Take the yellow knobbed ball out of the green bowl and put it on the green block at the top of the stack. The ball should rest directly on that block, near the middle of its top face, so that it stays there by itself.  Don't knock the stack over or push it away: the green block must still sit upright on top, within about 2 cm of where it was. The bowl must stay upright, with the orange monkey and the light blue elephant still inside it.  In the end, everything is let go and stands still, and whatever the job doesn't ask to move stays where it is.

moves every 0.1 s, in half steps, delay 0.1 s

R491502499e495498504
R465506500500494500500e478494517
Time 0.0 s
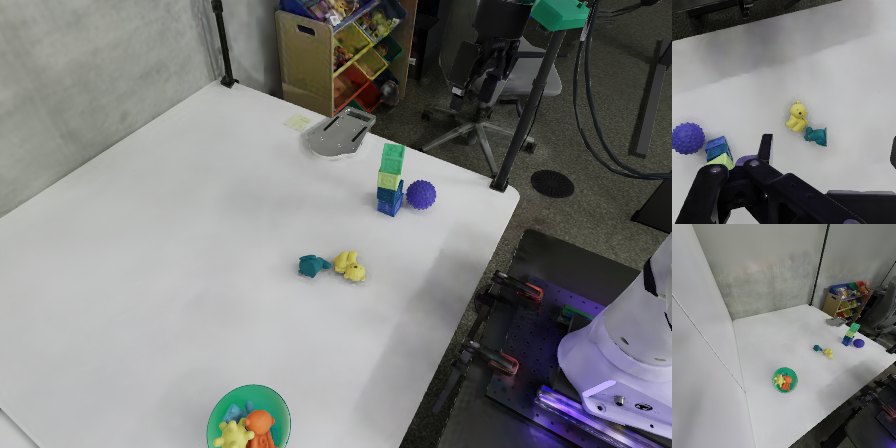C548 R554603404485597479429475434088e637523322

R426514500499488502500e455490536
R375526496499478502500e421486558
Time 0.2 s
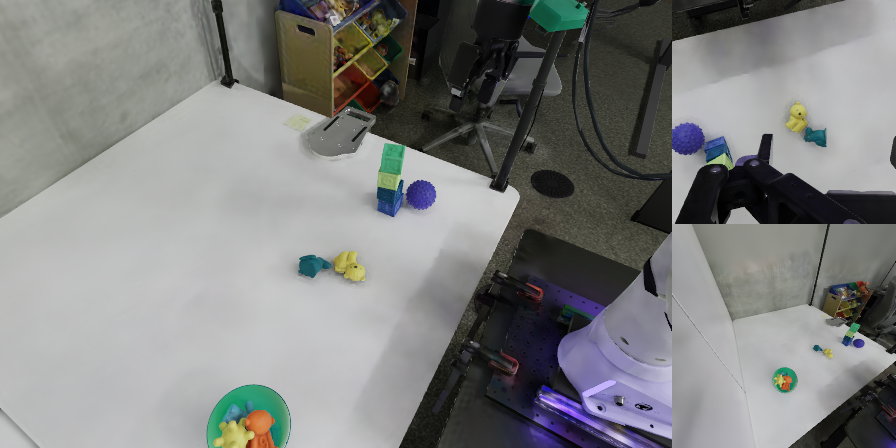C548 R552603403485597479430475433088e636523323

R325542489498470503500e385486576
R281562477496464502500e347492589
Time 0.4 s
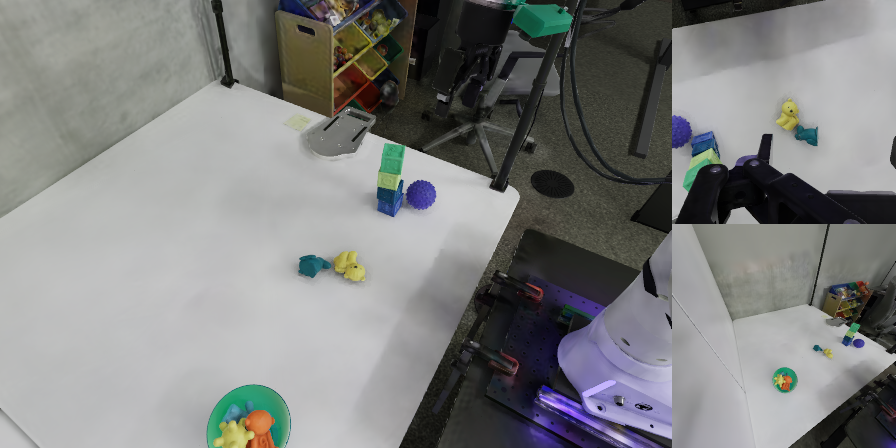C548 R542605401486597478435474429088e630522327

R248588458495458501500e315504593
R310570471496468500500e350508572
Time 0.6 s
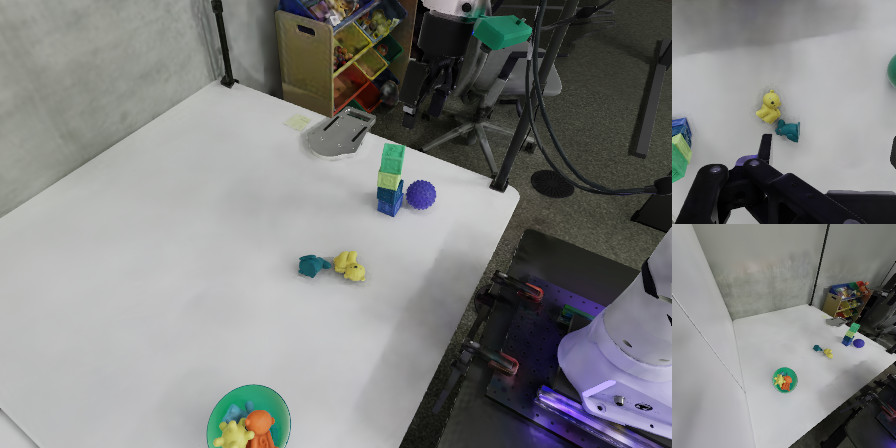C548 R526611397487596476442473423088e620522332

R297590450495466501500e337524566
R282610420492462505500e325544556
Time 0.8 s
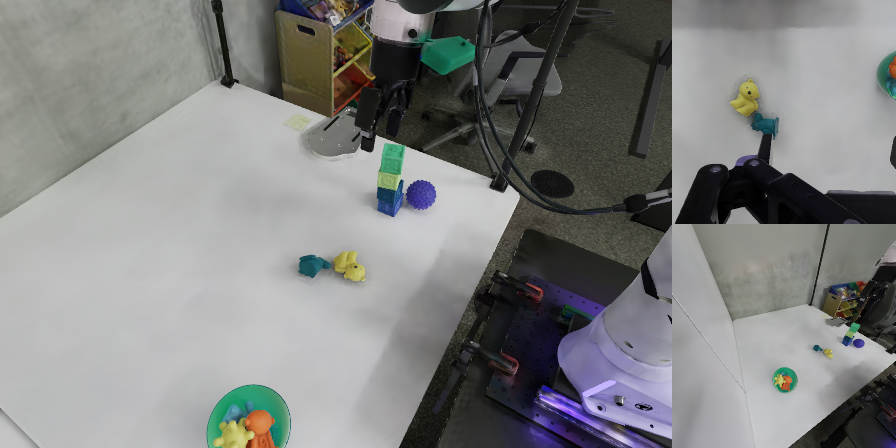C548 R508620391491596473451472418088e606523338

R253638372489456507500e302566543
R312610398492466505500e342556527
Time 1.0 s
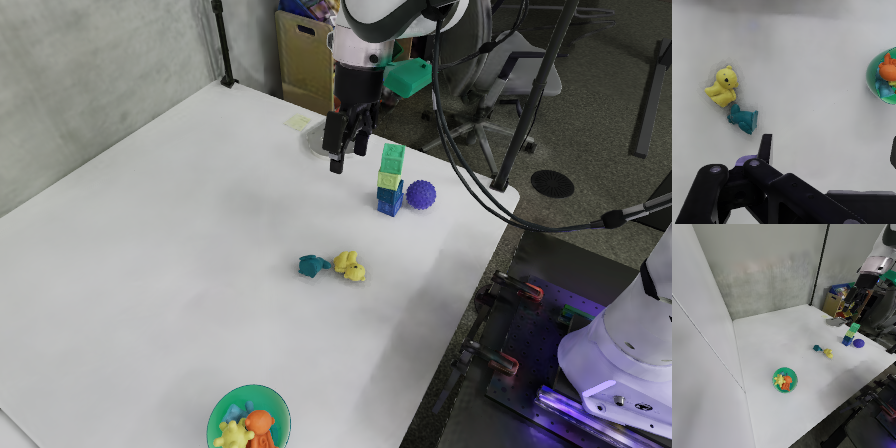C548 R492629380492595470460469414088e594527341

R314636374491466504500e331576514
R322654350490464506500e331594500
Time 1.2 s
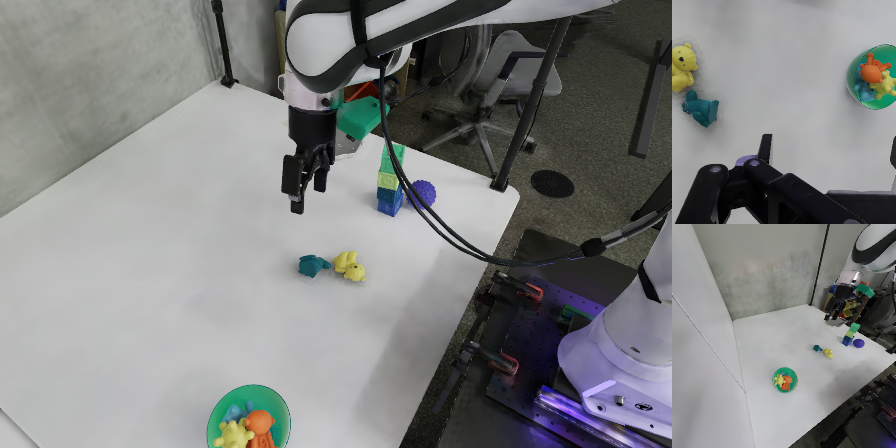C548 R482637372495595468466468412088e585530341

R365614390491474507500e374576497
R367640356490472506500e368594484
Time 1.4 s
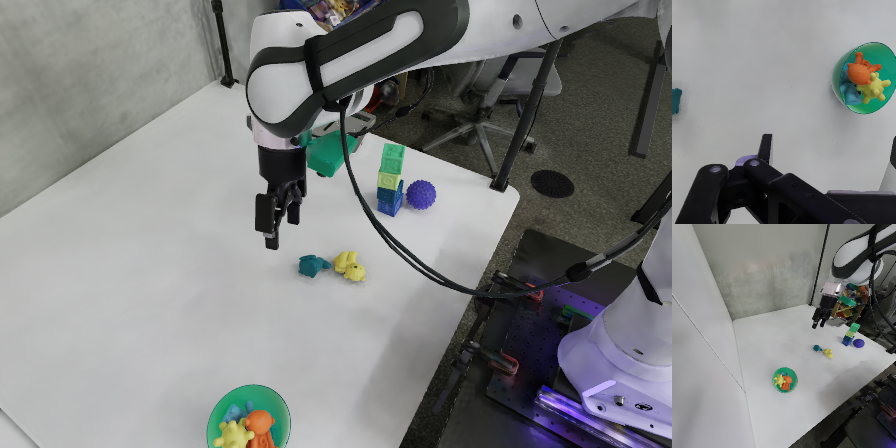C548 R470650357497593464475465410088e573537340

R377656332487470506500e367610473
R384672303485470505500e368624459
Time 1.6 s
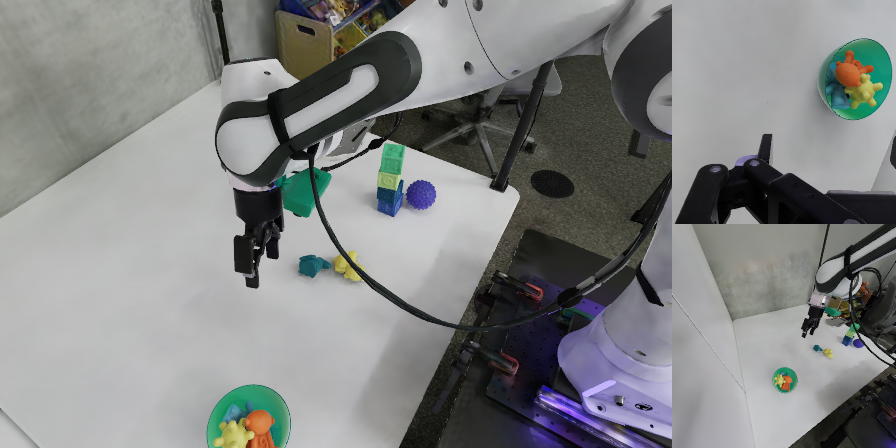C548 R465658348499592462480462409088e566542339

R412632357490478506500e403600468
R429628365491482504500e414600465
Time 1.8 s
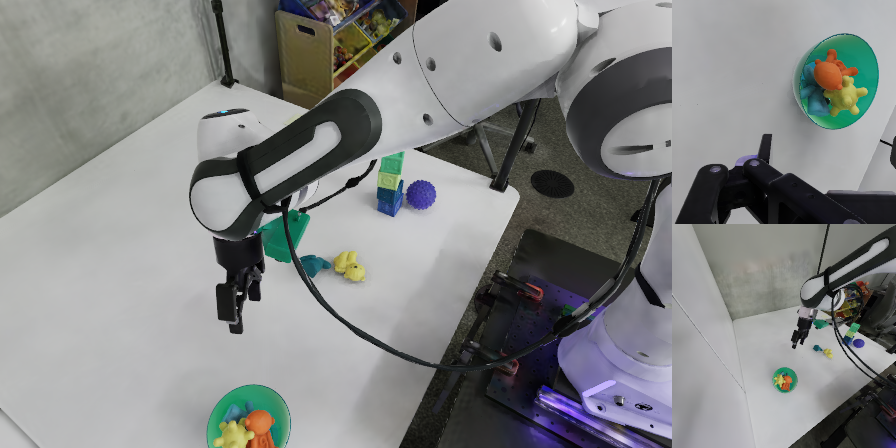C548 R458674330502591459488459409088e557551335

R443612380490484506500e431594468
R452596393490486506500e443584471
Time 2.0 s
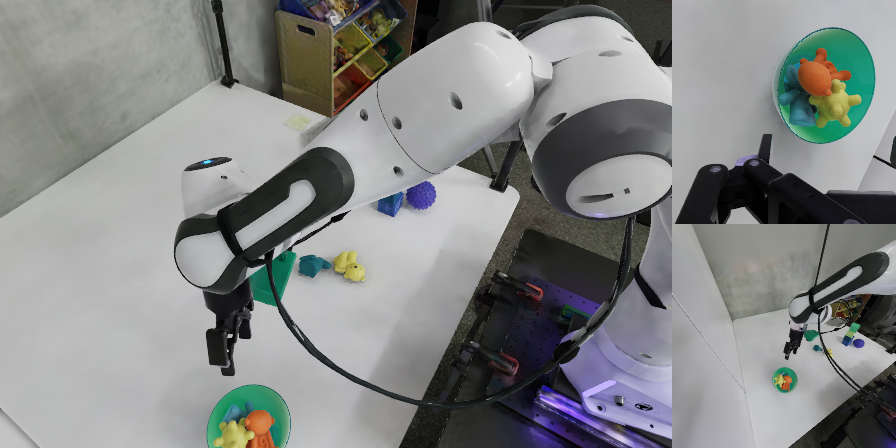C548 R456680323504590457491458410088e553556333

R462574419492490505500e458566477
R468542456495496504500e473544486
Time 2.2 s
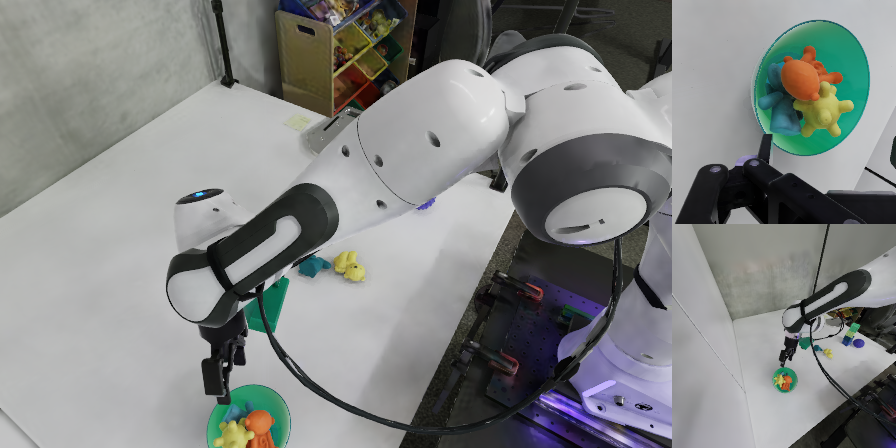C548 R455688314506590456495456410088e549562330

R471516483497498505500
R475498499497500505500
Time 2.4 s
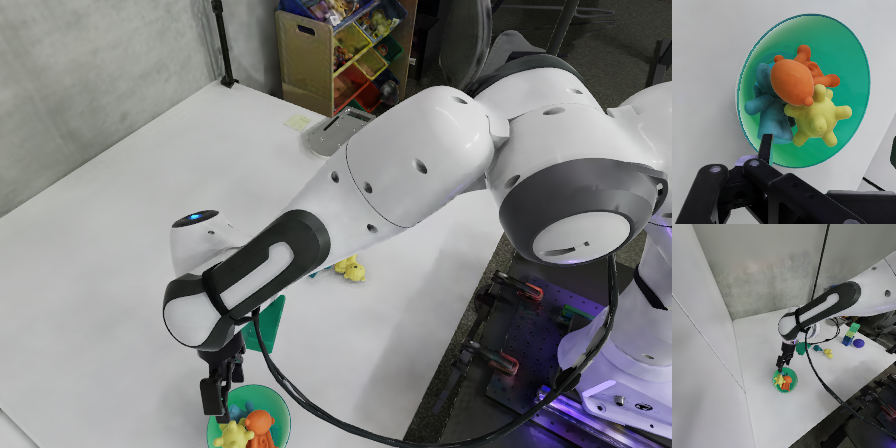C548 R454690312506589456495456410088e548563329

R477492503497502505500
R482494503497502505500
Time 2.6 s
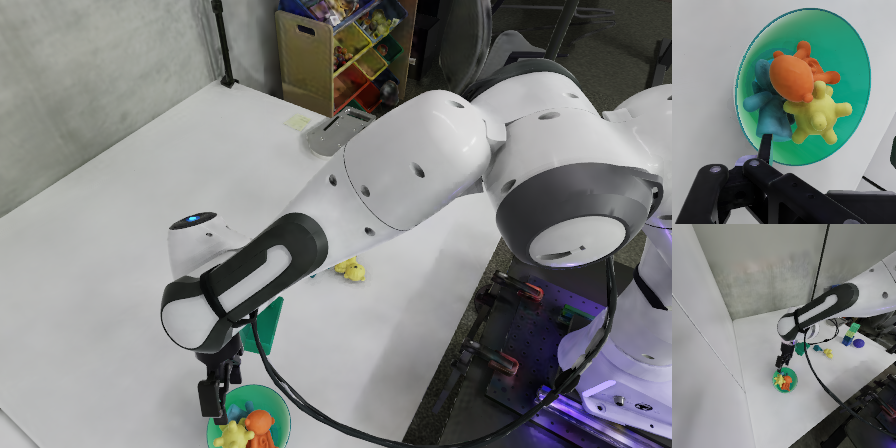C548 R453690312506590456495456410088e548564329

R485496502
R488498505
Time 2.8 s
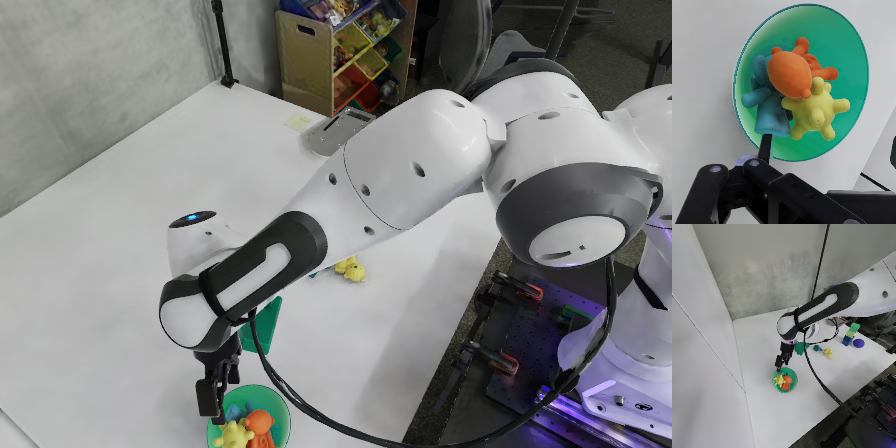C548 R452689312505589455495455411088e548564329

R491500504
R495502501
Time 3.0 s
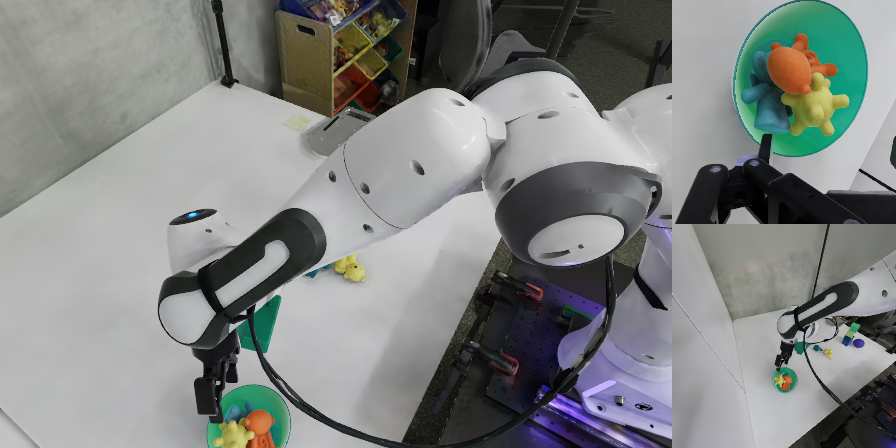C548 R452689313504589455496455411088e548564330

R498504499
hold
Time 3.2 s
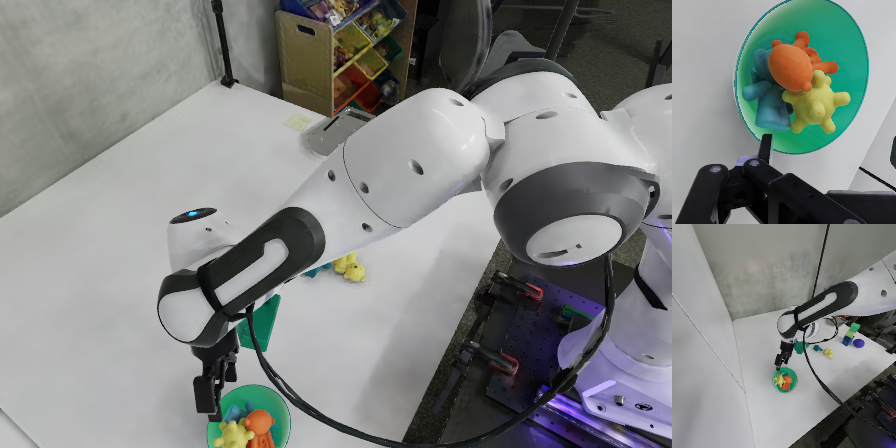C548 R451689313504589454496455411088e548564330

hold
hold
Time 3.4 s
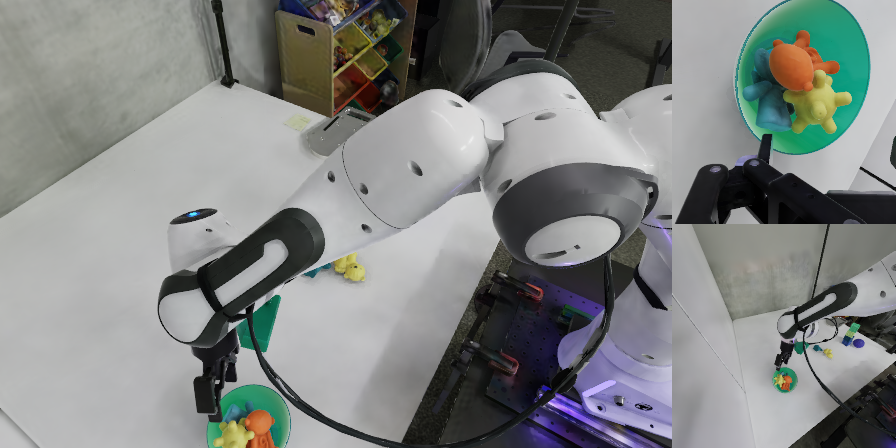C548 R451690313503589454496455411088e547564330

hold
hold
R506518490499498502460
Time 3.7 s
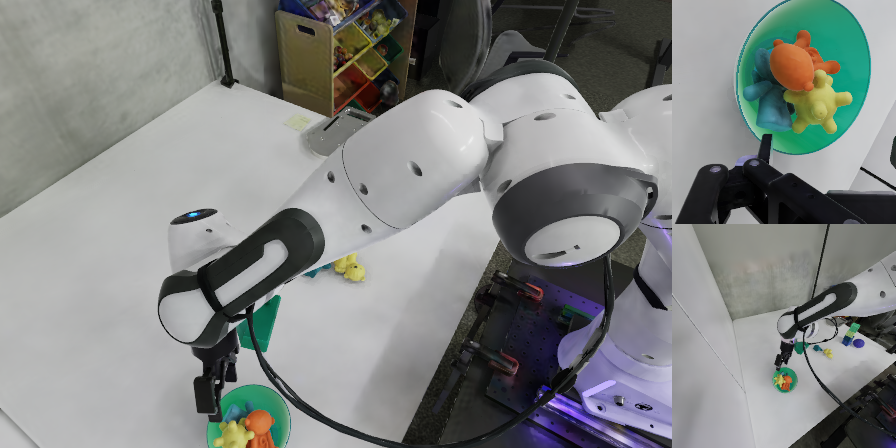C548 R451690313503589454496455411087e547564330

R512534484498496503460
R515538483498496503460
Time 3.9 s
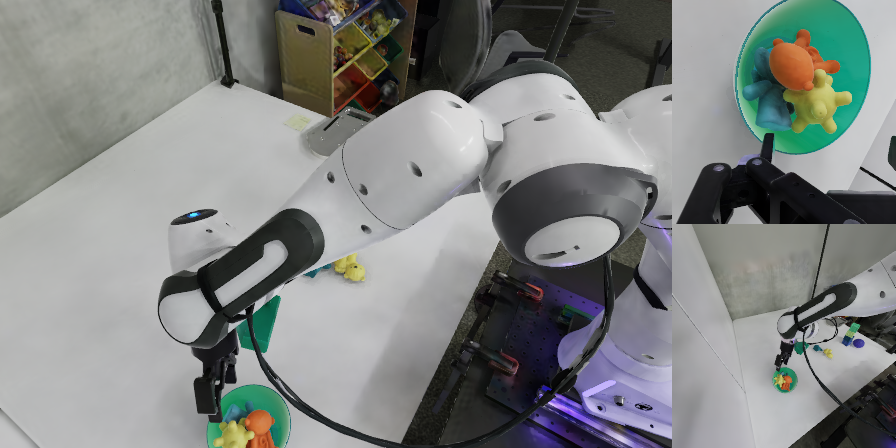C548 R451691312503589454497454411075e547565330

R515542483499496502463
R514536485499498502473
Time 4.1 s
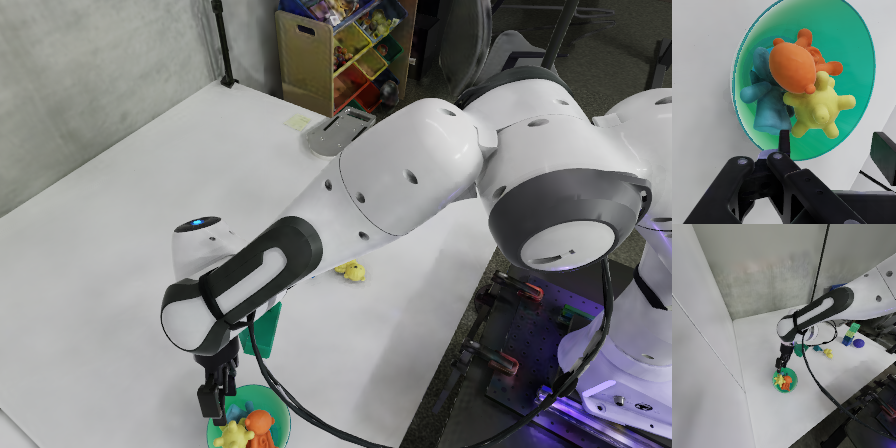C548 R452694311503589454498454411054e546566329

R511530486499498502483
R508524486499498502494
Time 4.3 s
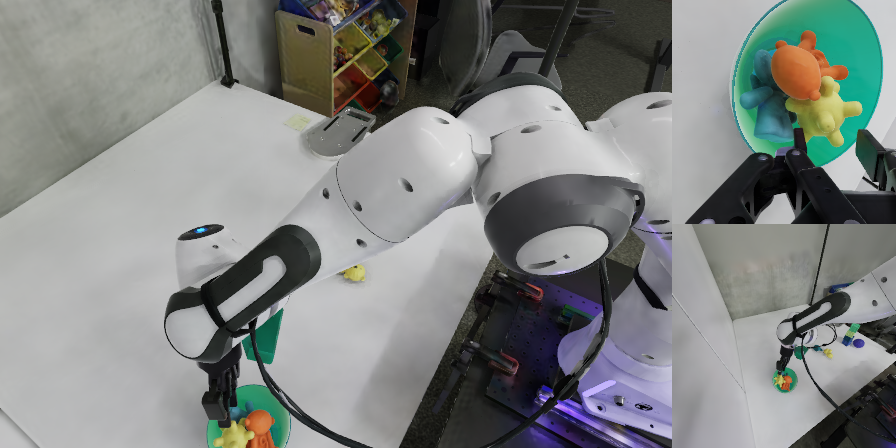C548 R452697310503588453499453412037e546568329

R509516489
R508512491
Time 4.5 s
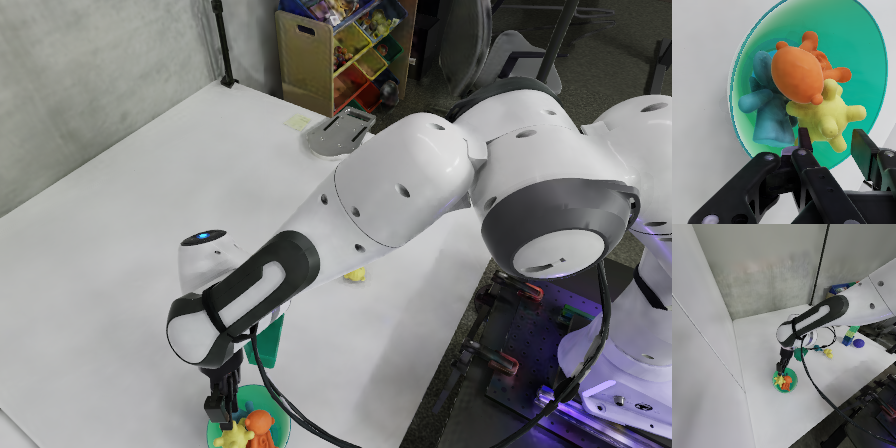C548 R452699309503588453499453412037e545568329

R505512491
R506514490
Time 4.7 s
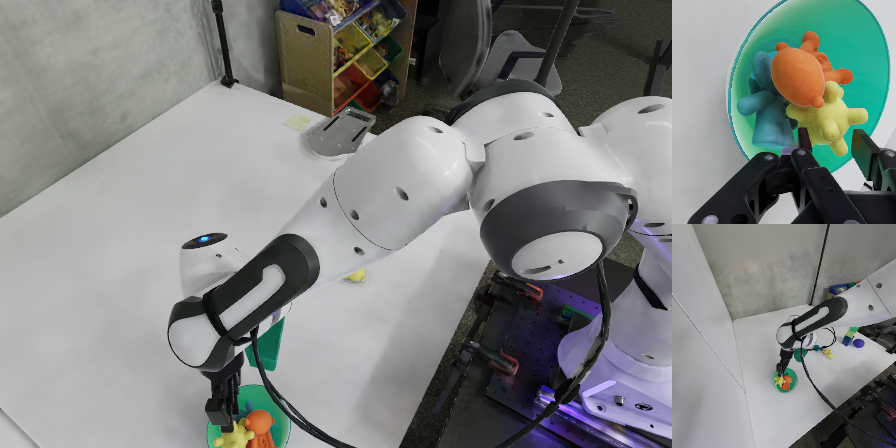C548 R453700308502588453499453412038e545569329

R504516489
R503514490
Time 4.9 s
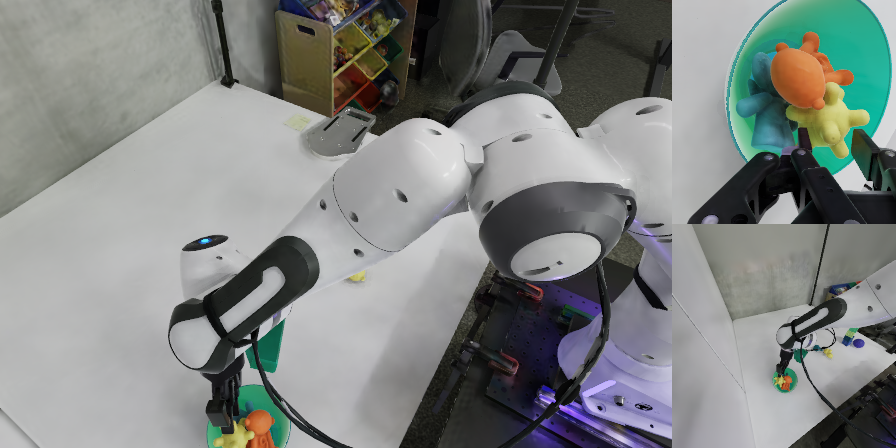C548 R453700308502588453499453412038e545569329

R504510493
R503506495
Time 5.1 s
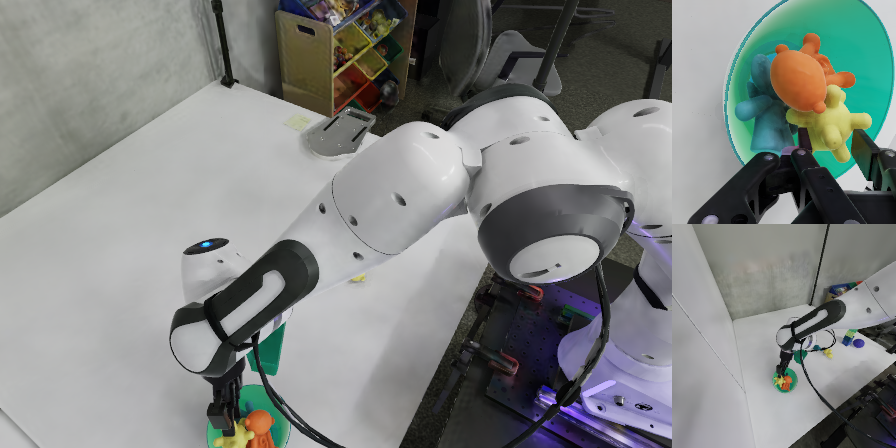C548 R453701308503588453499453412038e545570329

R502502497
hold
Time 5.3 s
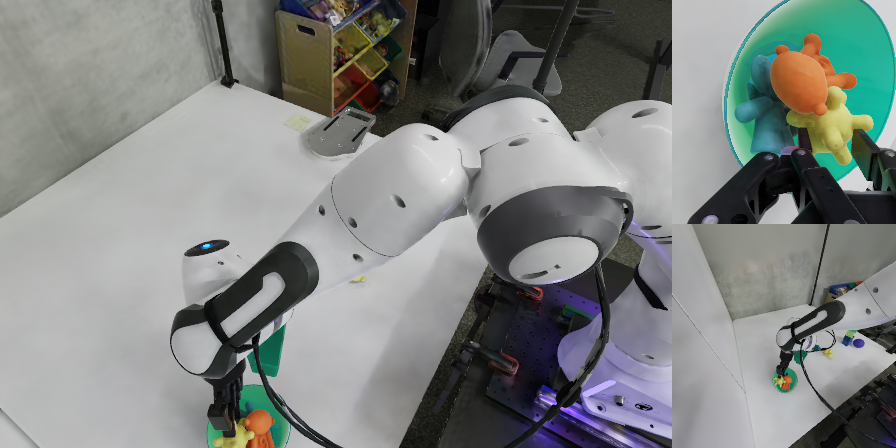C548 R453702307502588453499453412038e545570329

hold
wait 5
R502500501500500500463
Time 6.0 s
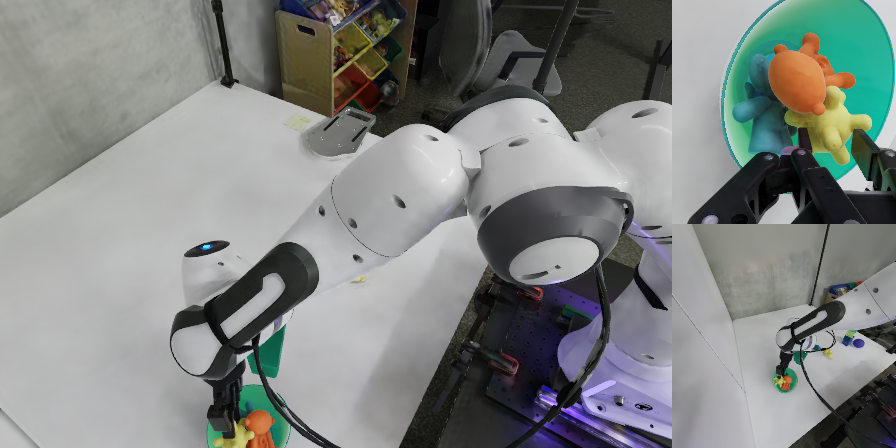C548 R453702307502588453499453412036e545570329

R502500501500500500463
R502500501500500500466
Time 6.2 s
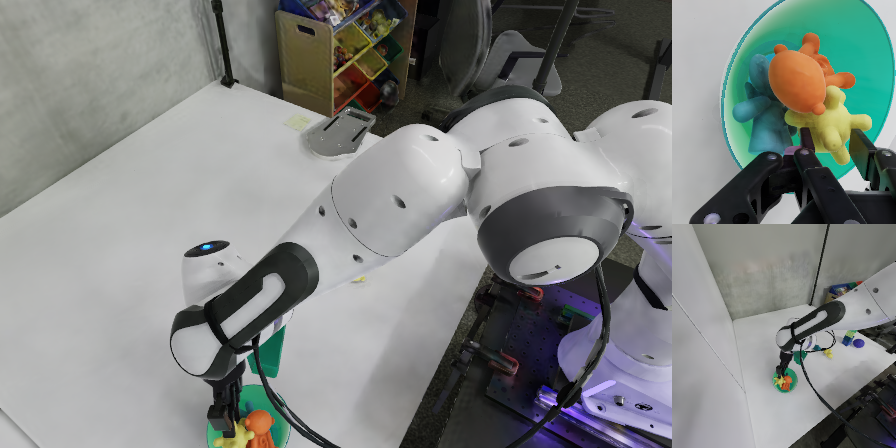C548 R453702307502588453500453412019e545570329

R502500501500500500476
R502500501500500500486
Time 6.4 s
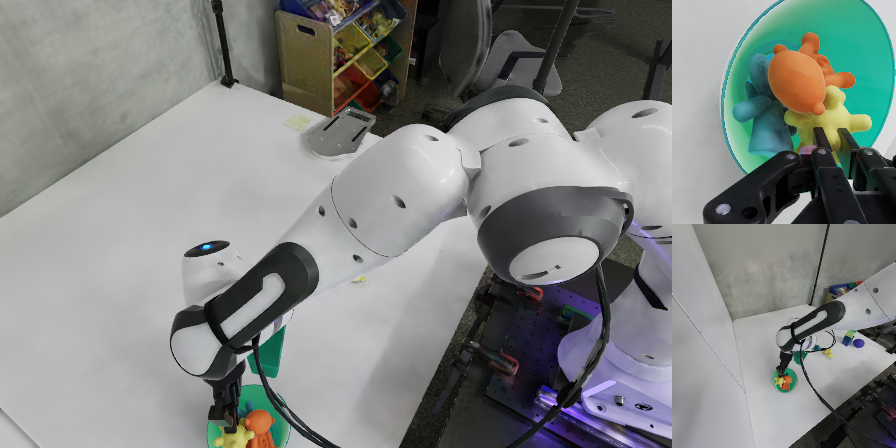C548 R453702307502588453500453412011e545570329

R502500501500500500490
R502500501500500500491
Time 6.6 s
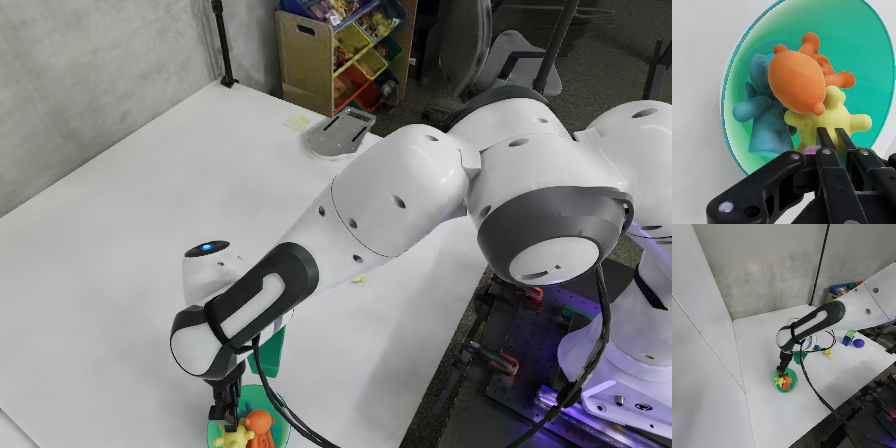C548 R453702307502588453500453412008e545570329

R502500501500500500492
R502500501500500500492
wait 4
R500482500
R498466499
R498430499
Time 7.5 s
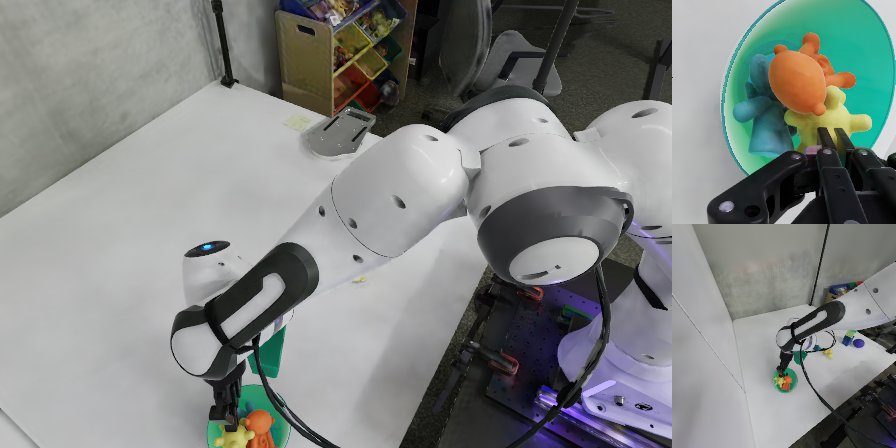C548 R453701307502588453500453412008e545569329

R500396500
R509370508
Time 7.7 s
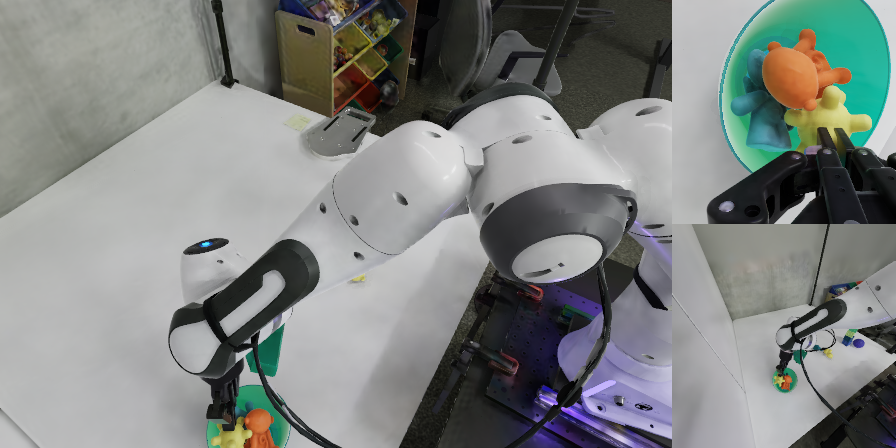C548 R451695307500588453501453412008e546566329

R522356518
R528390519501500494493
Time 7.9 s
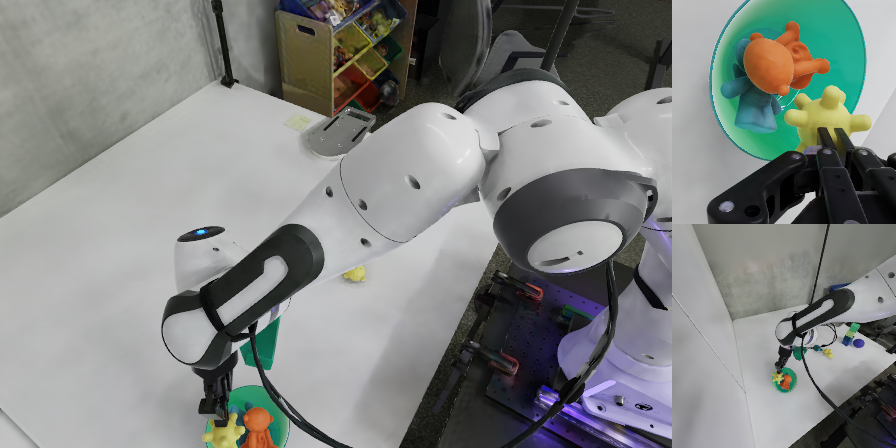C548 R450688307499588452501452412008e548562329

R531430518502500492493
R531468511503500490493
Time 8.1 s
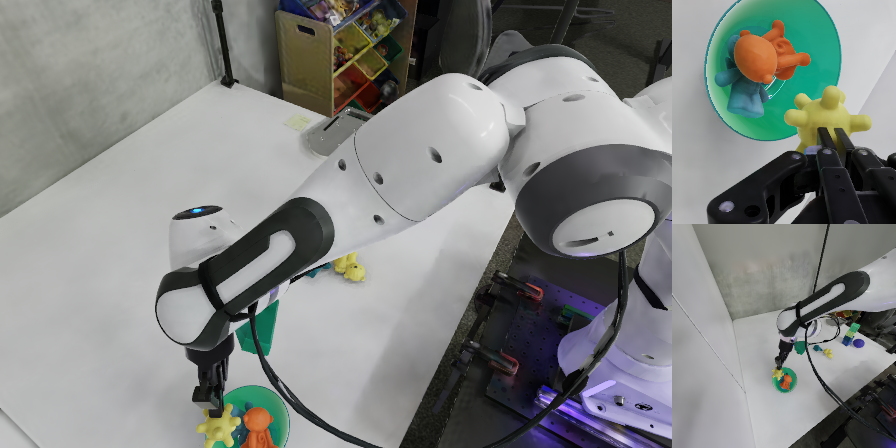C548 R451680308498588452501452412008e551558329

R528490507503498490493
R524496507503498490493
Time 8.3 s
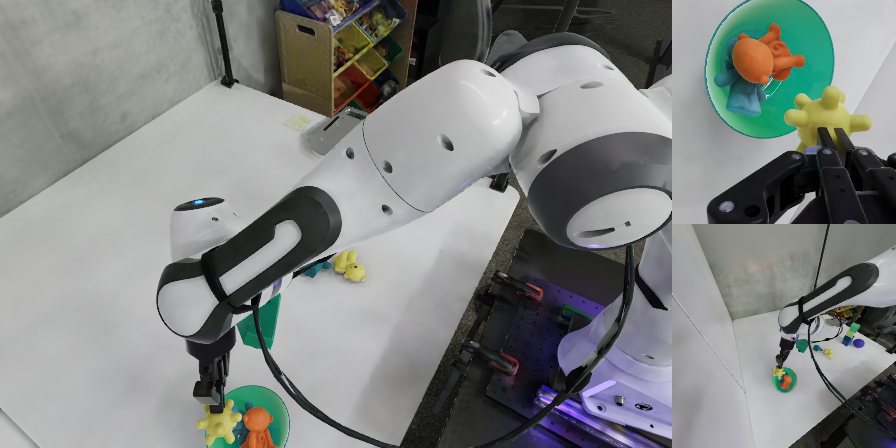C548 R452680308499588452501452412008e552557329

R518494508503498490493
R510490506502500492493
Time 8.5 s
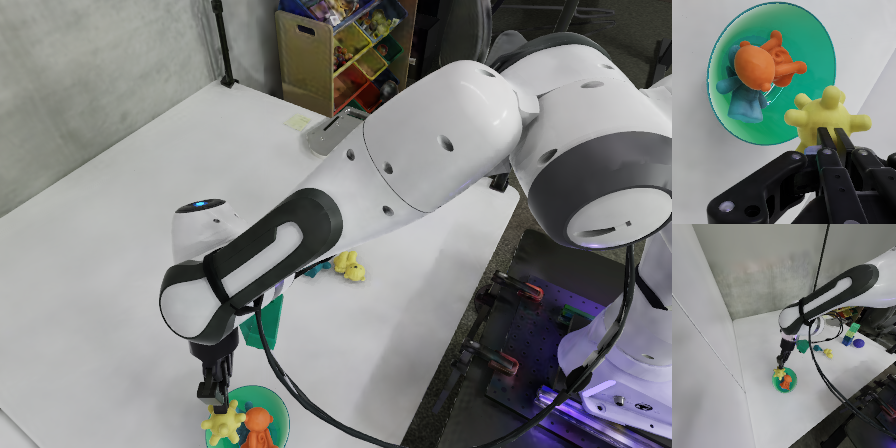C548 R454681309501588453500453412008e552557329

R504488505
R499488502
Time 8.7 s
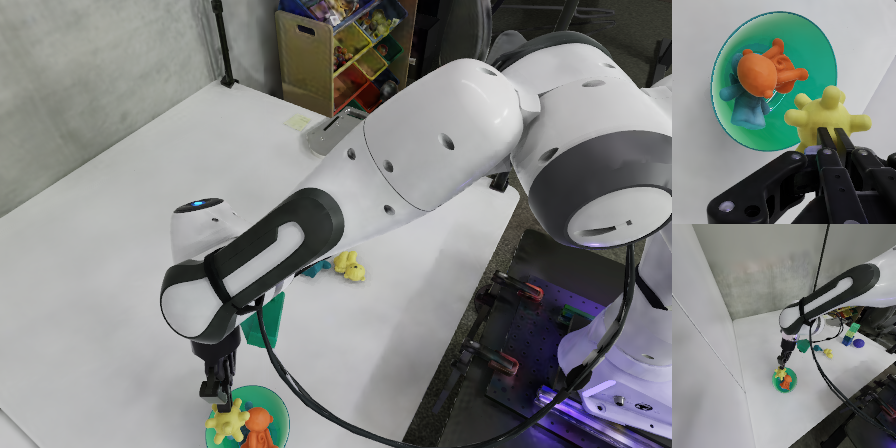C548 R454680309502588453499453412008e552556329

R497494501
hold
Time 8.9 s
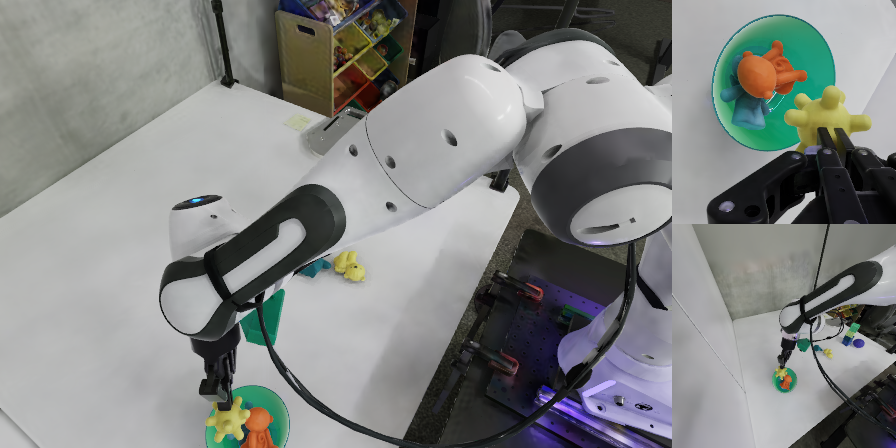C548 R454679309502588453499453412008e553556329

R497502498
R497504498
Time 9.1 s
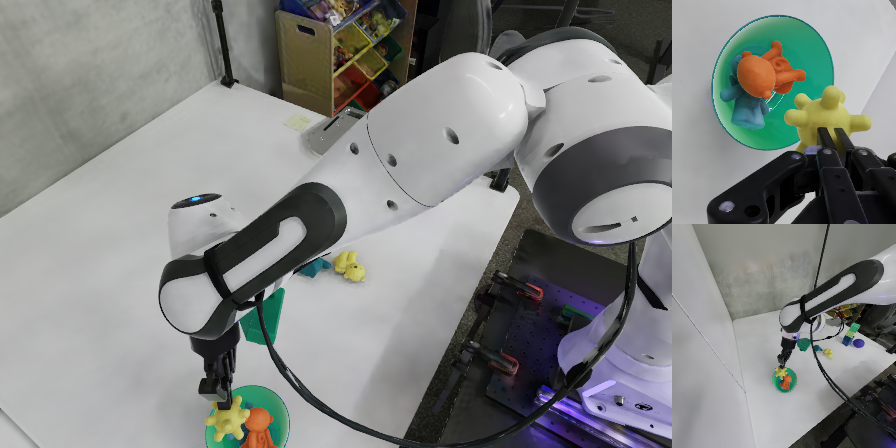C548 R454679309502588453499453412008e553556329

R497504498
R497504498
R497504498
R496504500
R496504500
R497504501
R497504501
R494496553505502503493e502496513
R494470690518512506493e517480545
R520430877534524509493e544456591
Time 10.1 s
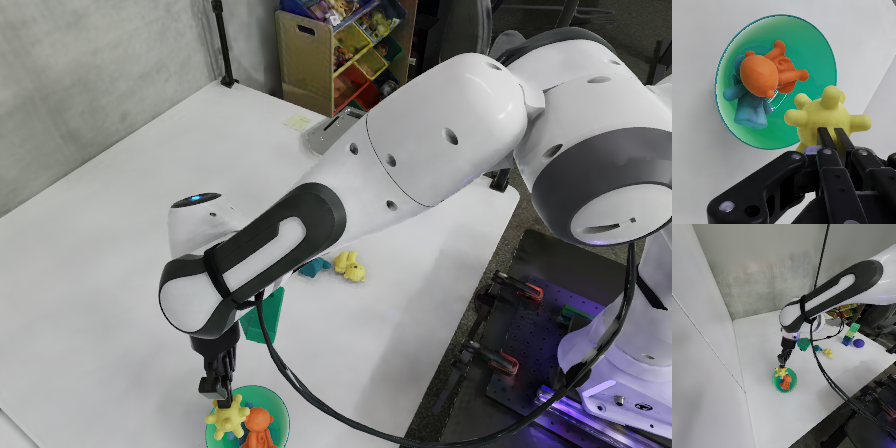C548 R454679316502590456499456410008e553555331

R526430832528522507493e544456587
R532440721513516505493e540462566
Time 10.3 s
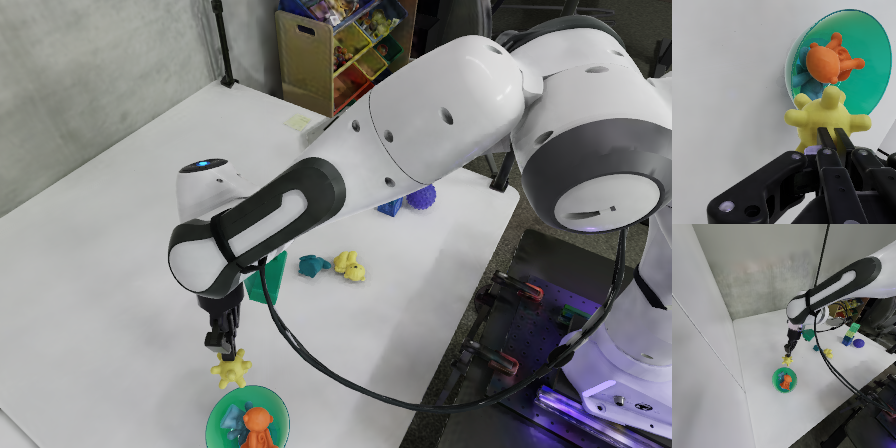C548 R454675348497594467492467406008e555554337

R591414798521520503493e565446578
R577438711520514502493e551456547
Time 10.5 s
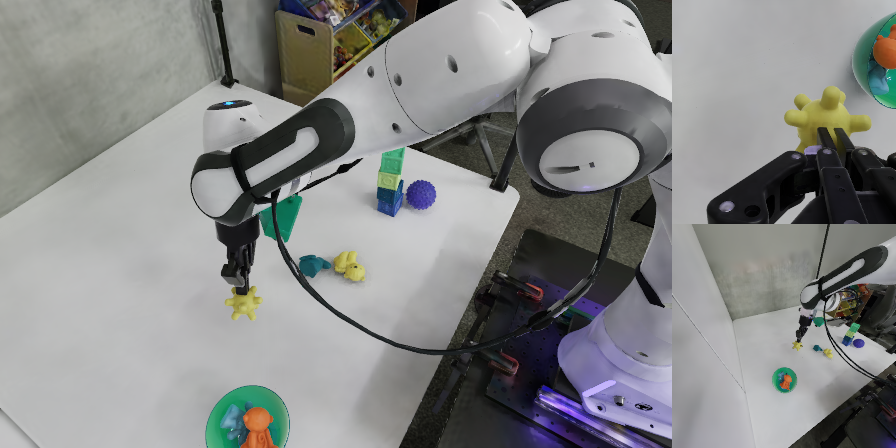C548 R458668373494596473486472405008e558551344

R675396867533528499493e590436576
R651416771523522500493e577444558
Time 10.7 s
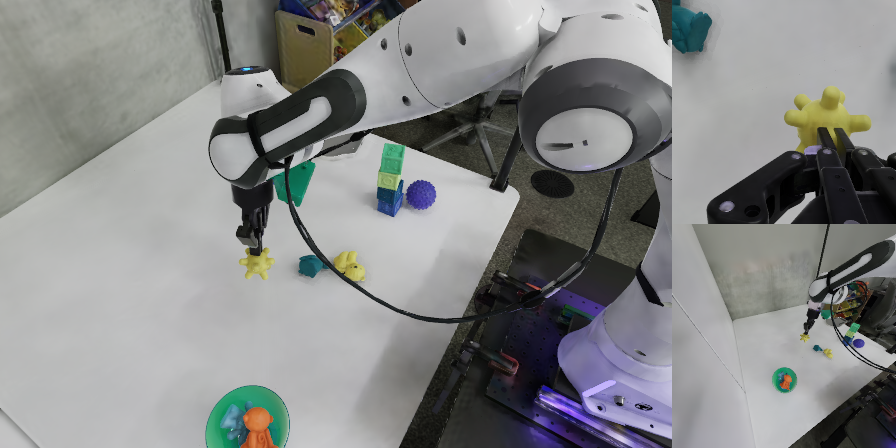C548 R467663399493598483479482404008e563548349

R619438673513512501493e562456537
R704410737519522495493e590444544
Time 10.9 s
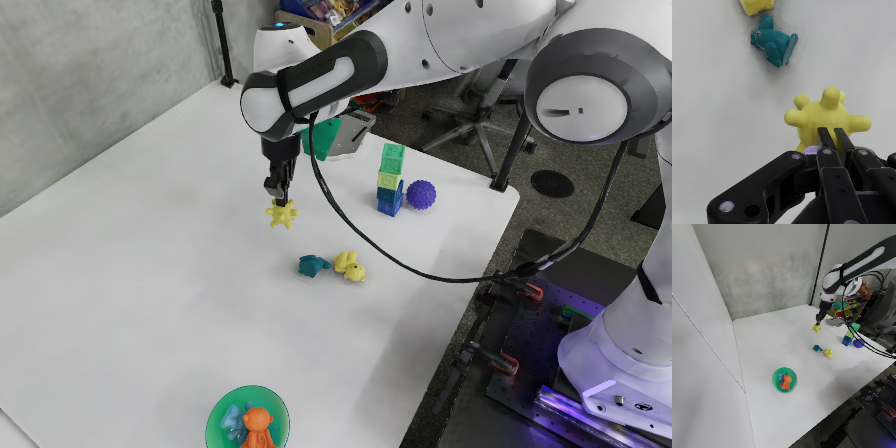C548 R479657419493599488473487405008e567545353

R659436664517514494493e568456526
R766404746522528490493e600446539
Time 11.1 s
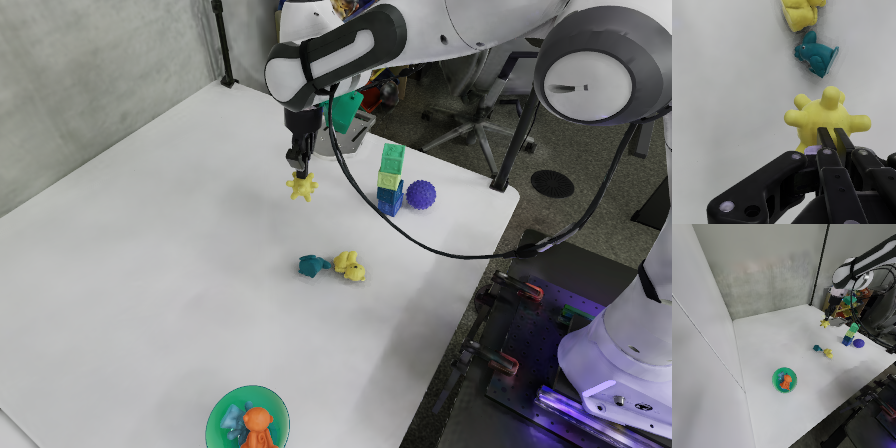C548 R489653432495600494469493405008e571544356

R705428664513520494493e582454526
R751418670514524492493e595452524
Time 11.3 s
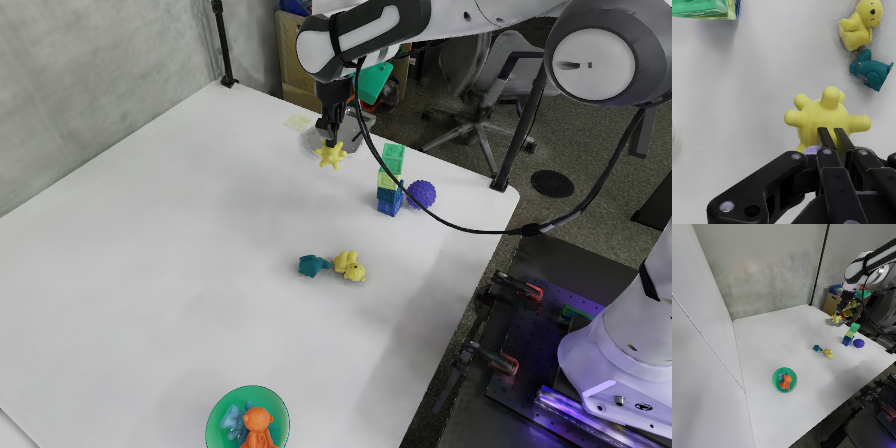C548 R512645455498600502459501409008e577540360

R709432617510518494493e583458512
R640456562507510497493e559468502
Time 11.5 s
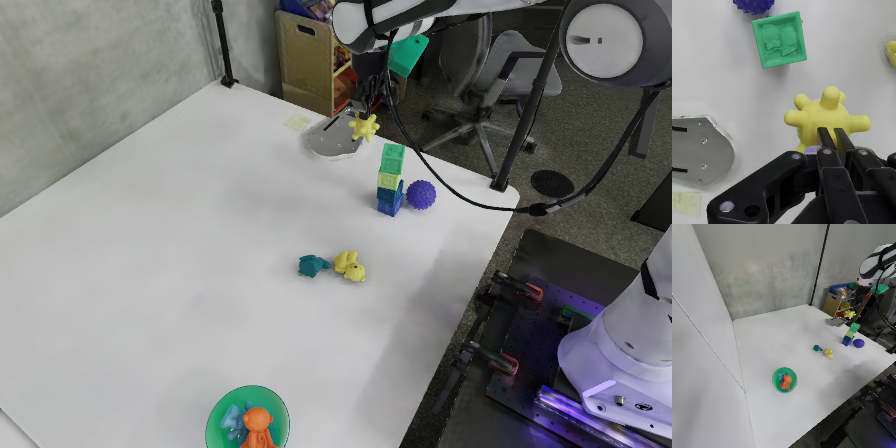C548 R525640465501600505454505411008e581539361

R568480510
R515496479496494502493
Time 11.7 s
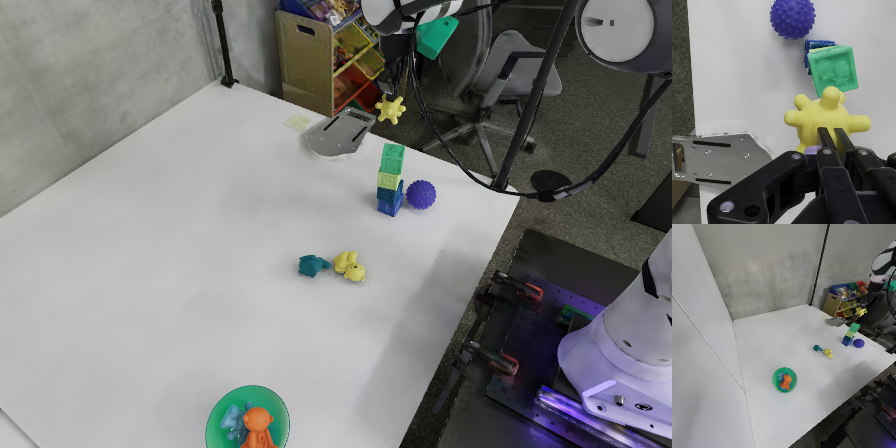C548 R534637470502600507451507413008e584537362

R494504471496492502493
R495506474496492502493
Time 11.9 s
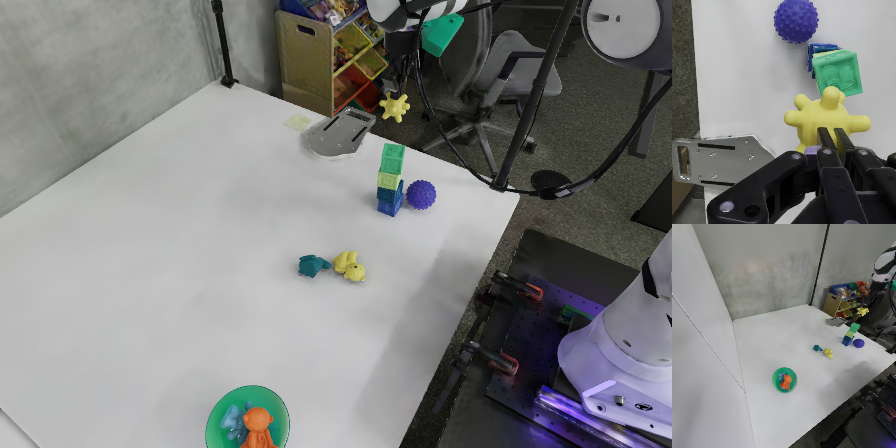C548 R533637468502600506452506413008e585537362

R499504478496494502493
R503502483
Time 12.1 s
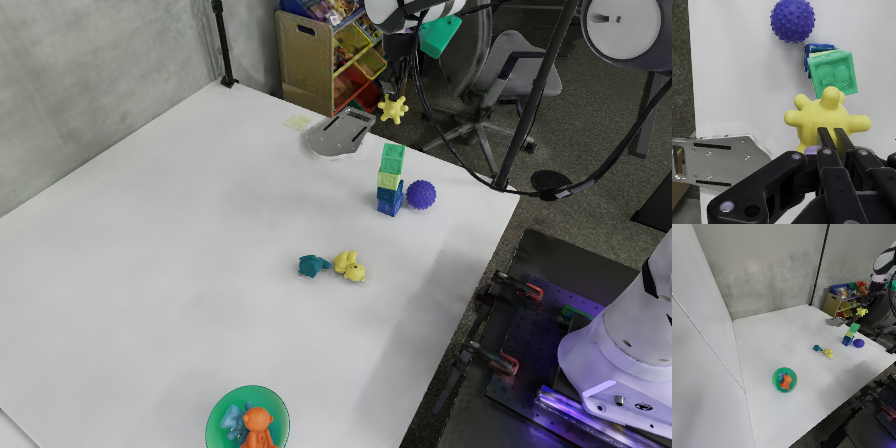C548 R533638467502600505452506412008e585537362

R504496489
R504494493
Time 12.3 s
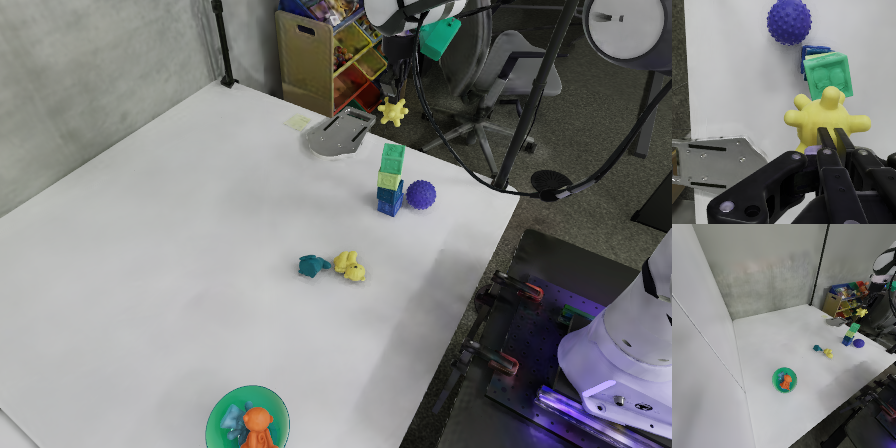C548 R533638466502600505453505412008e585536361

R503496499
hold
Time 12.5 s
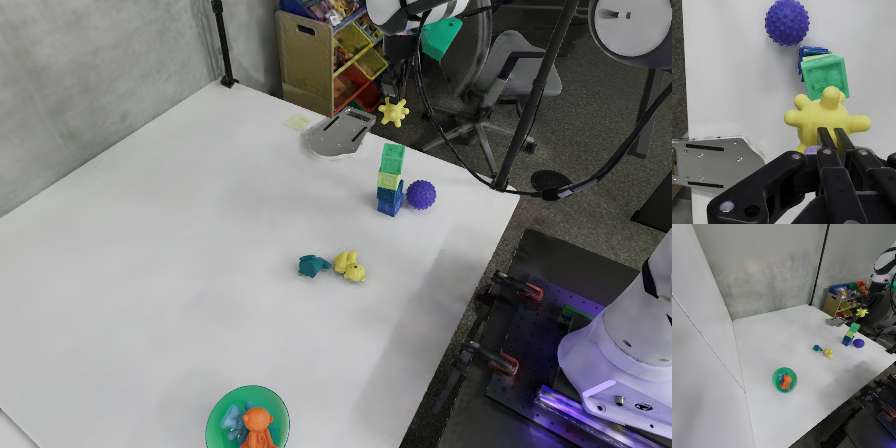C548 R533637465501600504454504411008e586536361

R500502504
R500504504
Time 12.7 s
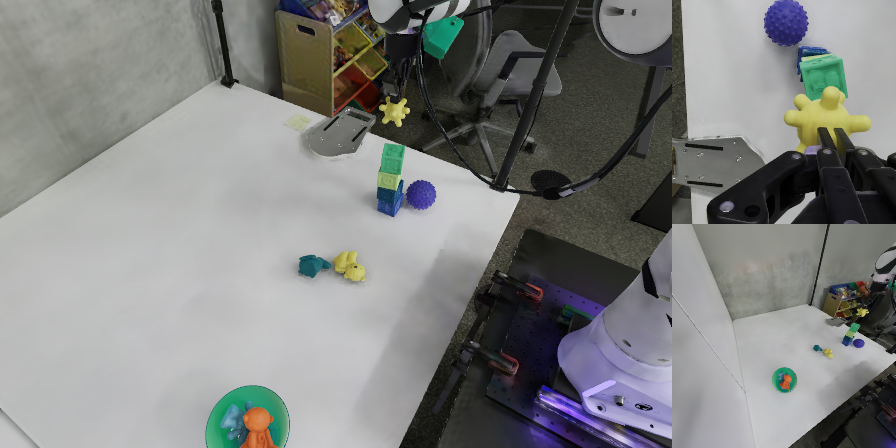C548 R534637465501600504454504411008e587536361

R497504505
R497502505
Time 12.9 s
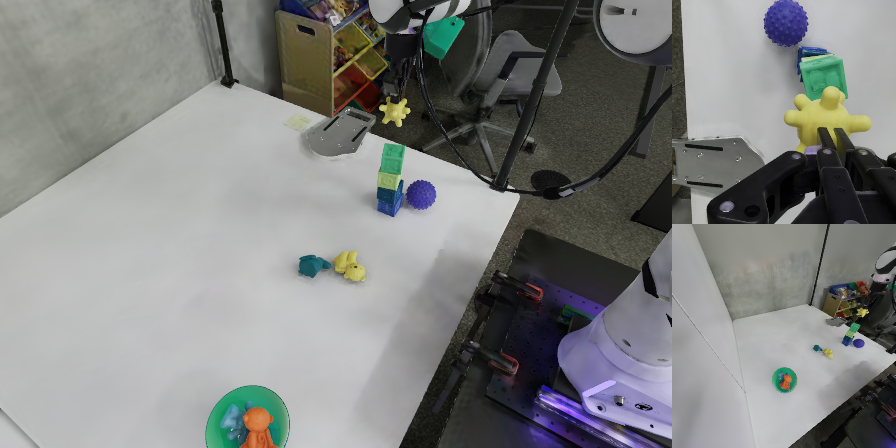C548 R534637466500600505454504411008e587536361

R497502505
R497502505
R497502505
R497502505
R497502505
R498502503
R498502503
R498502503
R504528486500494500493
R508548475500488500493
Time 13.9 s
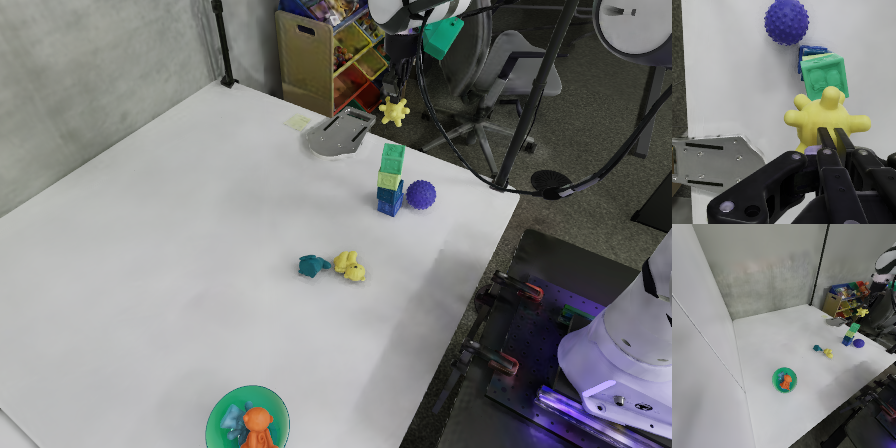C548 R533638466500600505454504411008e587536361

R510554467498486499493
R511556469498486499493
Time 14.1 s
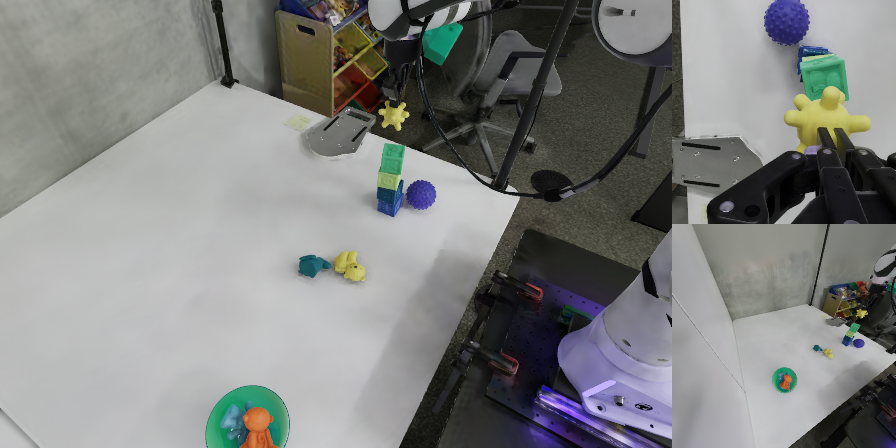C548 R534642464501600505457504410008e586536361

R508550479497488501493
R506544485497490501493
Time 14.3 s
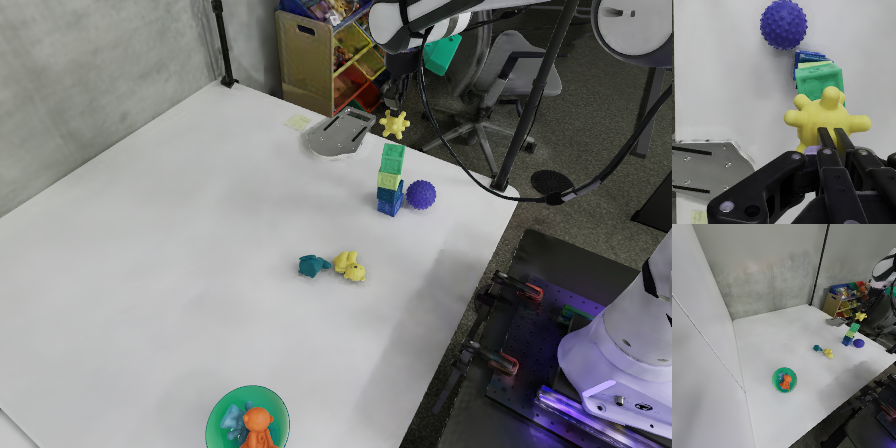C548 R535647462501600504460504408008e586536361

R503538490499492502493
R502528492498494503493
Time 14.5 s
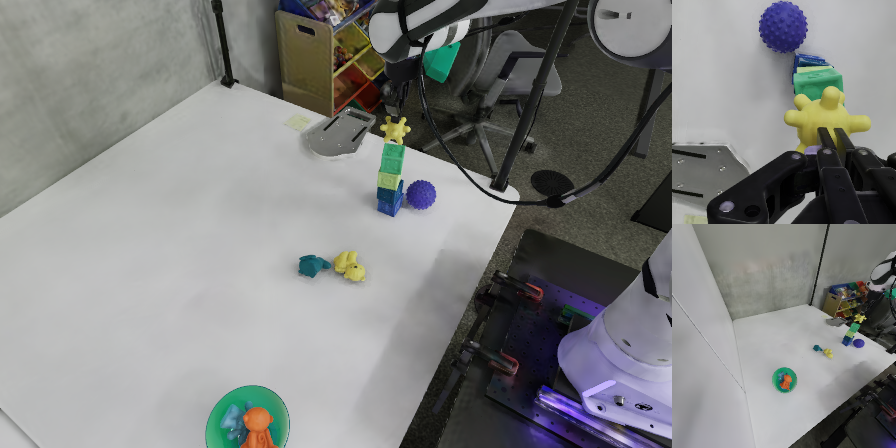C548 R535650462502600504462505408008e585537361

R501522494
R500518496
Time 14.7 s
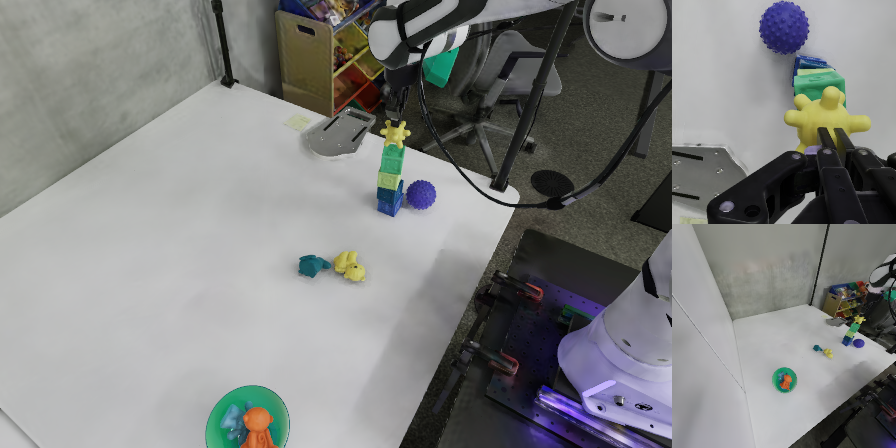C548 R535652461502600504463505407008e585537362

R499518495
R497520493
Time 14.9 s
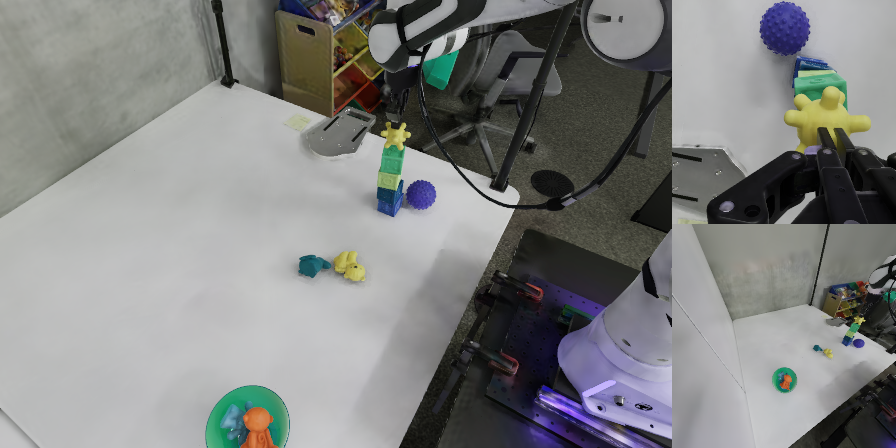C548 R535653462502600504463505407008e584537362

R497522493
R497518493
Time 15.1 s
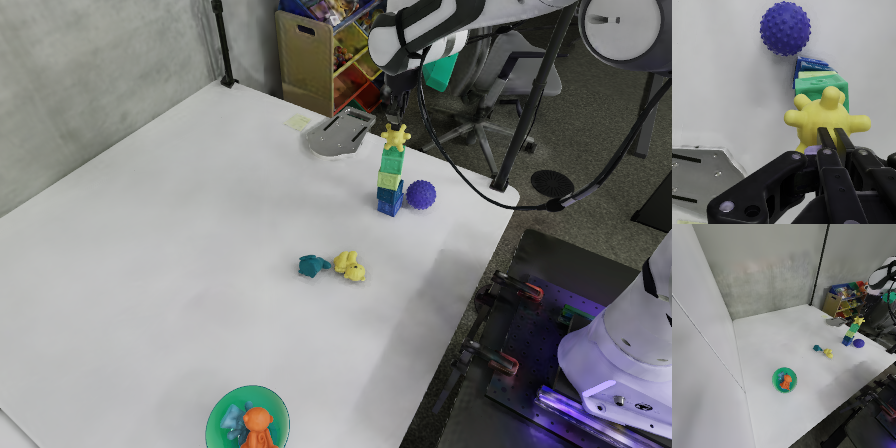C548 R535654462502600505464505407008e584538363

R497512493
R496506495
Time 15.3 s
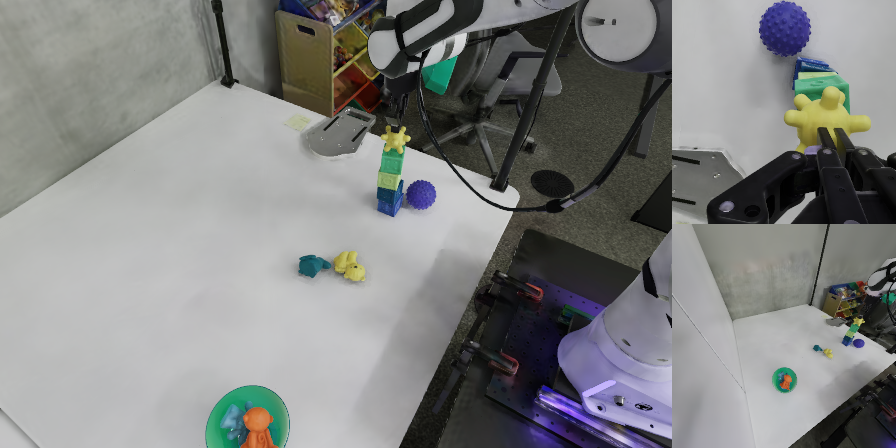C548 R535655462502600505464505407008e584538363

R496502495497500505493
R496502495497500505493
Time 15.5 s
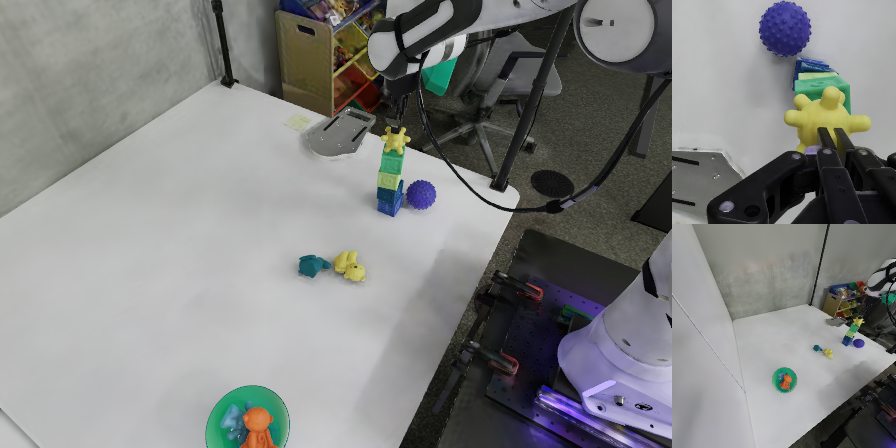C548 R535656461502600504464504407008e584538363

R499500495
R499500495
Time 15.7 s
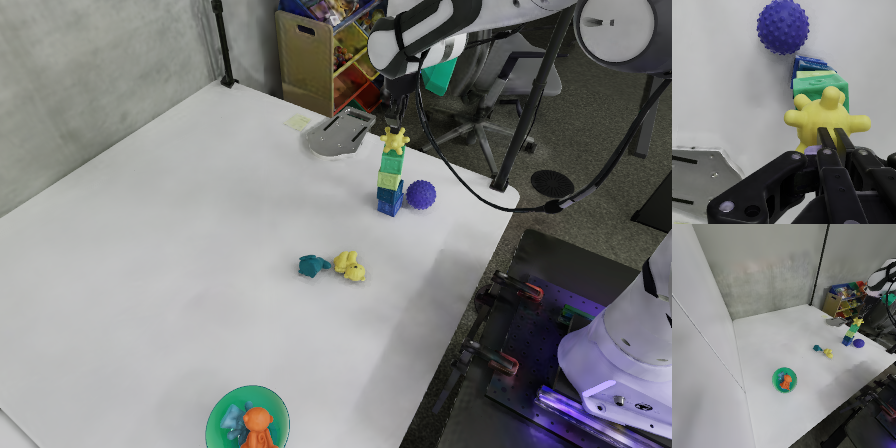C548 R535656461501600504464504407008e584538363

R500500496
hold
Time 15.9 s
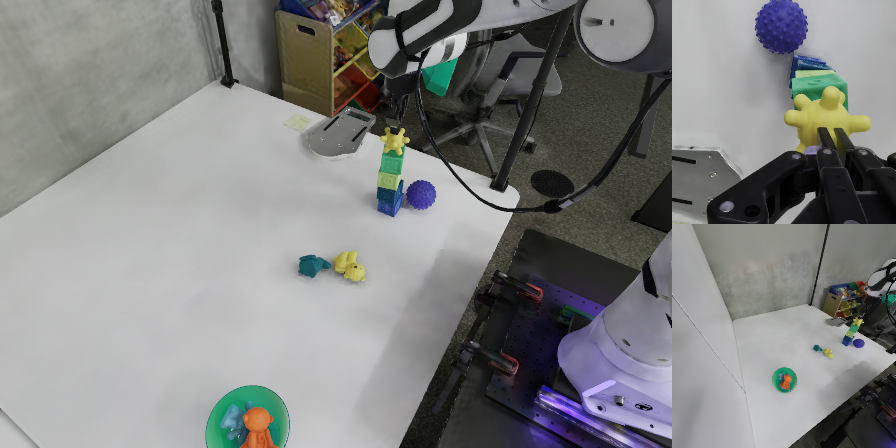C548 R535656461500600503464503407008e584538363

hold
hold
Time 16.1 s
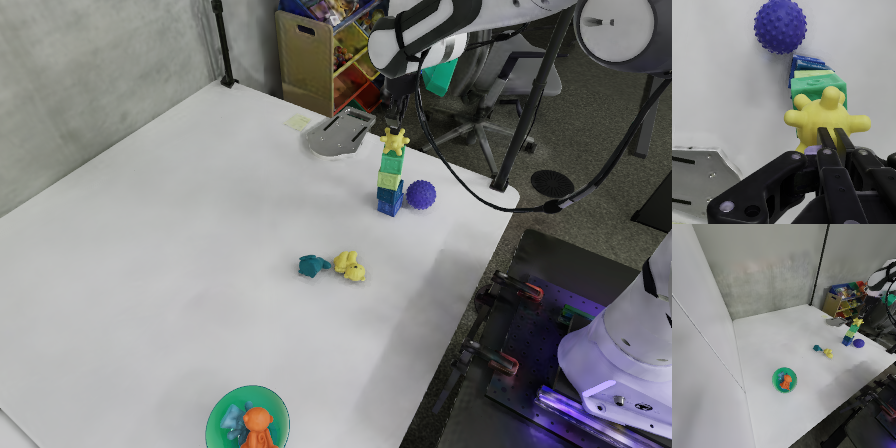C548 R535656461500600503464503407008e584538363

hold
R500500500
R500504500
R501502498500500500540
R501500498500500500540
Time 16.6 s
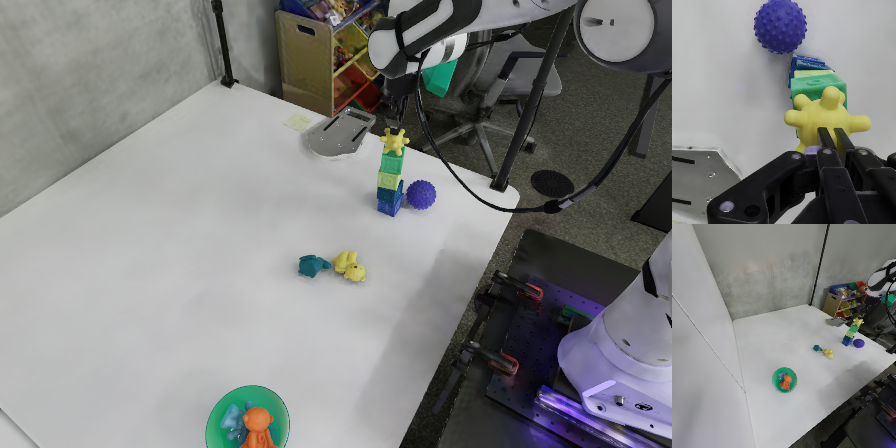C548 R535656461500600503464503407011e584538363

R500498500500500500540
R500496500500500500540
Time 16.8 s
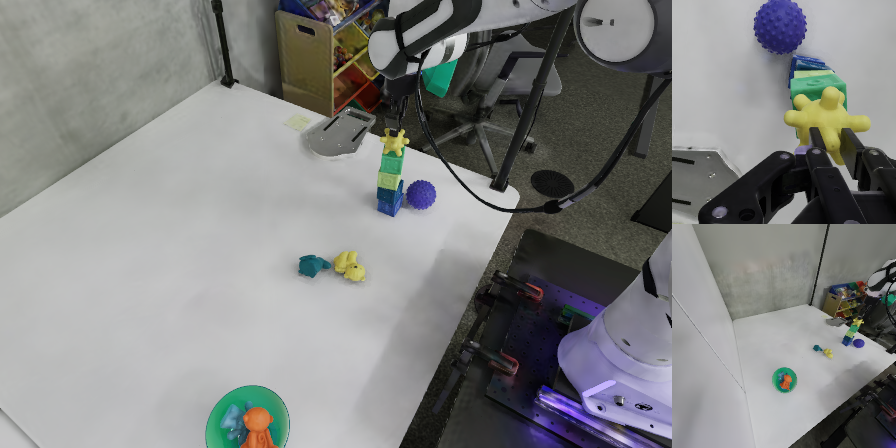C548 R535656461500600503464503407035e584538363

R499474497500500500540
R499452497500500500540
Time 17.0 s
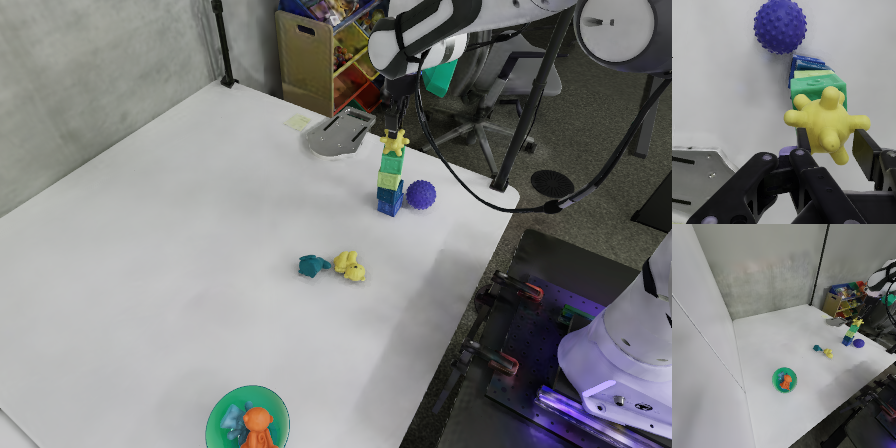C548 R535656461500600503464503407049e584538363

R499418497500500500539
R503394495498500499530
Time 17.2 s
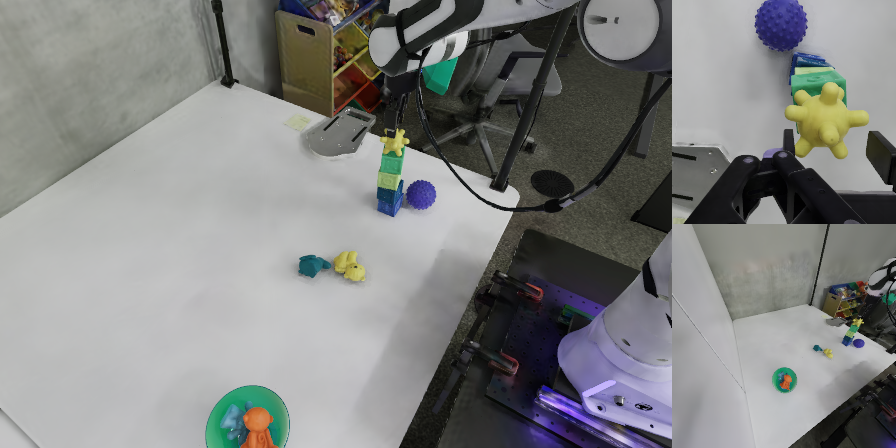C548 R534652461498600504464503407068e585537362

R509412493498500496520
R512442495498502492510
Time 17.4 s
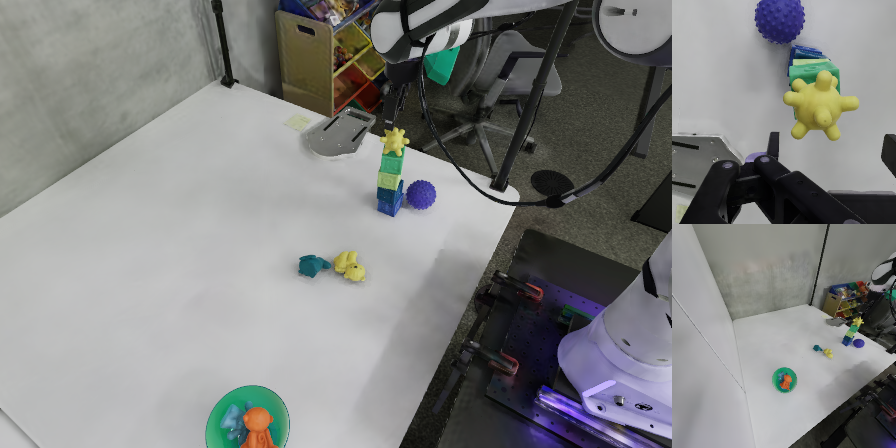C548 R533645461496600504464502407087e588535360

R516474496499502490500
R517494499499502490500
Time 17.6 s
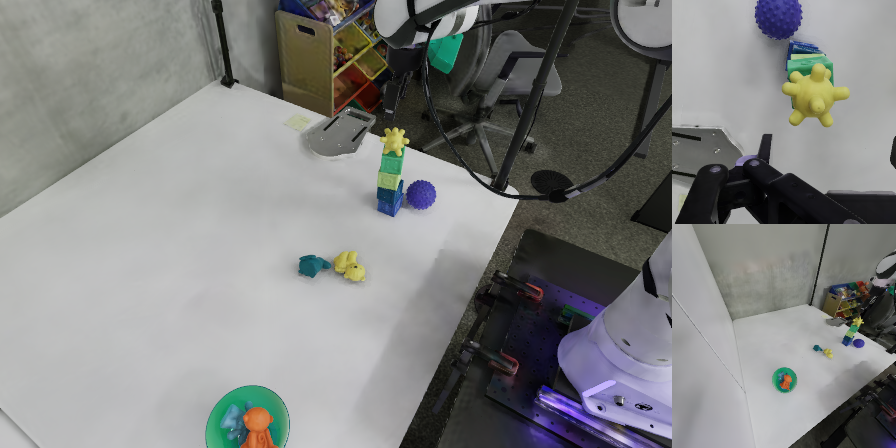C548 R533641461495600504464502407088e589534359

R516500500497502489500
R514500499497502489500
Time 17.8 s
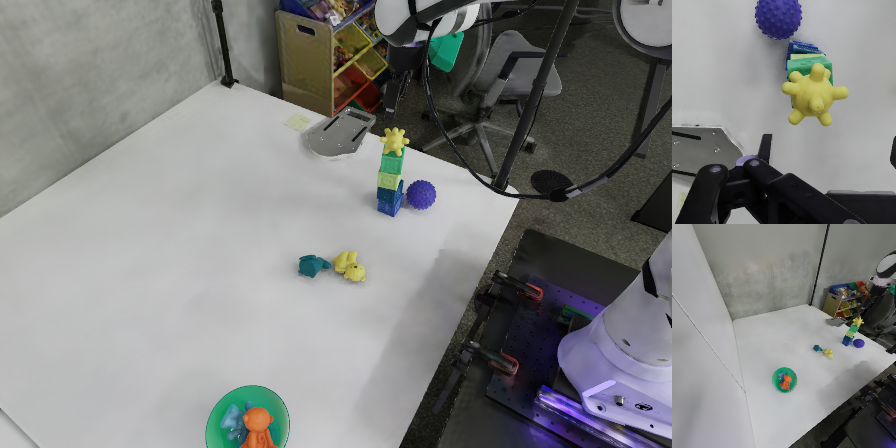C548 R534641460496600504464502407088e589534359

R511500502499504490500
R504498505501502494500
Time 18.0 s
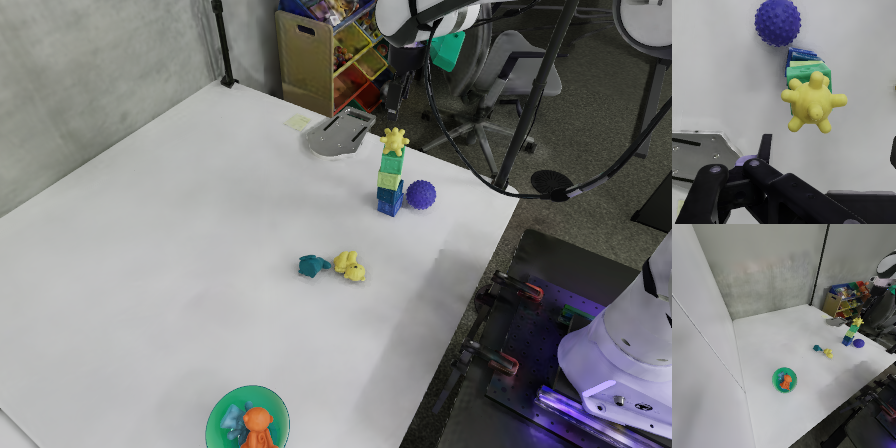C548 R535641460499600503464502407088e589534359

R500498504
R497500505
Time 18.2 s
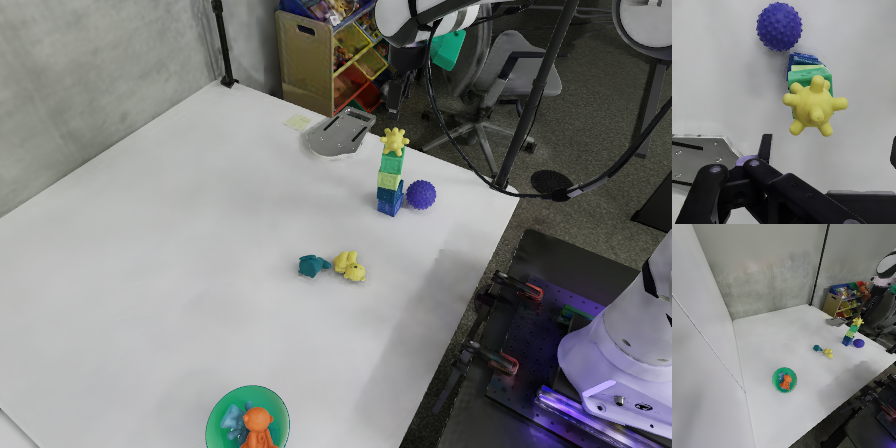C548 R535641460500600503463503407088e589534359

R498502503
R500502504
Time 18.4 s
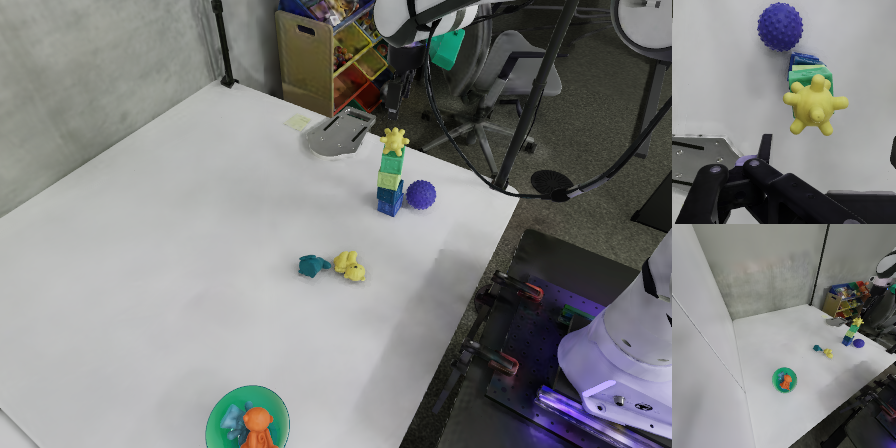C548 R535641460500600503463503407088e589534359

hold
hold
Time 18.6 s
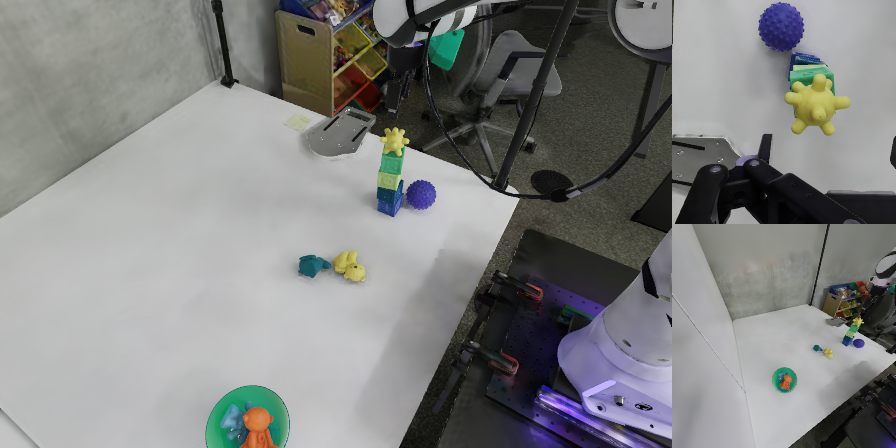C548 R535641461500600504463503407088e588534359

hold
hold
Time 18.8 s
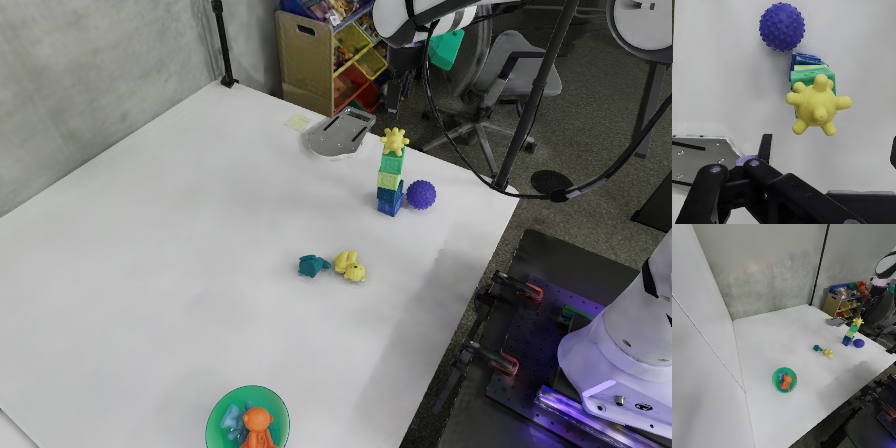C548 R535641461500600504463503407088e588534359

hold
hold
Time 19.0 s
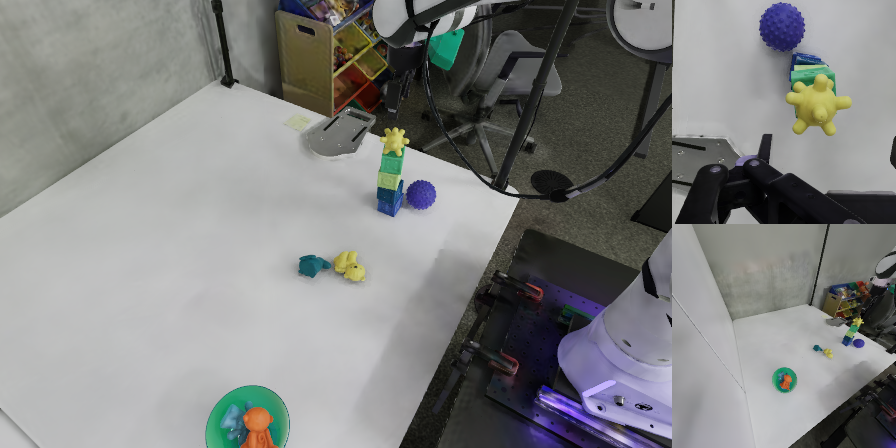C548 R535641461500600504463503407088e588534359

hold
hold
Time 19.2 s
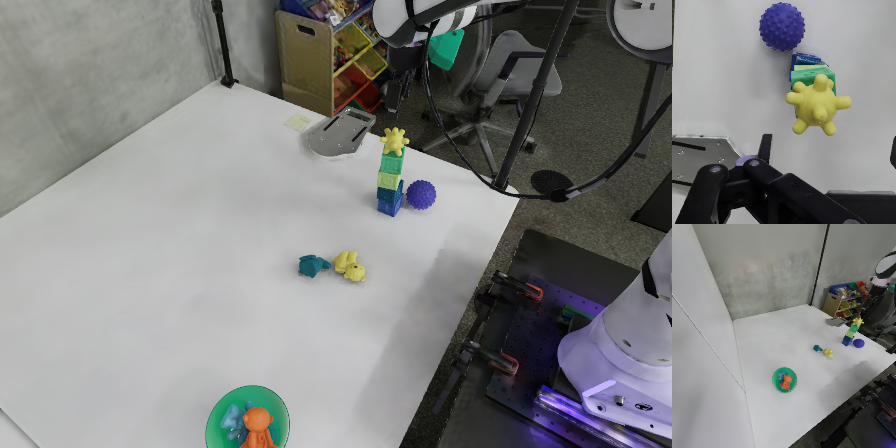C548 R535641461500600504463503407088e588534359

hold
hold
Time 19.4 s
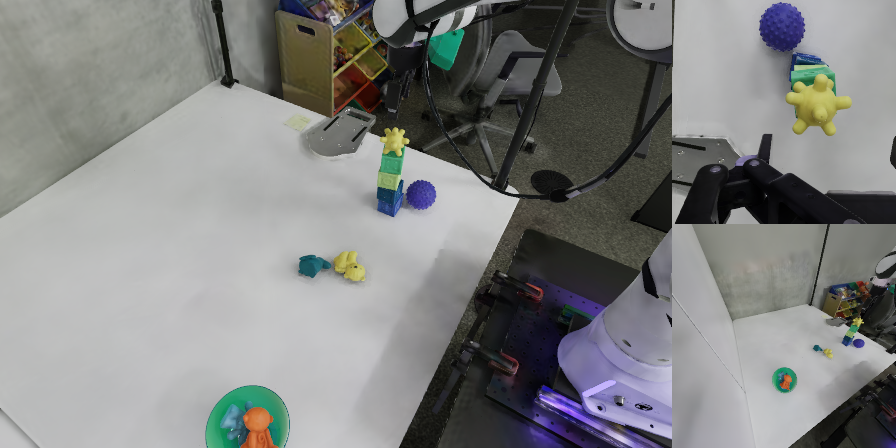C548 R535641461500600504463503407088e588534359

hold
hold
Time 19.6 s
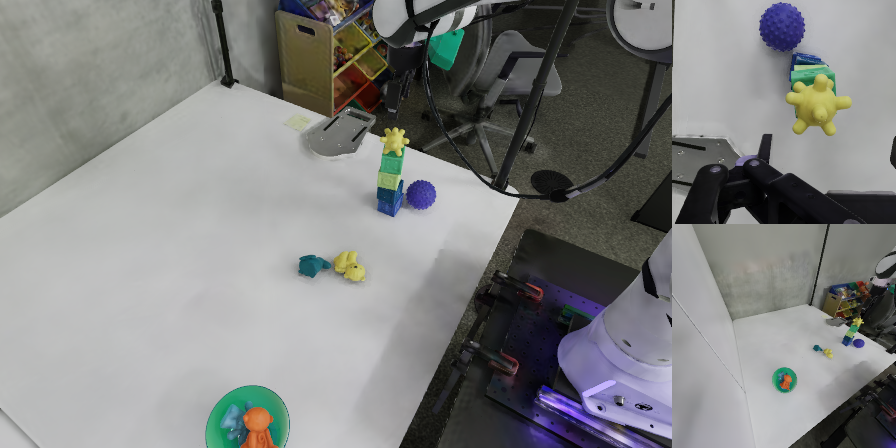C548 R535641461500600504463503407088e588534359

hold
hold
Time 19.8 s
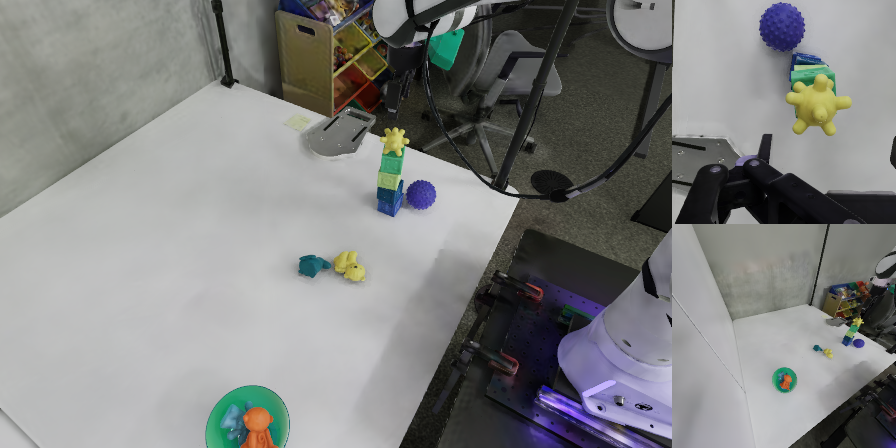C548 R535641461500600504463503407088e588534359

done
